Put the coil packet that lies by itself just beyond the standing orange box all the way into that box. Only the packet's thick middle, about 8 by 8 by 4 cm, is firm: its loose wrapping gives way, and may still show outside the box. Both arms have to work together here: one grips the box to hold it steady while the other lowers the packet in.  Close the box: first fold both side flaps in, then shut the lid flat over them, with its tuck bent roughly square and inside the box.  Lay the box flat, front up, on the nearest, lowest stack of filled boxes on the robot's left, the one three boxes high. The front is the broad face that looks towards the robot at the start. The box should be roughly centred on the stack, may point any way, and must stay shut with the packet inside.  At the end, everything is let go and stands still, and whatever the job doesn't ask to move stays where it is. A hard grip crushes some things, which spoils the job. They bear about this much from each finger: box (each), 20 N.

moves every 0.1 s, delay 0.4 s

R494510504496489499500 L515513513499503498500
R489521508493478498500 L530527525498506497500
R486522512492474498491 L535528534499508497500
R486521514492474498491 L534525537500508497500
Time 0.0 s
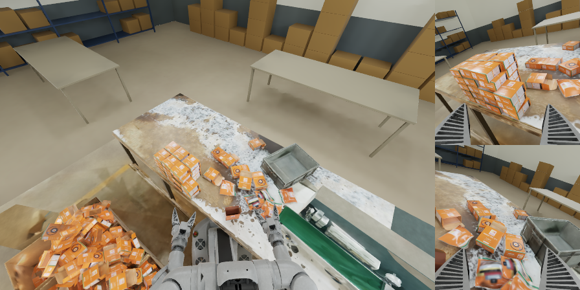C549 R577773361498538592595472514119e559736199 L447776356501540592596525488119e399712216

R487520515493474498492 L534525538501507497500
R488521515493474497500 L533524539501507498500
R489521515493473497493 L532522540500507497495
R489520515493473497495 L532523540500507497495
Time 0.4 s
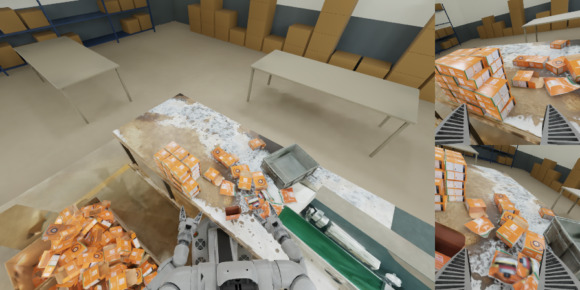C549 R573783363472549583585473545111e574750209 L459788364511543590596519480119e396724228

R491519515493473496493 L532524539500507497500
R490519515493473496495e562486567 L531524540500506497500
R492519516493474496493e557478570 L531524540500506496500
R496521515493473495495 L532524539500506496500
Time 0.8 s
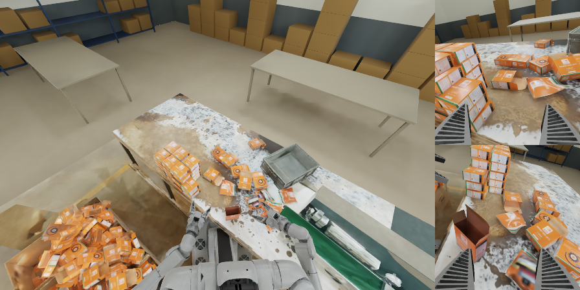C549 R566794366446559560561479576102e599761232 L474801377523544587594513469115e397739246

R497517518494474496493 L533524539500506496495
R499512523496475497495e516478584 L535524539500507496495
R497509524497479498494e514472575 L534524539500507496495
R502508527499483496500 L534525538499506496500
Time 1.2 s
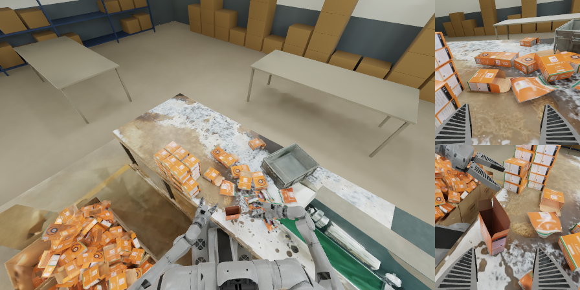C549 R559805368430567526526490596092e619757259 L488815390534545582591507459114e404751260

R497506526502490497500 L535525537499506496500
R491504524504496499500 L536525537499506495500
R483516506e495500512 L521512525500504497500
R481520501e498498508 L507499512
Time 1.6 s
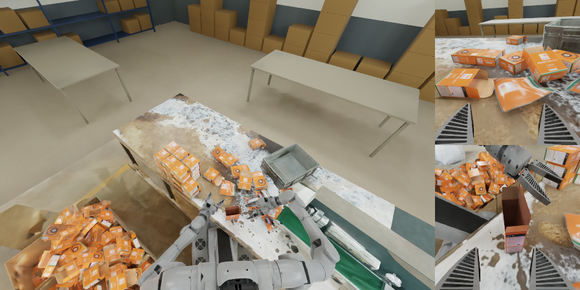C549 R553817368429570492491502600083e623751287 L502828404545545577586501449107e413760274

R493506507 L501498503
R498498505
R498498502
R498498502
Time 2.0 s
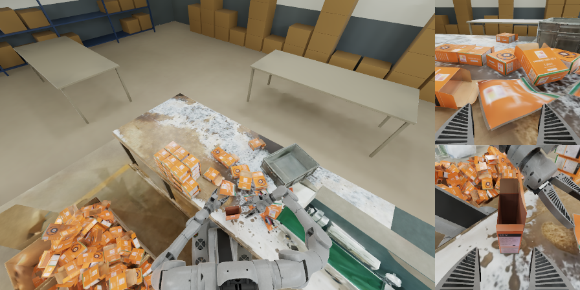C549 R548824372431571488484501599082e621749298 L513836415552543573582497443106e423763287

R498498501
R498498501
R499499501
hold
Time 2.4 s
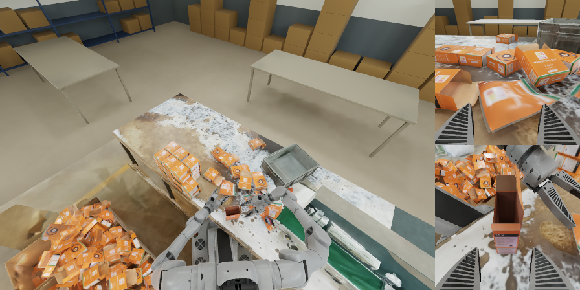C549 R547825373431572489485500599082e621749299 L513836415552543573582497443106e423763287

hold
hold
hold
R492508499 L503507503
R483515499 L506513507
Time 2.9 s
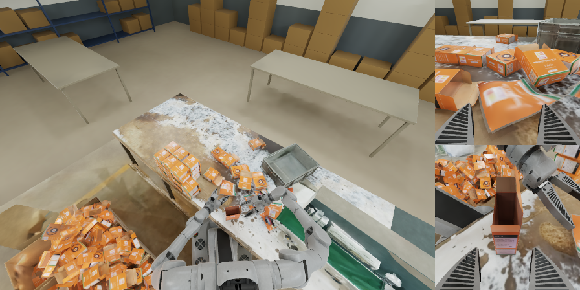C549 R547825373431572489485500599082e621749299 L513836415552543573582497443106e423763287

R480520497 L507515509
R480522497e495503503 L506515510
R483521497e497501504 L506512510
R487512504 L506509510
R489508502 L507506511
R493507499 L508504511
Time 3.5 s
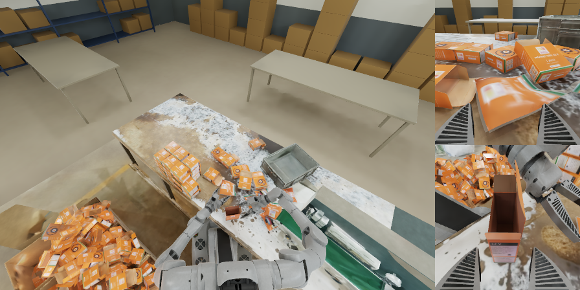C549 R540831372431571489484500599082e618751299 L515841417553543573582497443106e427764290

R498505500 L508502512
R500503500 L508501511
R501502500e505494502 L505499507
Re505494502 L502499503
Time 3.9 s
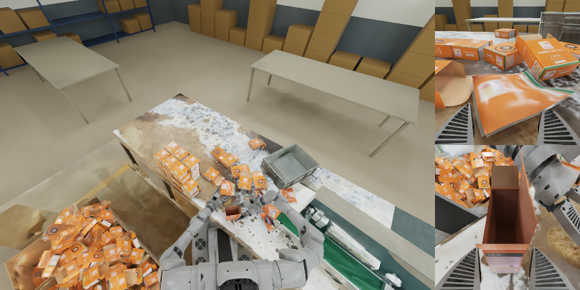C549 R535836371430571489485500599082e616752300 L517845421552543573582497443106e432765295

R504497505
R502498502
R501503496
R501502497
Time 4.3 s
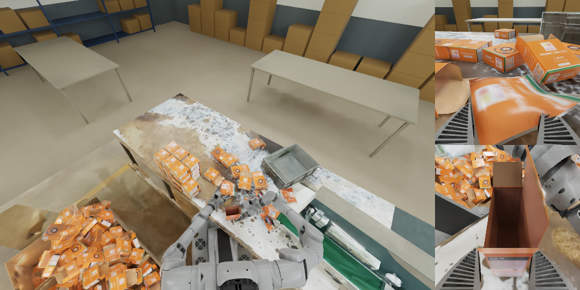C549 R534838370431571489484501599082e616752301 L519846425553543573582497443106e435764298

R501502498
hold
hold
hold
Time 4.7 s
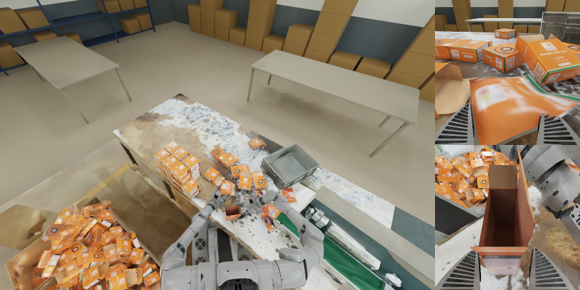C549 R534836372431571489485500599082e617752301 L519846425552543573582497443106e435764298

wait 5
R500500500500501500492 L500500500500500500492
R500500500500501500492 L500500500500500500492
R500501498499500500484 L500500500500500500484
R500501498499500500487 L500500500500500500484
R499500499500500500495 L500500500500500500484
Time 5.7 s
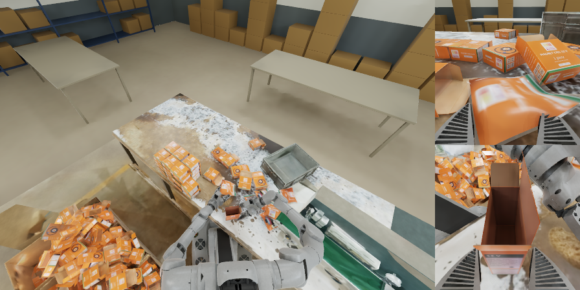C549 R534837372431571489485500599079e617751301 L519846425552543573582497443104e435764298

L500500500500500500484
L500500500500500500484
L500500500500499500485
L500500500500499500492
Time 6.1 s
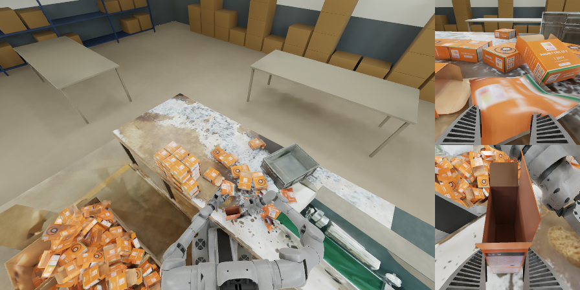C549 R535837372431571489485500599061e617751301 L519846425553543573582497443079e435764298

L500500500500500500492
L500500499500500500492
hold
hold
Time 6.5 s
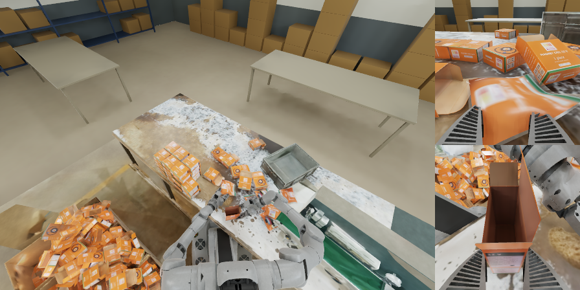C549 R534837371431571489485500599061e617751301 L519846425552543574582497443076e435764298

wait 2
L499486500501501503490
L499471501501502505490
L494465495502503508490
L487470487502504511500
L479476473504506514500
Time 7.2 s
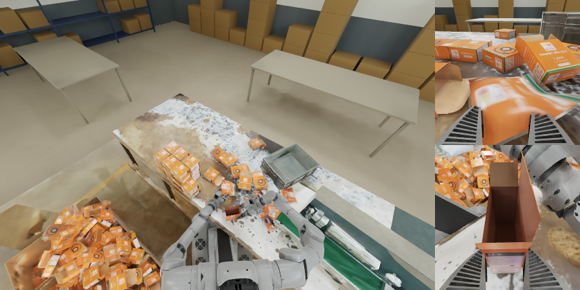C549 R535837371431571490485500599061e617751301 L520845424552544573582498443076e434764298

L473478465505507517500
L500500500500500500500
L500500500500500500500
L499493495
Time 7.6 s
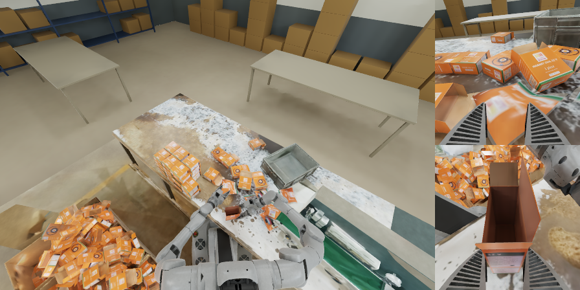C549 R535837371431571490485500599061e617751301 L517832421550548572578509439063e426762295

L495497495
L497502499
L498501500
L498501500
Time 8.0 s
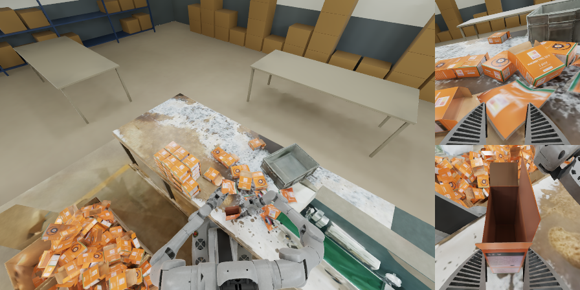C549 R535837371431571490485500599061e617751301 L515828416549550571575517436063e421760292

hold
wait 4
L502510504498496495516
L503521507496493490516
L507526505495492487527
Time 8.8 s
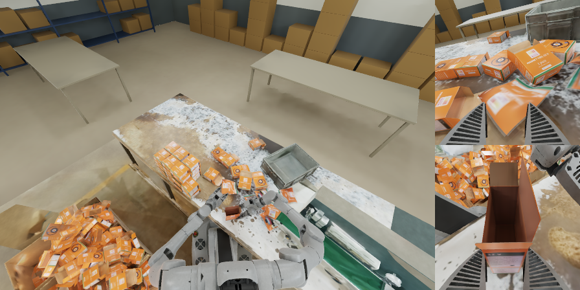C549 R535837371431571490485500599061e617751301 L514828415549550571575518436063e420760291

L507526506496491487521
L509523507497492490518
L511520507498493493509
L509510505499496496505
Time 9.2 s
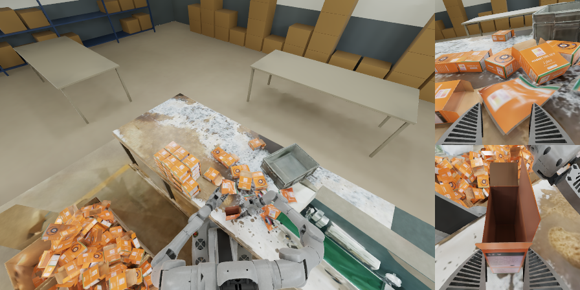C549 R535837371431571490485500599061e617751301 L514833417548548573580510441082e423762290

L510506506500498497500
L510507508501498498500
L509505506
L508502506
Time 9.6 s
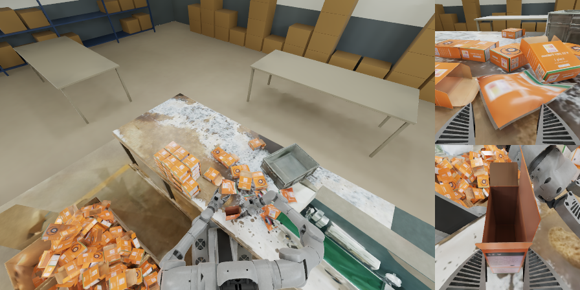C549 R535837371431571490485500599061e617751301 L516842420546545577586499449103e432767290

L507502508501499500500
L508501507
L507500505
L505499505
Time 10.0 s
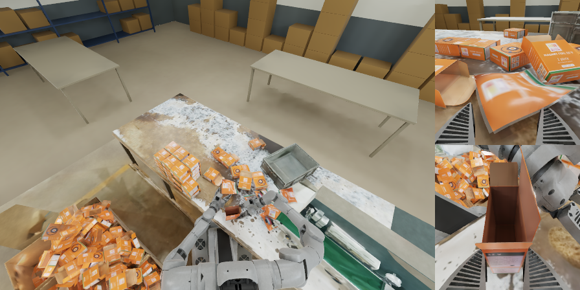C549 R535837371431571490485500599061e617751301 L518845422544544578588497452103e437767292

L505499504
L506499504
L507500504
L507499504
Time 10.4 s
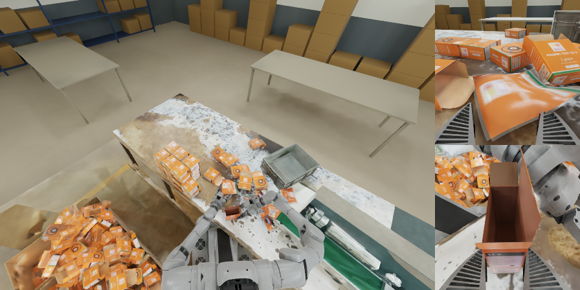C549 R535837371431571490485500599061e617751301 L519846425543544579588498453103e439767295

L505499503
L504499501
L504498500
L504499499
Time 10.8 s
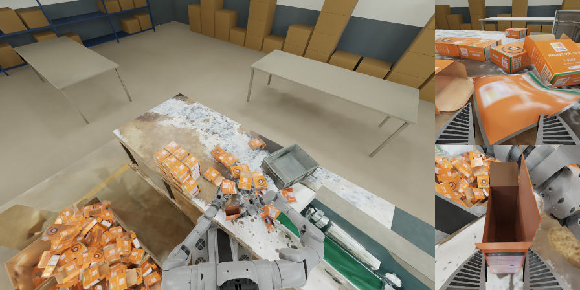C549 R535837371431571490485500599061e617751301 L520847427543544579588498453103e441767296

L504499499
L504499499
L502499500
hold
hold
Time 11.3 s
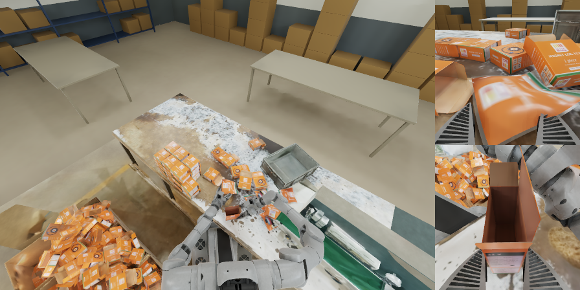C549 R535837371431571490485500599061e617751301 L521847427543544579588498453103e441767297

hold
R500500500500500500507 L502499500
R500500500500500500507 L504498501
L504498501500500499500
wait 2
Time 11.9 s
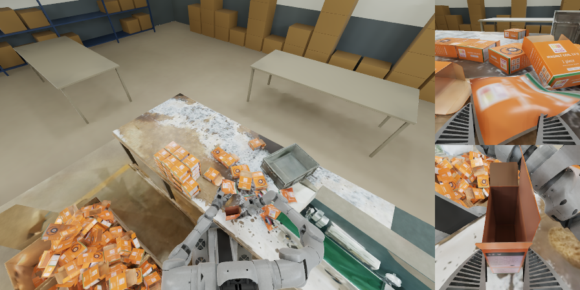C549 R535837371431571490485500599062e617751301 L522846427544543579588498452103e442767297

hold
hold
R500500500500500500492 L499500500500500500492
R500500500500500500492 L500500500500500500492
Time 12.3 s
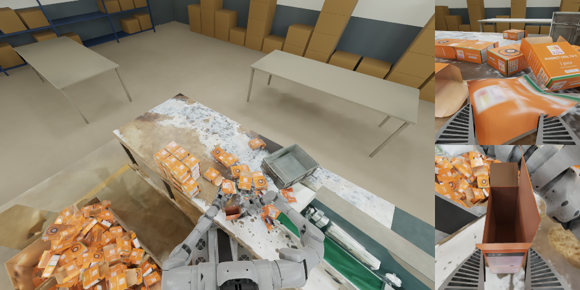C549 R535837371431571490485500599066e617751301 L523846427544543579588497452103e442767297

L500500500500500500484
L499500500500500500484
L499500500500500500484
L500500500500500500484
L500500500500500500484
L500500500500500500492
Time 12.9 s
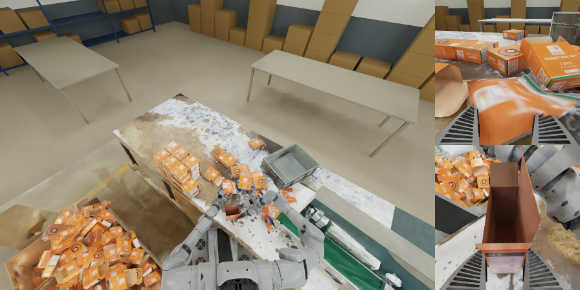C549 R535837371431571490485500599061e617751301 L523846427544543579588497452084e442767297

L500500500500500500492
L500500500500500500492
hold
hold
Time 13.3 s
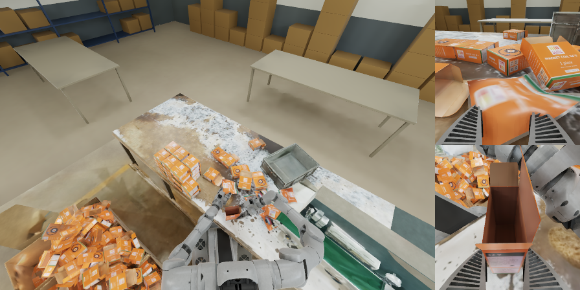C549 R535837371431571490485500599061e617751301 L523846427544543579588497452077e442767297

hold
L498486502500502502490
L495472503500503505490
L489465498501504508490
L484468490502506510490
L476473478504508513490
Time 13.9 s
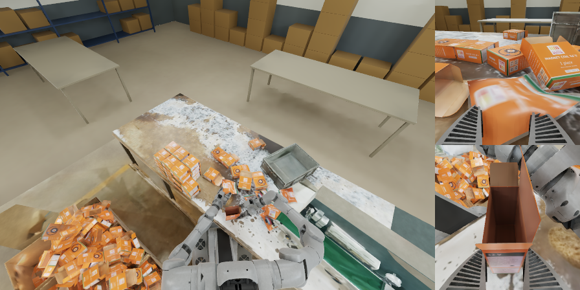C549 R535837371431571490485500599061e617751301 L523845427545544578587498452077e441766297

L470475468506510516490
L468478461506511518490
L467479459506511518490
L467479458506511518490
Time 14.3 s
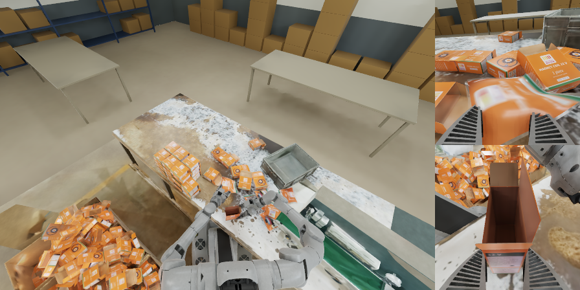C549 R535837371431571490485500599061e617751301 L519832424545548575583508445077e431764294

L467478459506511519490
L466477460506511519490
L466476461507511518490
L468478462507511518490
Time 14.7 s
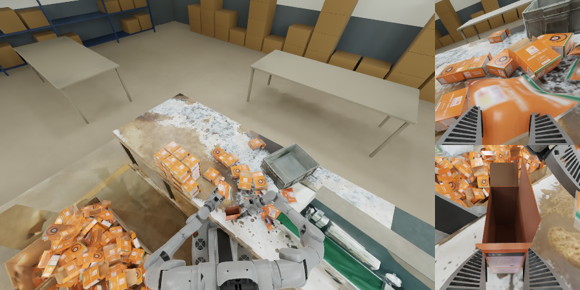C549 R535837371431571490485500599061e617751301 L508822409544553572569531435077e413756287

L470479462506511518490
L477480466505512518490
L483481469505513518490
L492480472506515520490
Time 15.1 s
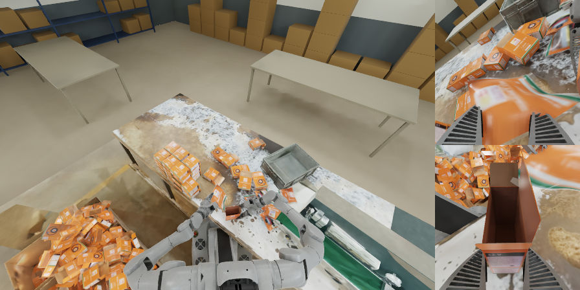C549 R535837371431571490485500599061e617751301 L496812392541559569547551428077e398741281

L499479474506517522490e497482508
L508474479507519523490e503500515
L514473480507521525490
L522470482507523526490
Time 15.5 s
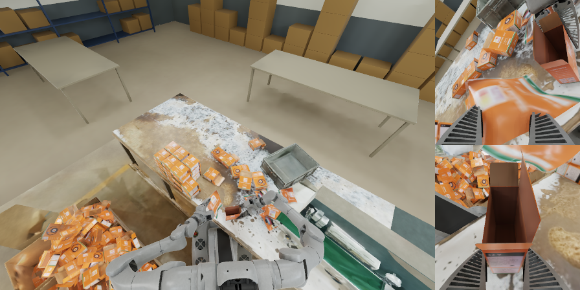C549 R535837371431571490485500599061e617751301 L489805378538565565519564425077e390724280

L526465485509524528490e526534540
L532468486508527528490e532505571
L524476493506518521490e535474586
L517469507509519524490e570397632
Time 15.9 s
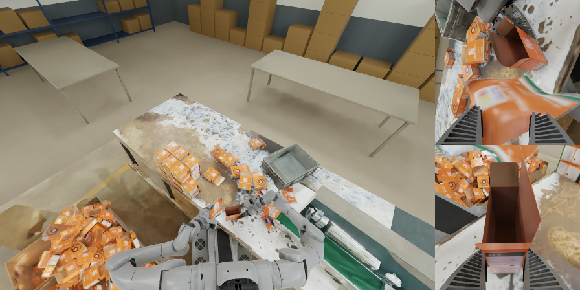C549 R535837371431571490485500599061e617751301 L492799367532574559477566429077e391722286

L515468512509512519490e592382629
L515471514508515527490e629353623
L513476517508518537490e647341600
L513482526508519545490e657344568
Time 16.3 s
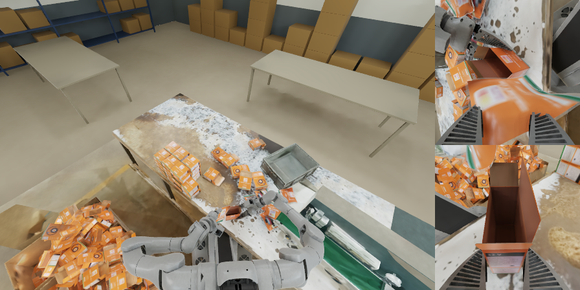C549 R535837371431571490485500599061e617751301 L502796358527582551446557438077e400725304

L518484534508519549490e656362532
L526489537507519542490e627402505
L537495530503520533490e598441490
L537508522499520519490e554475490
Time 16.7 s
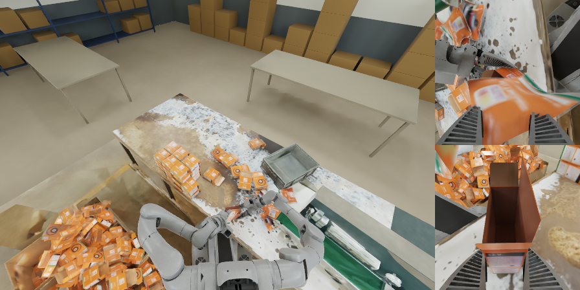C549 R535837371431571490485500599061e617751301 L515792355522587544429546446076e423703333

L527521517496519510490
L511515510497511505490
L504505503499503501490e505497498
Le504496498
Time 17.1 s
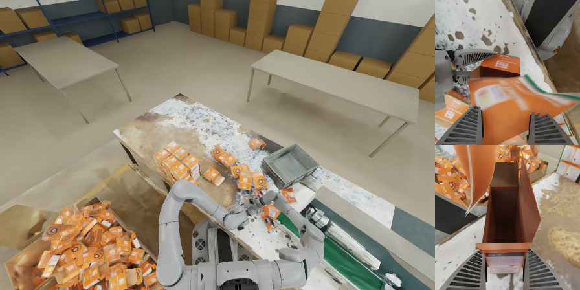C549 R535837371431571490485500599061e617751301 L524793366490590543406505467076e462673341

L501498503
L501499503
L501499503
L501499502
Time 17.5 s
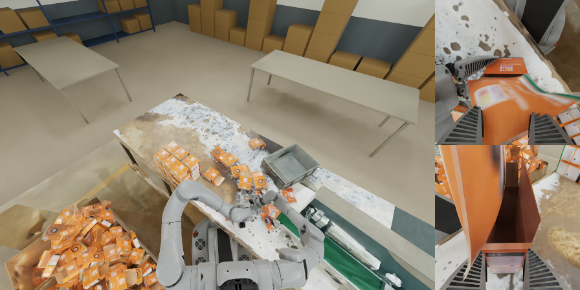C549 R535837371431571490485500599061e617751301 L528798369490591541402498480076e467672341

hold
hold
hold
hold
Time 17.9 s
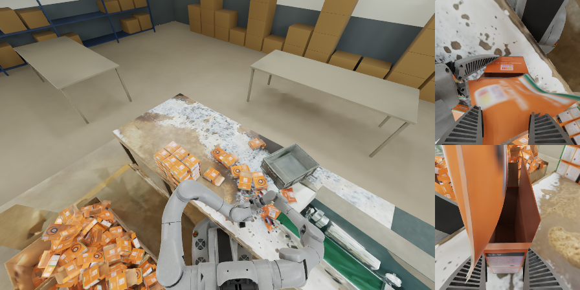C549 R535837371431571490485500599061e617751301 L528797369490591541402498479076e467671340

L499504505
L498507509
L498510508e508493496
L499512506e512491494
L501511505
L501515502
L500519498
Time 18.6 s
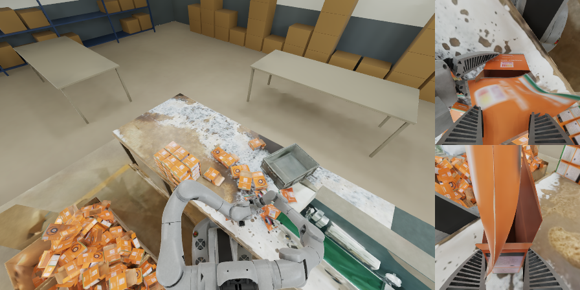C549 R535837371431571490485500599061e617751301 L528799372490591541402498479076e467671341

L501519499e514504497
L501519499e515503497
L501516500
L501516499
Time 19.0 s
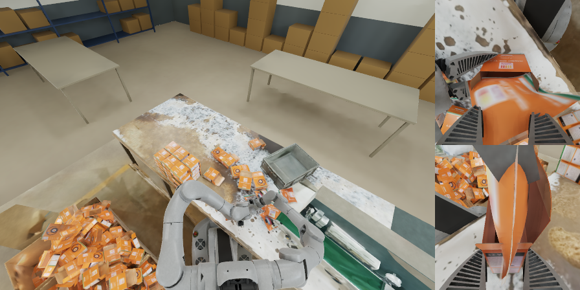C549 R535837371431571490485500599061e617751301 L527805373490590542402498479075e471671340

L501516498
L502511499
L501510499
L501509499
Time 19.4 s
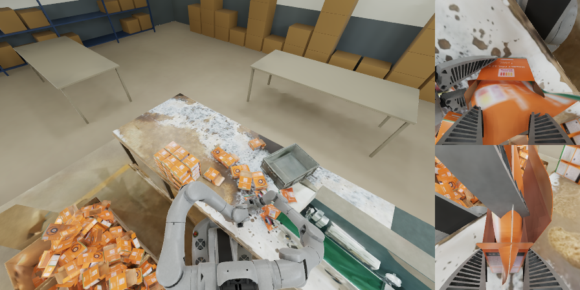C549 R535837371431571490485500599061e617751301 L527812373490590542402498479075e476674339

L501509498
L501506499
L501505499
L501505500
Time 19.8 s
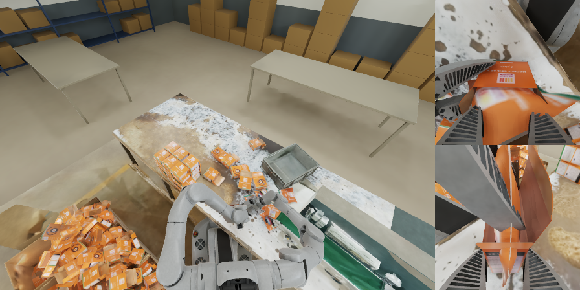C549 R535837372431571490485500599061e617751301 L527817373490590541402498479075e477677340

L500506500
L500506499
L501505499
L501503499
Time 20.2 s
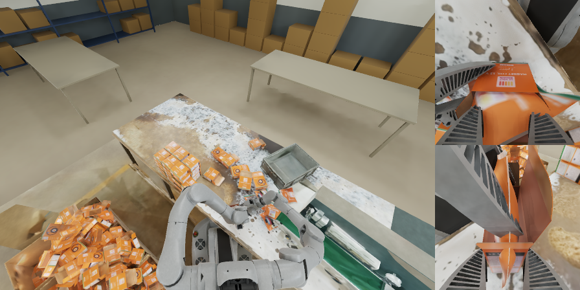C549 R535837371431571490485500599060e617751301 L527819373490590541402498479075e478679340

hold
hold
hold
L501501499500501500514
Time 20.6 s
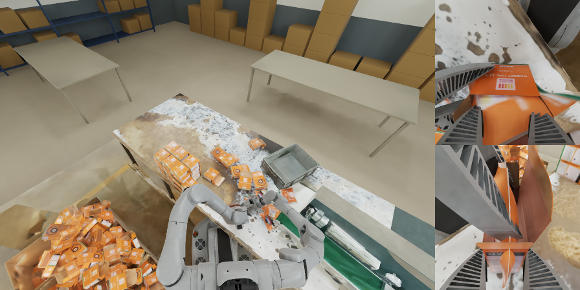C549 R535837371431571490485500599060e617751301 L527821373490590541402498479075e478680340

hold
hold
L498501499499500501495
L498501499499500501495
L499501498
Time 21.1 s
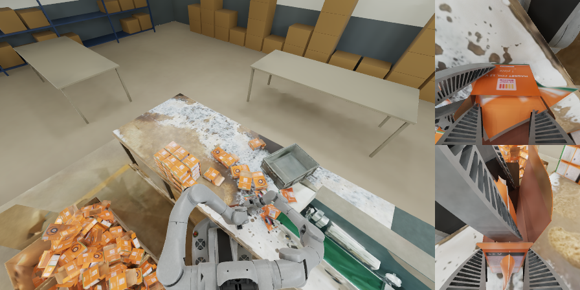C549 R535837371431571490485500599060e617751301 L528821373490590542402499480080e478681340

L499500498
L499500498
hold
L500492500500501500500
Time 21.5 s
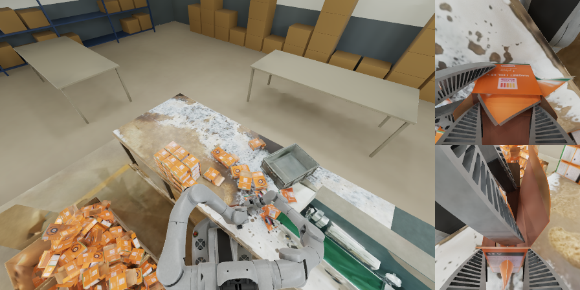C549 R535837371431571489485500599060e617751301 L528821374490590542402498480078e478681340

L500484500500502500500
L500477500
L501474500
L502473498501500495520
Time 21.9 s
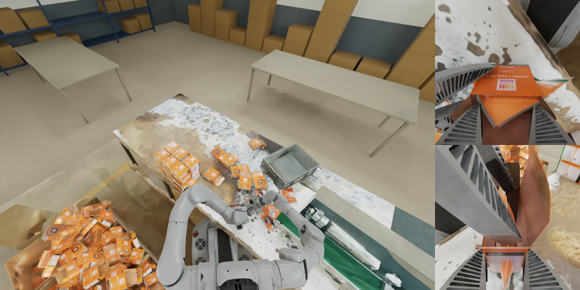C549 R535837371431571489485500599060e617751301 L528820373490590541402498480078e478680340

L502474496501500490519
L498483498502500487534
L496492501502500487526
L494508501501499493513
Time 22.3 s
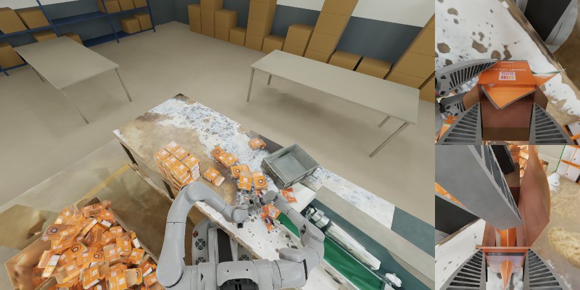C549 R535837371431571489485500599060e617751301 L528812372491591541402499482082e474674340

L498519502
L506516500500500502500
L513508501500500504500
L510508500499501510500
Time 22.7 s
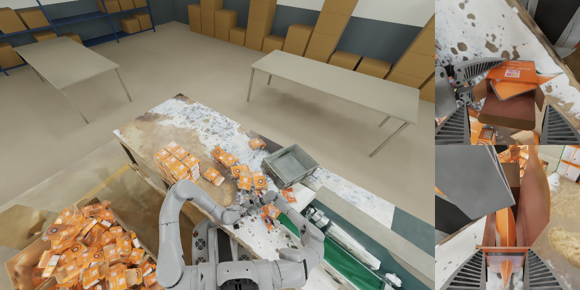C549 R535837371431571489485500599060e617751301 L528807371505590543403514482118e464671341

L503512498498501516500
L502508498499501511480
L501504497499501503480
L497503498499500500469
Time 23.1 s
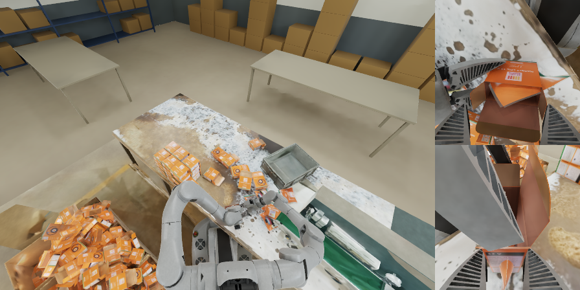C549 R535837371431571489485500599060e617751301 L529812372501590543402510481119e469675341

L496503499500500500480
L497505499500500500470
L499505500500500500481
L500505500500500500478
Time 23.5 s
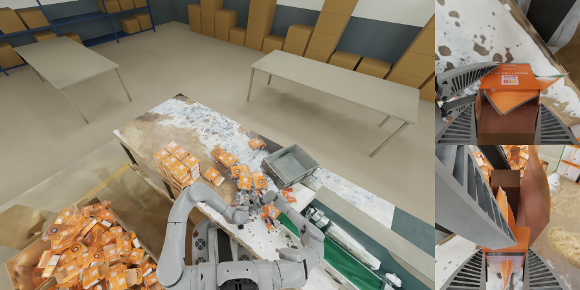C549 R535837371431571489485500599060e617751301 L529815372491591541402498482091e478676339

L501506501500500500488
L501505501501500499495
L501503501
L501486500
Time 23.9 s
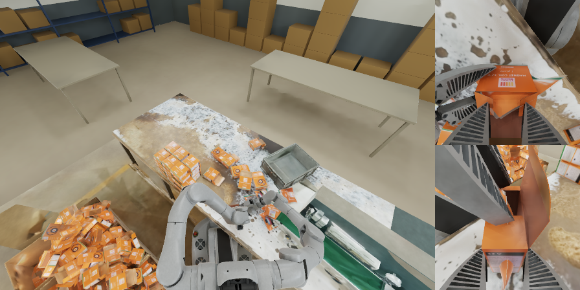C549 R535837371431571490485500599060e617751301 L528816371490591541402498481049e477677340

L501471500
L500460503
L498458505
L498471516
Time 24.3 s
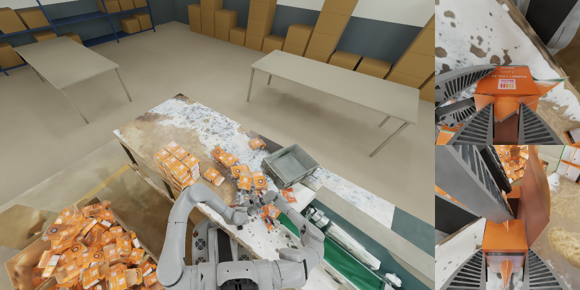C549 R535837371431571490485500599060e617751301 L528817371490591541402498481039e477677340

L497485523e495483495
L497494517e500488495
L499497511
L499502507
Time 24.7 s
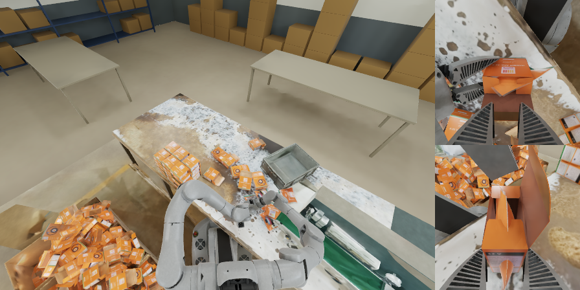C549 R535837371431571490485500599060e617751301 L529803372491591541402499481039e473668338

L499507504
L500510501
L502507501
L501506502
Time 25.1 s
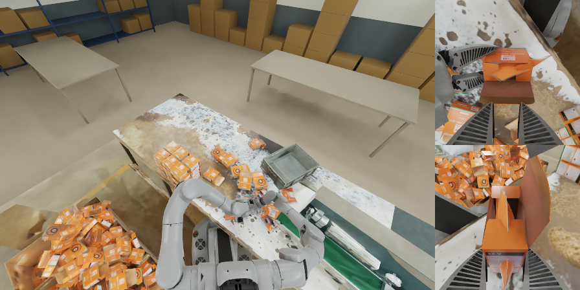C549 R535837371431571490485500599060e617751301 L527801378491591541402499481039e472664337

L501507502
L501508501
L501505501
L501504502
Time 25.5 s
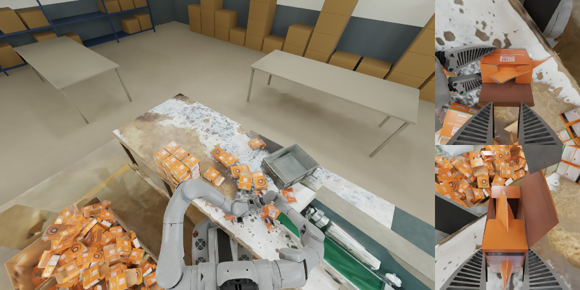C549 R535837371431571490485500599060e617751301 L527803378491591541402498481039e473666337

L501504502
L501505502
L501506502
L501505502
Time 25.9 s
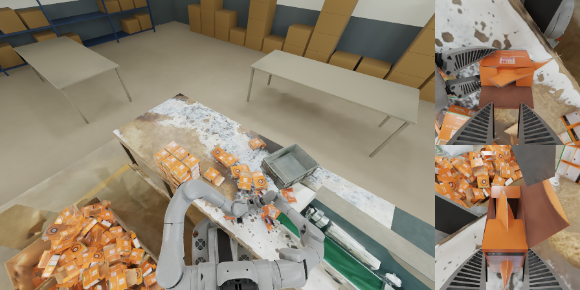C549 R535837371431571490485500599060e617751301 L527806378491591541402498481039e474667338

L501502501
hold
hold
hold
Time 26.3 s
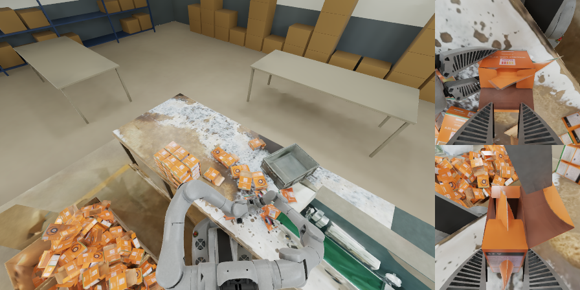C549 R535837371431571490485500599060e617751301 L527808378491591541402498481039e474669338

hold
hold
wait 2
L500501500
L500502500
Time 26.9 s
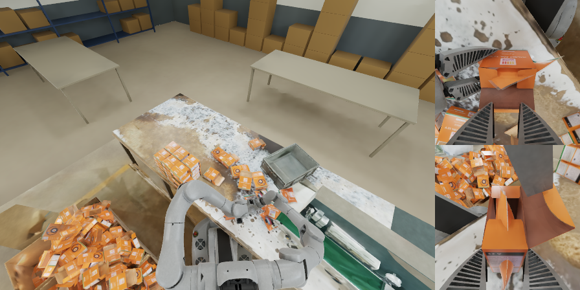C549 R535837371431571490485500599060e617751301 L527808378491590542402499481039e474669338

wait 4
L500493505500501501500
L500486509
L498490521
L496498531
L496509525
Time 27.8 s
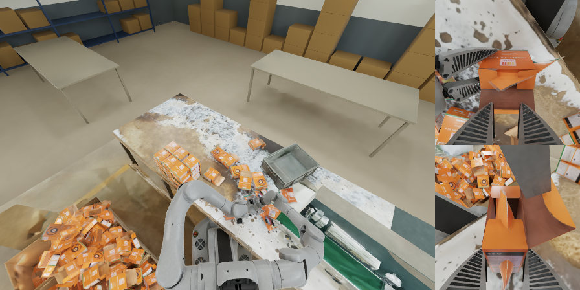C549 R535837371431571490485500599060e617751301 L527808378491591542402498482039e474669338

L499517513
L500516500
L501512493
L502503483
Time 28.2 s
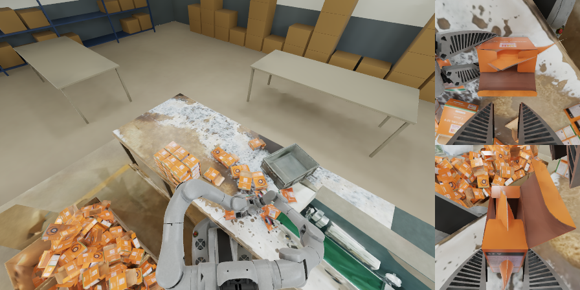C549 R535837371431571490485500599060e617751301 L526806387490590542402498482039e473668338

L503495472
L504494469
L502497472
L502503476
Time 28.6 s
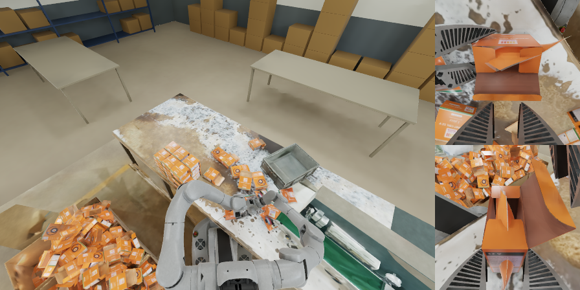C549 R535837371431571490485500599060e617751301 L526811388490590542402498482039e474672339

L502507480
L501506485
L500507489
L499508491
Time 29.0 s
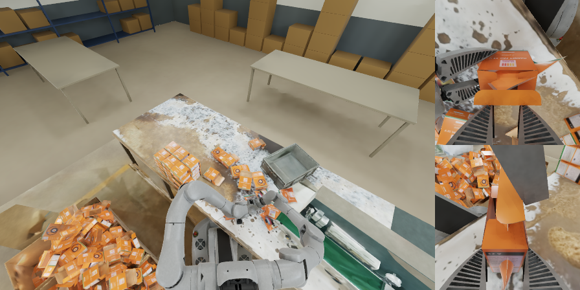C549 R535837371431571490485500599060e617751301 L528810377491590542402498482039e476671338

L498510491
L499509493
L500506495
L501505497
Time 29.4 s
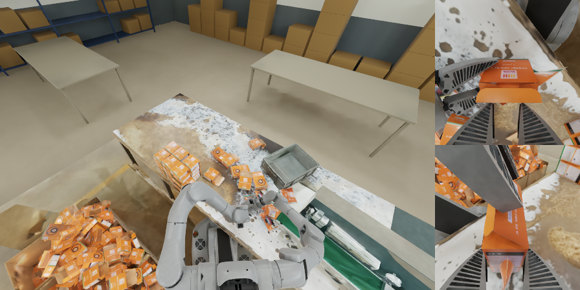C549 R535837371431571490485500599060e617751301 L529812373491590542402498482039e478673338

L500505498
L500505499
L500505500
L501505500
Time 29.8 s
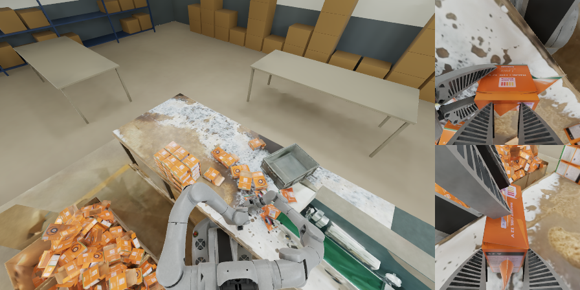C549 R535837371431571490485500599060e617751301 L529815370490590542402498482039e479675339

L500503500
L500501500e497505502
Le497504502
L500501498
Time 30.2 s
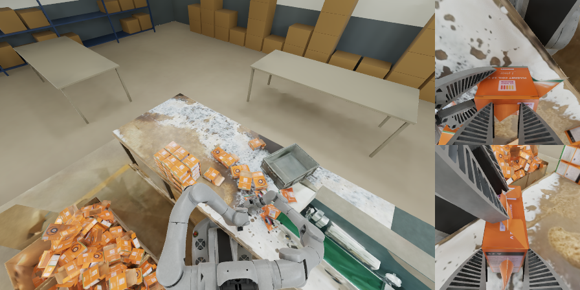C549 R535837371431571490485500599060e617751301 L529817370490590542402498482039e480676339

hold
hold
hold
hold
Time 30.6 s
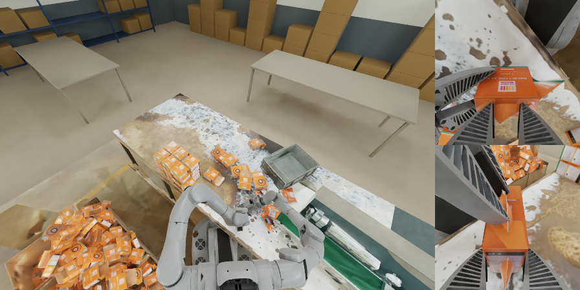C549 R535837371431571490485500599060e617751301 L529818370490590542402498482039e479677339

hold
L496480499
L492459498500499499500
L484462505503493491500
L478473512505488484500
L471484517507482477500
Re504494504 L468489521508478472500
Re504493504 L468496515506478474500
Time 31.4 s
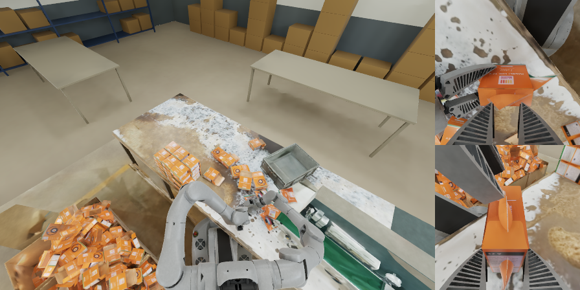C549 R535837371431571490485500599060e617751301 L527809369493591542402501480039e473672339

R501497503 L471500511504480477500
R499495505 L474503509503481477500
L473504508502480476500
R500499499500500501513 L471507505500478475518
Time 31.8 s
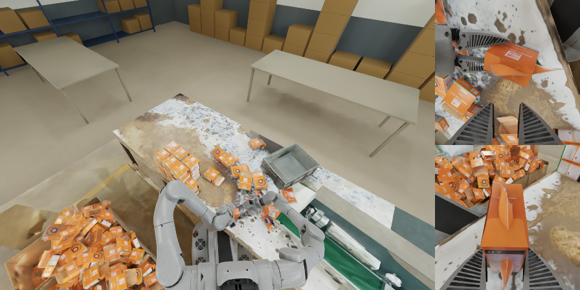C549 R535838370431572489485501599060e618751301 L517801376510584553416536460039e450677341

R500499500500500501513 L469511503498476474518
R502499501500500500520e504493504 L467517499496475474524e440578430
R502499501500500500515e505493504 L470520495496475473516e451569420
R508477506501500496508 L469524490494474469523e460560411
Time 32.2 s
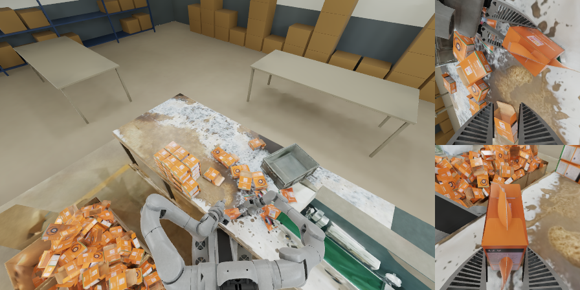C549 R535837371431571490485500599062e618750302 L509799382524573564446565446043e424699335

R510461504501500493500 L468528487493472465517e467549405
R507457503502501488500 L465525486492469461523e473538404
R502461502502501484500 L459524486492466458516e479529406
R495465502502501480500 L455520484492467459523e482517414
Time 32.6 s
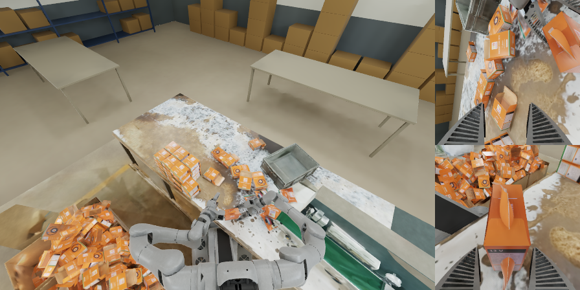C549 R535836371431572489485500599083e620747303 L499797388528561574493578438073e404724311

R489468502503501478500 L453517483492469462516e486506424
R485476501501499479500 L455512480493474468515e487493440
R484482502499499481500 L465510477494482476509
R483489503496499481500 L467498478496488482505
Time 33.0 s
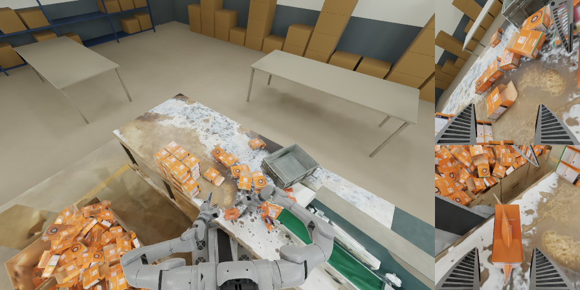C549 R536821371446584491485501599084e625738305 L491799388528551581543569442101e396735286

R483494502493498479500e448472563 L463489479497490484500
R483495506493498480500e443460561 L458486473497490482500e487453458
R484490513496498481500 L453486468496490481500e495464432
R489503511499499489500 L443488461494487478500e503471409
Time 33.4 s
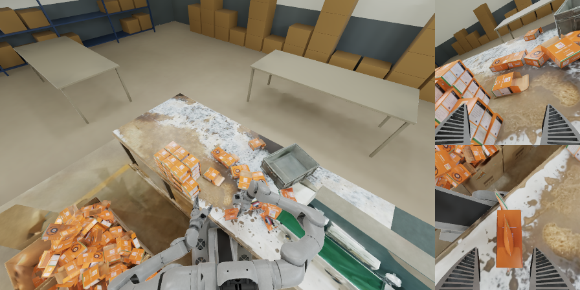C549 R532815369475596490485506599084e615734321 L474799383520544588583540461119e392732264

R492515508 L434486459493485476500e513473398
R499526500e495503501 L454497468494489484500e514485429
R500530496e496503500 L482507482497495495500
R499516502500500500492 L500502496
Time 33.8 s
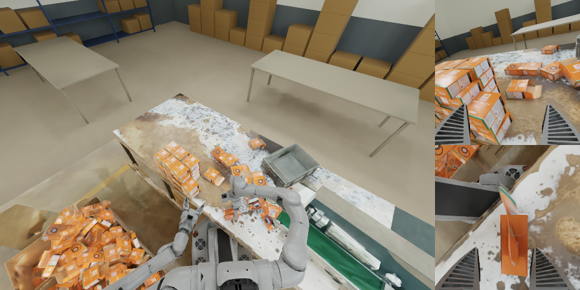C549 R528817368502598481486519597084e594724340 L459788378519537591594520472119e389717249

R499508501500500500492
R499505497499500500489 Le505507491
R500504496499500500494e500496502 Le505507491
R500503496e501495502 L499498501
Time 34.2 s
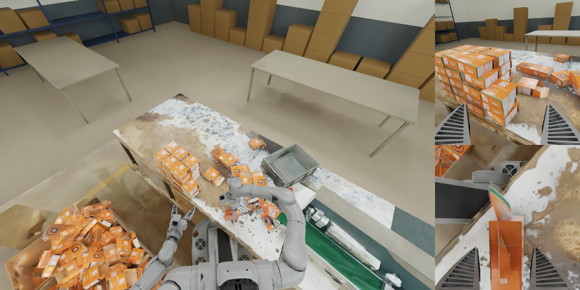C549 R527825370504598482487519597082e590724341 L445786368515539591598502483119e393712226

R500499502
hold
hold
hold
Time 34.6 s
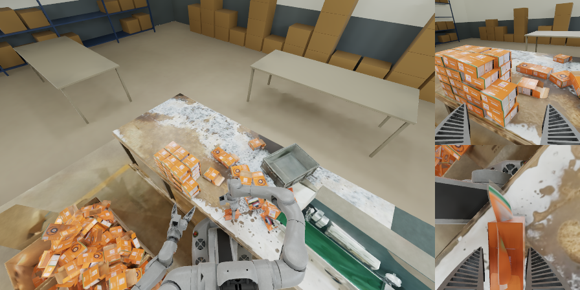C549 R527827369504598481487519597069e589724341 L446786368515539591599502483119e394713225

hold
hold
hold
hold
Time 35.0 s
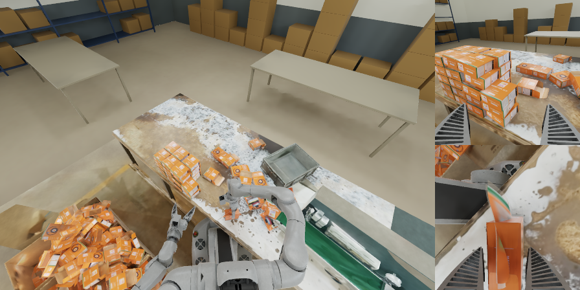C549 R526827369504598481487519597069e589724342 L446786368515538591598502483119e394713224

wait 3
R500500499
R500500499500500500495
R500500499500500500495e501494502
R500500499500500500494e501494502
R499498503501499501494
R499500500500500501494
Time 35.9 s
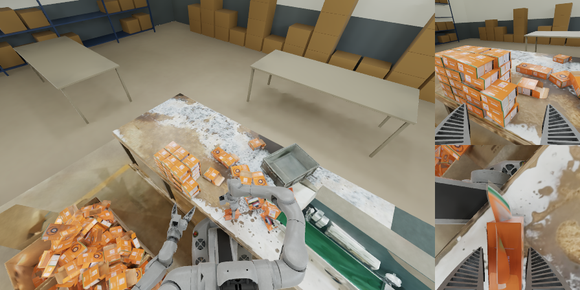C549 R526827369504598481487519597068e589723342 L446786368515538591598502483119e394714224

R500501499500500500494
R500501499500500500494
R500501499499500500495
hold
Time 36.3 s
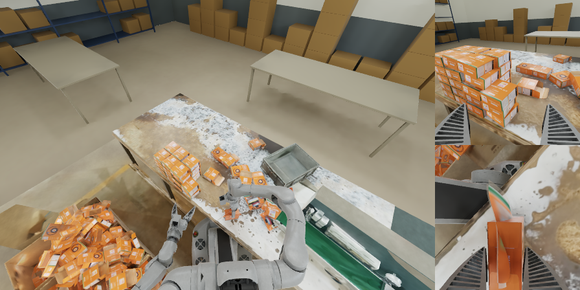C549 R527827369503598481486519597058e590722342 L446786368515538591598502483119e394714224

hold
hold
R500487500
R499474500
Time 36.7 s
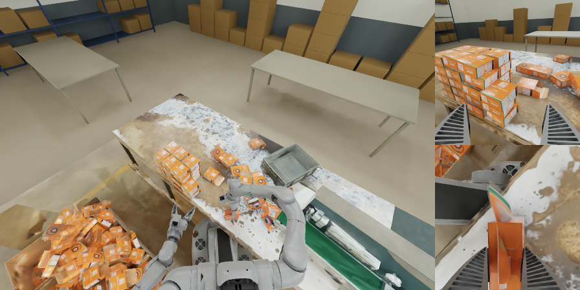C549 R526827369503598481486520597053e590722342 L446786368515538591598502483119e394714224

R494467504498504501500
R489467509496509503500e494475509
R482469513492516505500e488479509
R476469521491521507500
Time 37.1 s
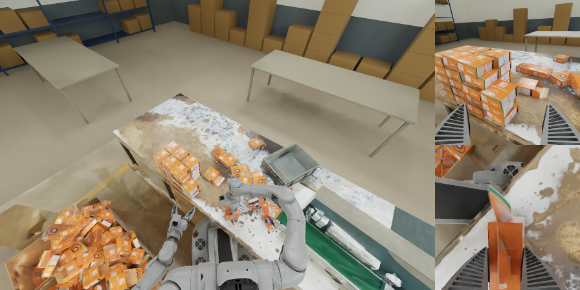C549 R526825369503598480486520597052e589720343 L446786368515538591598502483119e394714224

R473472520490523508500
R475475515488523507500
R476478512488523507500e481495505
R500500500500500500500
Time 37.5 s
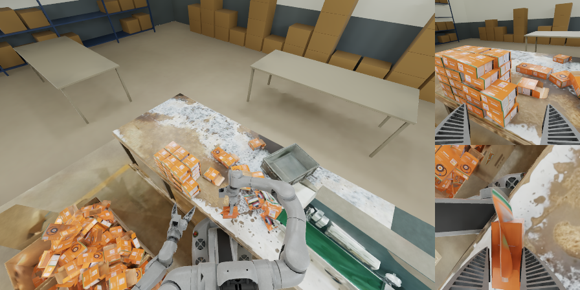C549 R521812372494596471501529596050e587714345 L446786368515538591598502483119e394714224

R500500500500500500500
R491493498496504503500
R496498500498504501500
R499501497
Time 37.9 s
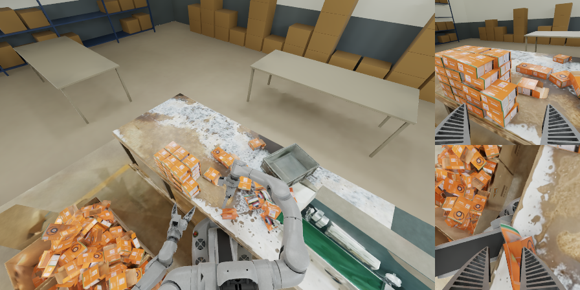C549 R512804376477590462523543587049e580713347 L446786368515538591598502483119e394714224

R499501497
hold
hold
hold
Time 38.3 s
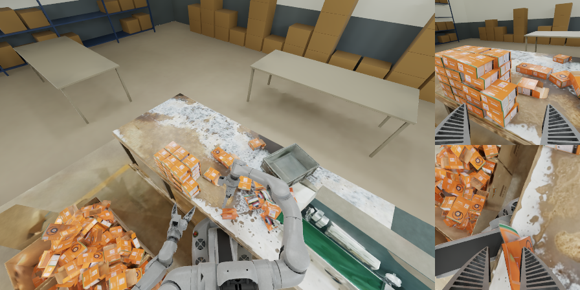C549 R511803377476589462524544587049e580712347 L446786368515538591598502483119e394714224

hold
hold
R507509495504494497512
R514519490509489493512
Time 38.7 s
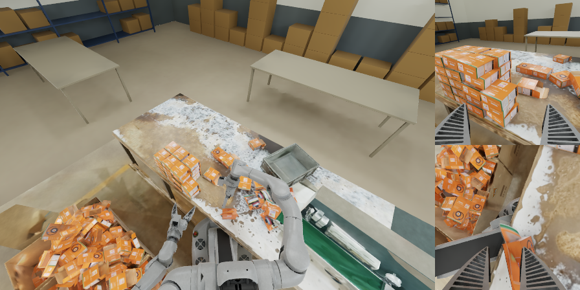C549 R511803376475589461524544586049e580712347 L446786368515538591598502483119e394714224

R519523487511486491519
R519522487510486491514e511492499
R517522488510487492518e508492500
R514517493510488493513
R509509495505493496507
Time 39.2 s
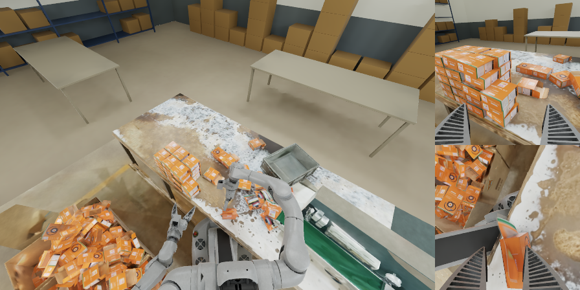C549 R514808374484593467518536592063e582712347 L446786368515538591598502483119e394714224

R504511500502497498500
R503515503
R501516500
R500514500e499499500
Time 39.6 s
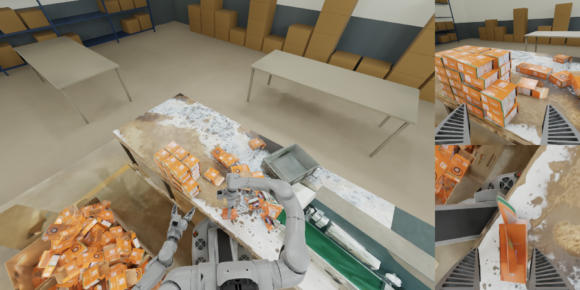C549 R520817368498597478504522597083e585711346 L446786368515538591598502483119e394714224

R500512501e498497501
R497506505
R498505504
R499506501
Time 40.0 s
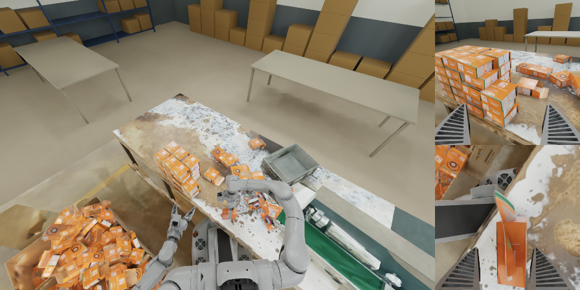C549 R522822368500598478504521598084e585713346 L446786368515538591598502483119e394714224

R499507500
R499506500
R499505501501499500492e499495501
R500506501501499500492e499494502
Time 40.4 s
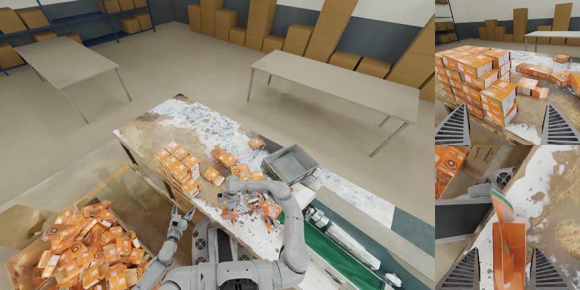C549 R521825369500598479504521598084e584713346 L446786368515538591598502483119e394714224

R498500505502499501489
R498498505501499501494
R499498503
R499499503
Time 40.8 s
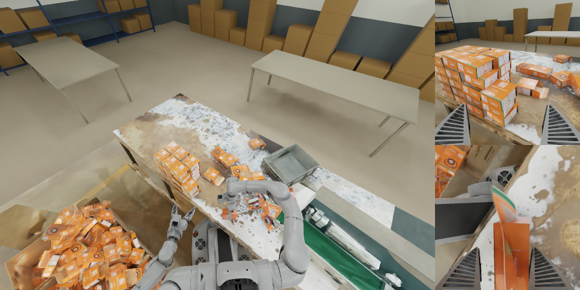C549 R522828367500598479504521598078e584714346 L446786368515538591598502483119e394714224

R499499503
R499499503
R500499502
hold
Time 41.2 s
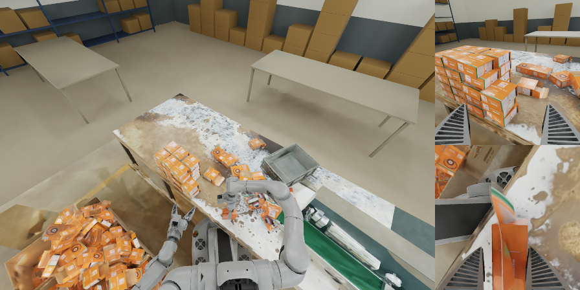C549 R521828368500598479503521598069e584713346 L446786368515538591598502483119e394714224

hold
hold
hold
R501499502501500499500
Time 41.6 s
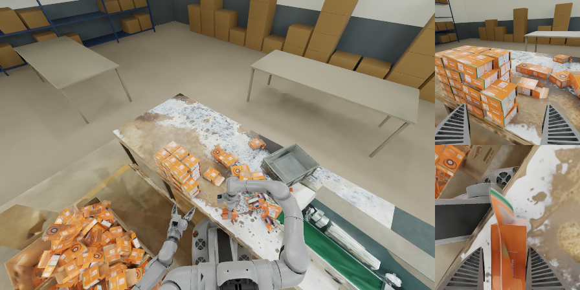C549 R521828369500598479503521598069e584713346 L446786368515538591598502483119e394714224

R502499504
R502499504
R502500502
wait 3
R500500500500500500495
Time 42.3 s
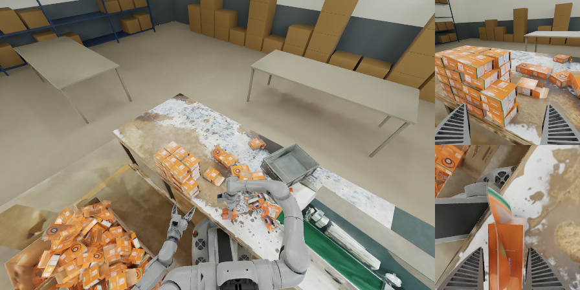C549 R521827370500598480502520598069e583712346 L446786368515538591598502483119e394714224

R500500500500500500495
R500500500500500500494
R500500500500500500494
R500500500500500500494
R500500500500500500494
R500500500500500500494
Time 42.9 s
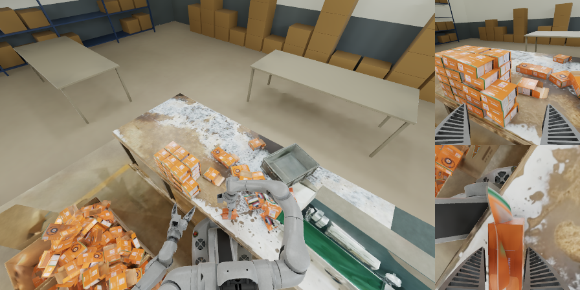C549 R521827370500598480502520598063e583712346 L446786368515538591598502483119e394714224

hold
hold
hold
hold
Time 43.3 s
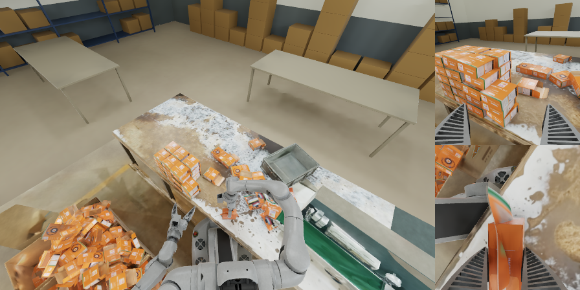C549 R521827370500598480502520598054e583712346 L446786368515538591598502483119e394714224

hold
hold
hold
hold
R500500501500500500504
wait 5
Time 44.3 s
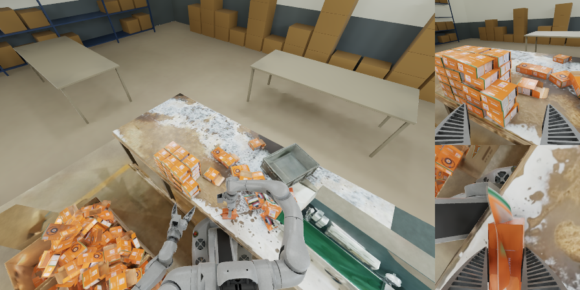C549 R521827370500598480503520598055e583712346 L446786368515538591598502483119e394714224

R500500500500500500495
R500500500500500500495
R500500500501500500495
hold
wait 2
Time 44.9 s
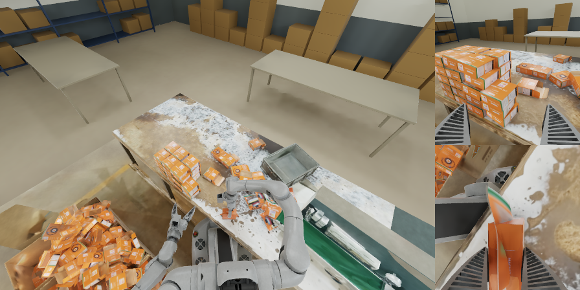C549 R522827370500598480502520598054e583712346 L446786368515538591598502483119e394714224

R500500500500501500507
hold
hold
hold
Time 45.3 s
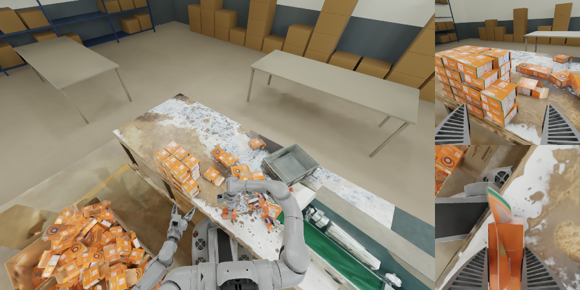C549 R521827370500598481502519598053e584712346 L446786368515538591598502483119e394714224

hold
R500500498
hold
hold
R500496499
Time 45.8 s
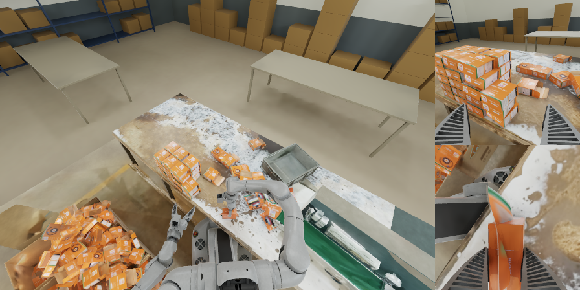C549 R522827370500598482502518598053e584712346 L446786368515538591598502483119e394714224

R500492499
R500487500
R500484503
R500489503
R500494503e498492502
R500497502e498493502
R499498505
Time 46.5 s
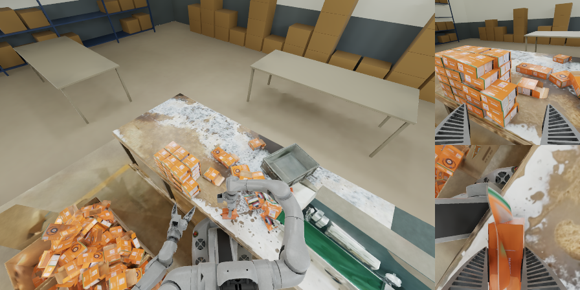C549 R522825369500598481503519598053e584711346 L446786368515538591598502483119e394714224

R498498504
R499498502
R499499502
hold
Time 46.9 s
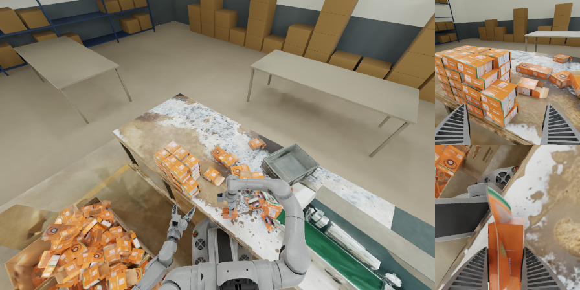C549 R522823369500598480503520598053e584709347 L446786368515538591598502483119e394714224

hold
hold
hold
hold
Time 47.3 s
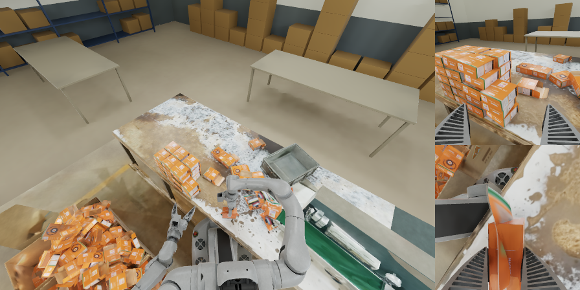C549 R522822370500598481503519598053e584708347 L446786368515538591598502483119e394714224

hold
R498488503499502501500
R495476506497504502500
R485468513493513505500
R476467518490521509500
R474469519489524510500
R476473515488525509500
R476476513488524509500
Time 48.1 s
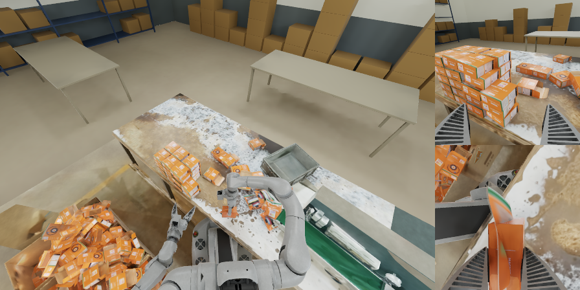C549 R520817371497597477508523597053e584706347 L446786368515538591598502483119e394714224

R476478512488524510500
R475479512488524512500
R476481513489524513500e505510498
R479483513490524513500e514511496
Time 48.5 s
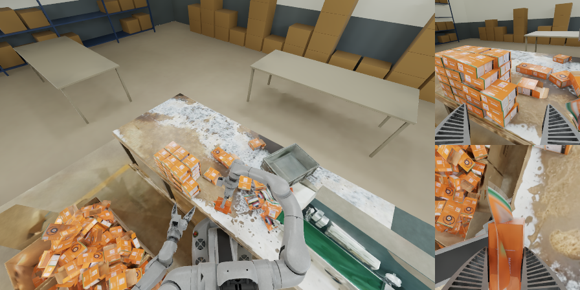C549 R509803379474591467534540585053e580706348 L446786368515538591598502483119e394714224

R480482515491524513500
R481487513491523514500
R484494511491522514500
R482500511492523515500
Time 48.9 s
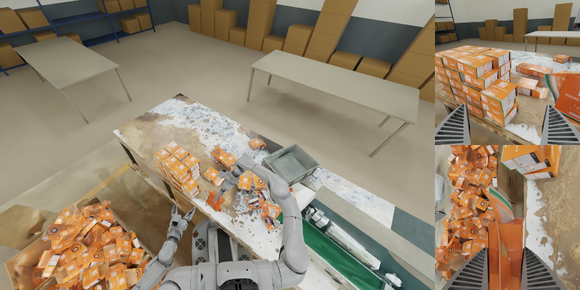C549 R497793385447578467550560563053e579710347 L446786368515538591598502483119e394714224

R480503514493524516500e543535470
R481509513494524516500e541536465
R480509516496524516500
R478510514496524517500
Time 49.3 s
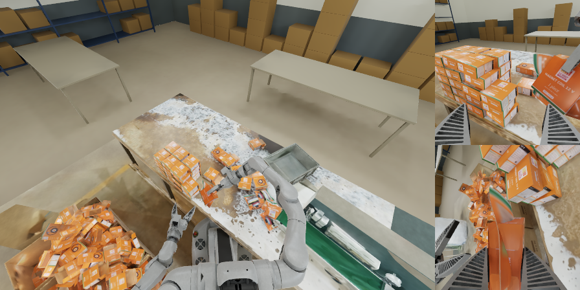C549 R487785392424562481552576538053e589720343 L446786368515538591598502483119e394714224

R478512513497524517500
R478512512498524517500
R477512512499524517500
R476513512500524516500
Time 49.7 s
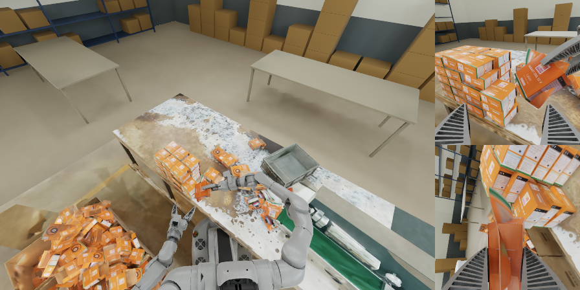C549 R477786399409541506542590516053e603734330 L446786368515538591598502483119e394714224

R473512510501523516500
R472510510502523517500e449549462
R472511511502523517500e433546461
R481512500499513511500
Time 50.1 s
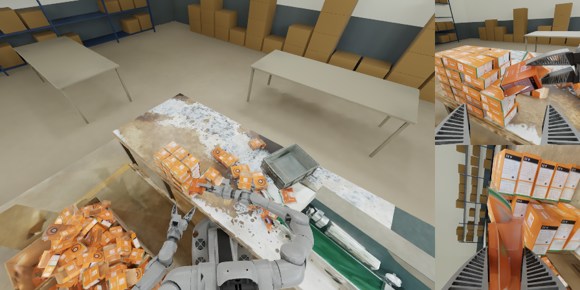C549 R468789406410520538523597503053e604750316 L446786368515538591598502483119e394714224

R489506493499503504500
R499497499
R500497500
R500497499
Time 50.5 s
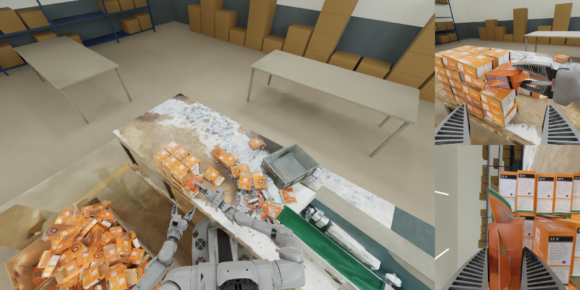C549 R459794412424501565503600501053e588766303 L446786368515538591598502483119e394714224

R500497499
R499498499
R499498499
hold
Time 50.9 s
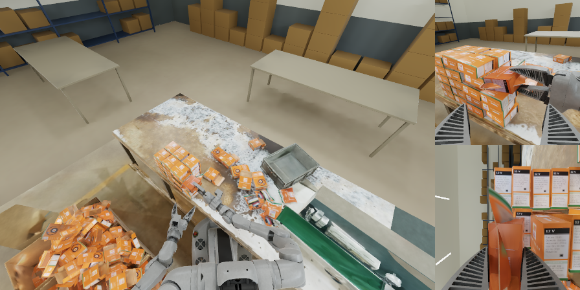C549 R458795411425501566501600500053e584768301 L446786368515538591598502483119e394714224

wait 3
R498507500
R496515499500500499500
R496518497
R496516496
R497513497500499500514
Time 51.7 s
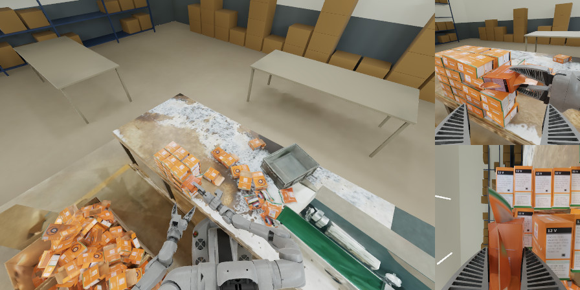C549 R458794411425499566500600501053e584768300 L446786368515538591598502483119e394714224

R497512497499499500508
R497515496499499500508
R497519496
R502517492
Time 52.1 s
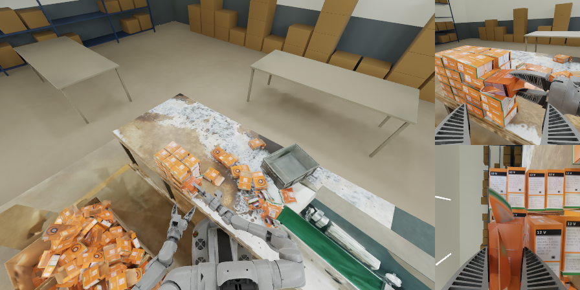C549 R457799412426499567501600502055e581769300 L446786368515538591598502483119e394714224

R506512488
R516509480
R524508474
R521509481e520503480
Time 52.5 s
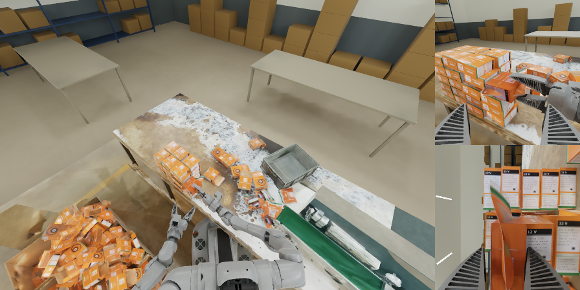C549 R457803411426499567500600502065e580769299 L446786368515538591598502483119e394714224

R512493491e515501486
R502478492
R496483500
R494498508
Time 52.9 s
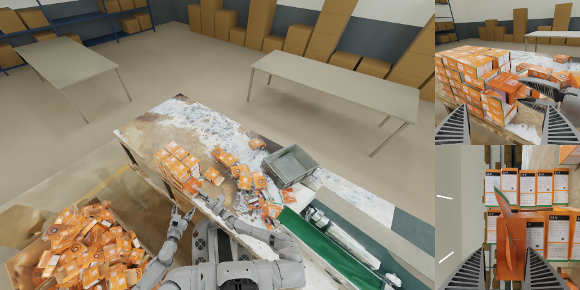C549 R463803405425498566500600503065e586770295 L446786368515538591598502483119e394714224

R494503509
R493502507
R492503506
R492503506
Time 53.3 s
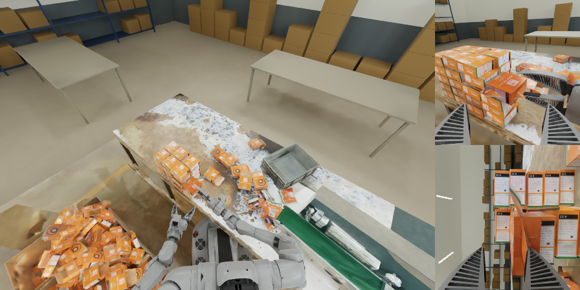C549 R464797404425499566500600502065e590770293 L446786368515538591598502483119e394714224

R493504504
R494504503
R495504501
R495504502
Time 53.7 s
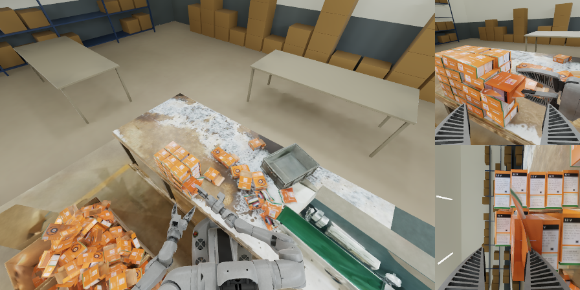C549 R462796407426499567500600502065e587770295 L446786368515538591598502483119e394714224

R494504502
R494503502
R496503500
R498504499
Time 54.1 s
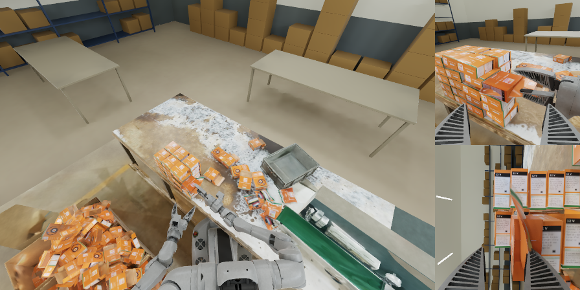C549 R460796408426499567500600502065e585770296 L446786368515538591598502483119e394714224

R498504499
R498504499
R498504499
R498503499
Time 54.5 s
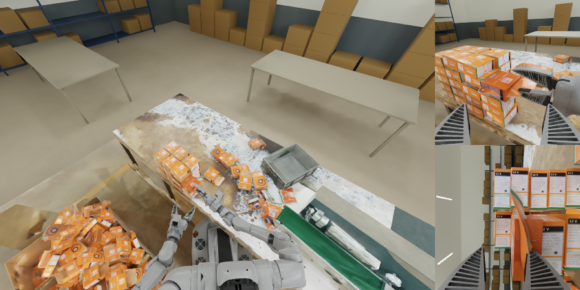C549 R459796409425499567500600502065e583770297 L446786368515538591598502483119e394714224

R499502499
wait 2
R509493491500500499514
R518485483500500499514
R526479480500501500518
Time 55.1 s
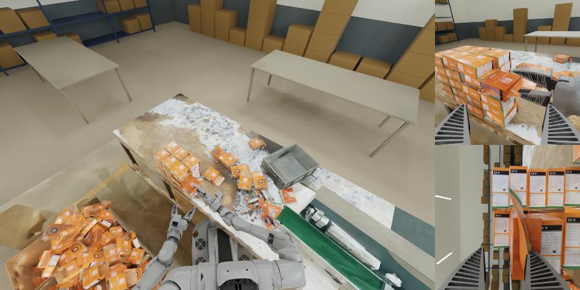C549 R459797409425500566501600501065e584770297 L446786368515538591598502483119e394714224

R528475480500501500512
R518486488500501499506
R509498497e505501491
R504501501e498503494
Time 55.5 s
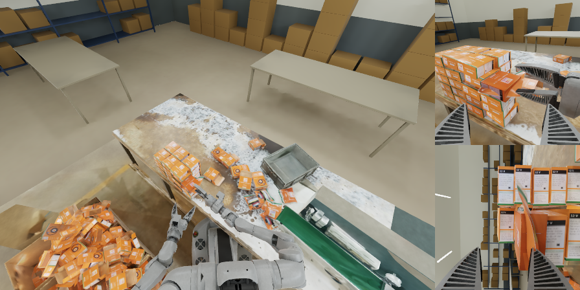C549 R462792404424500565501600501080e590769295 L446786368515538591598502483119e394714224

R501502497
R501501498
hold
hold
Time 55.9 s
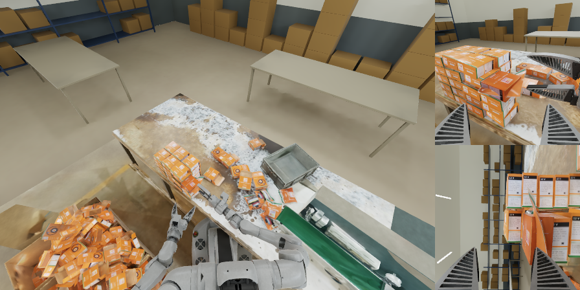C549 R468787401425500566502600501088e597768291 L446786368515538591598502483119e394714224

hold
hold
hold
hold
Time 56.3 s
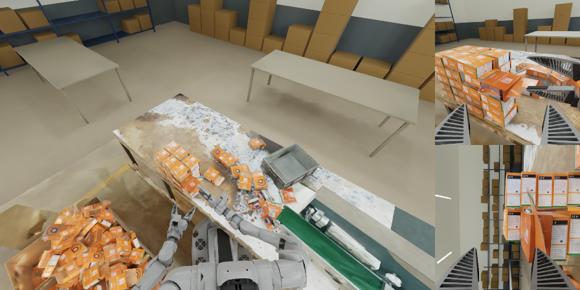C549 R467787400425501566501600501088e597768291 L446786368515538591598502483119e394714224

hold
hold
hold
hold
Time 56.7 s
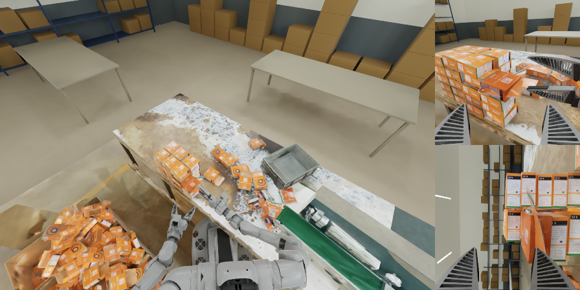C549 R468787400425501566502600501088e597768290 L446786368515538591598502483119e394714224

hold
hold
hold
hold
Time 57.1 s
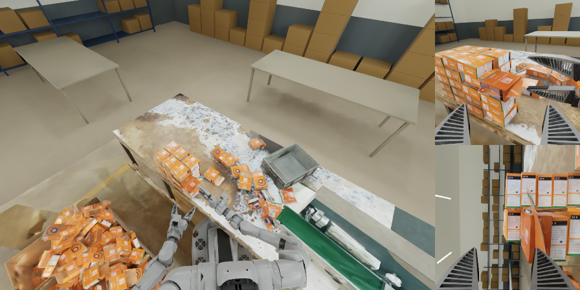C549 R468787400425501566502600501088e597768290 L446786368515538591598502483119e394714224

hold
hold
hold
hold
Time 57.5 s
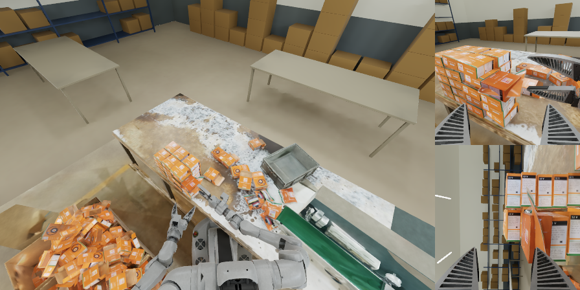C549 R468787400425501566502600501088e597768290 L446786368515538591598502483119e394714224

done
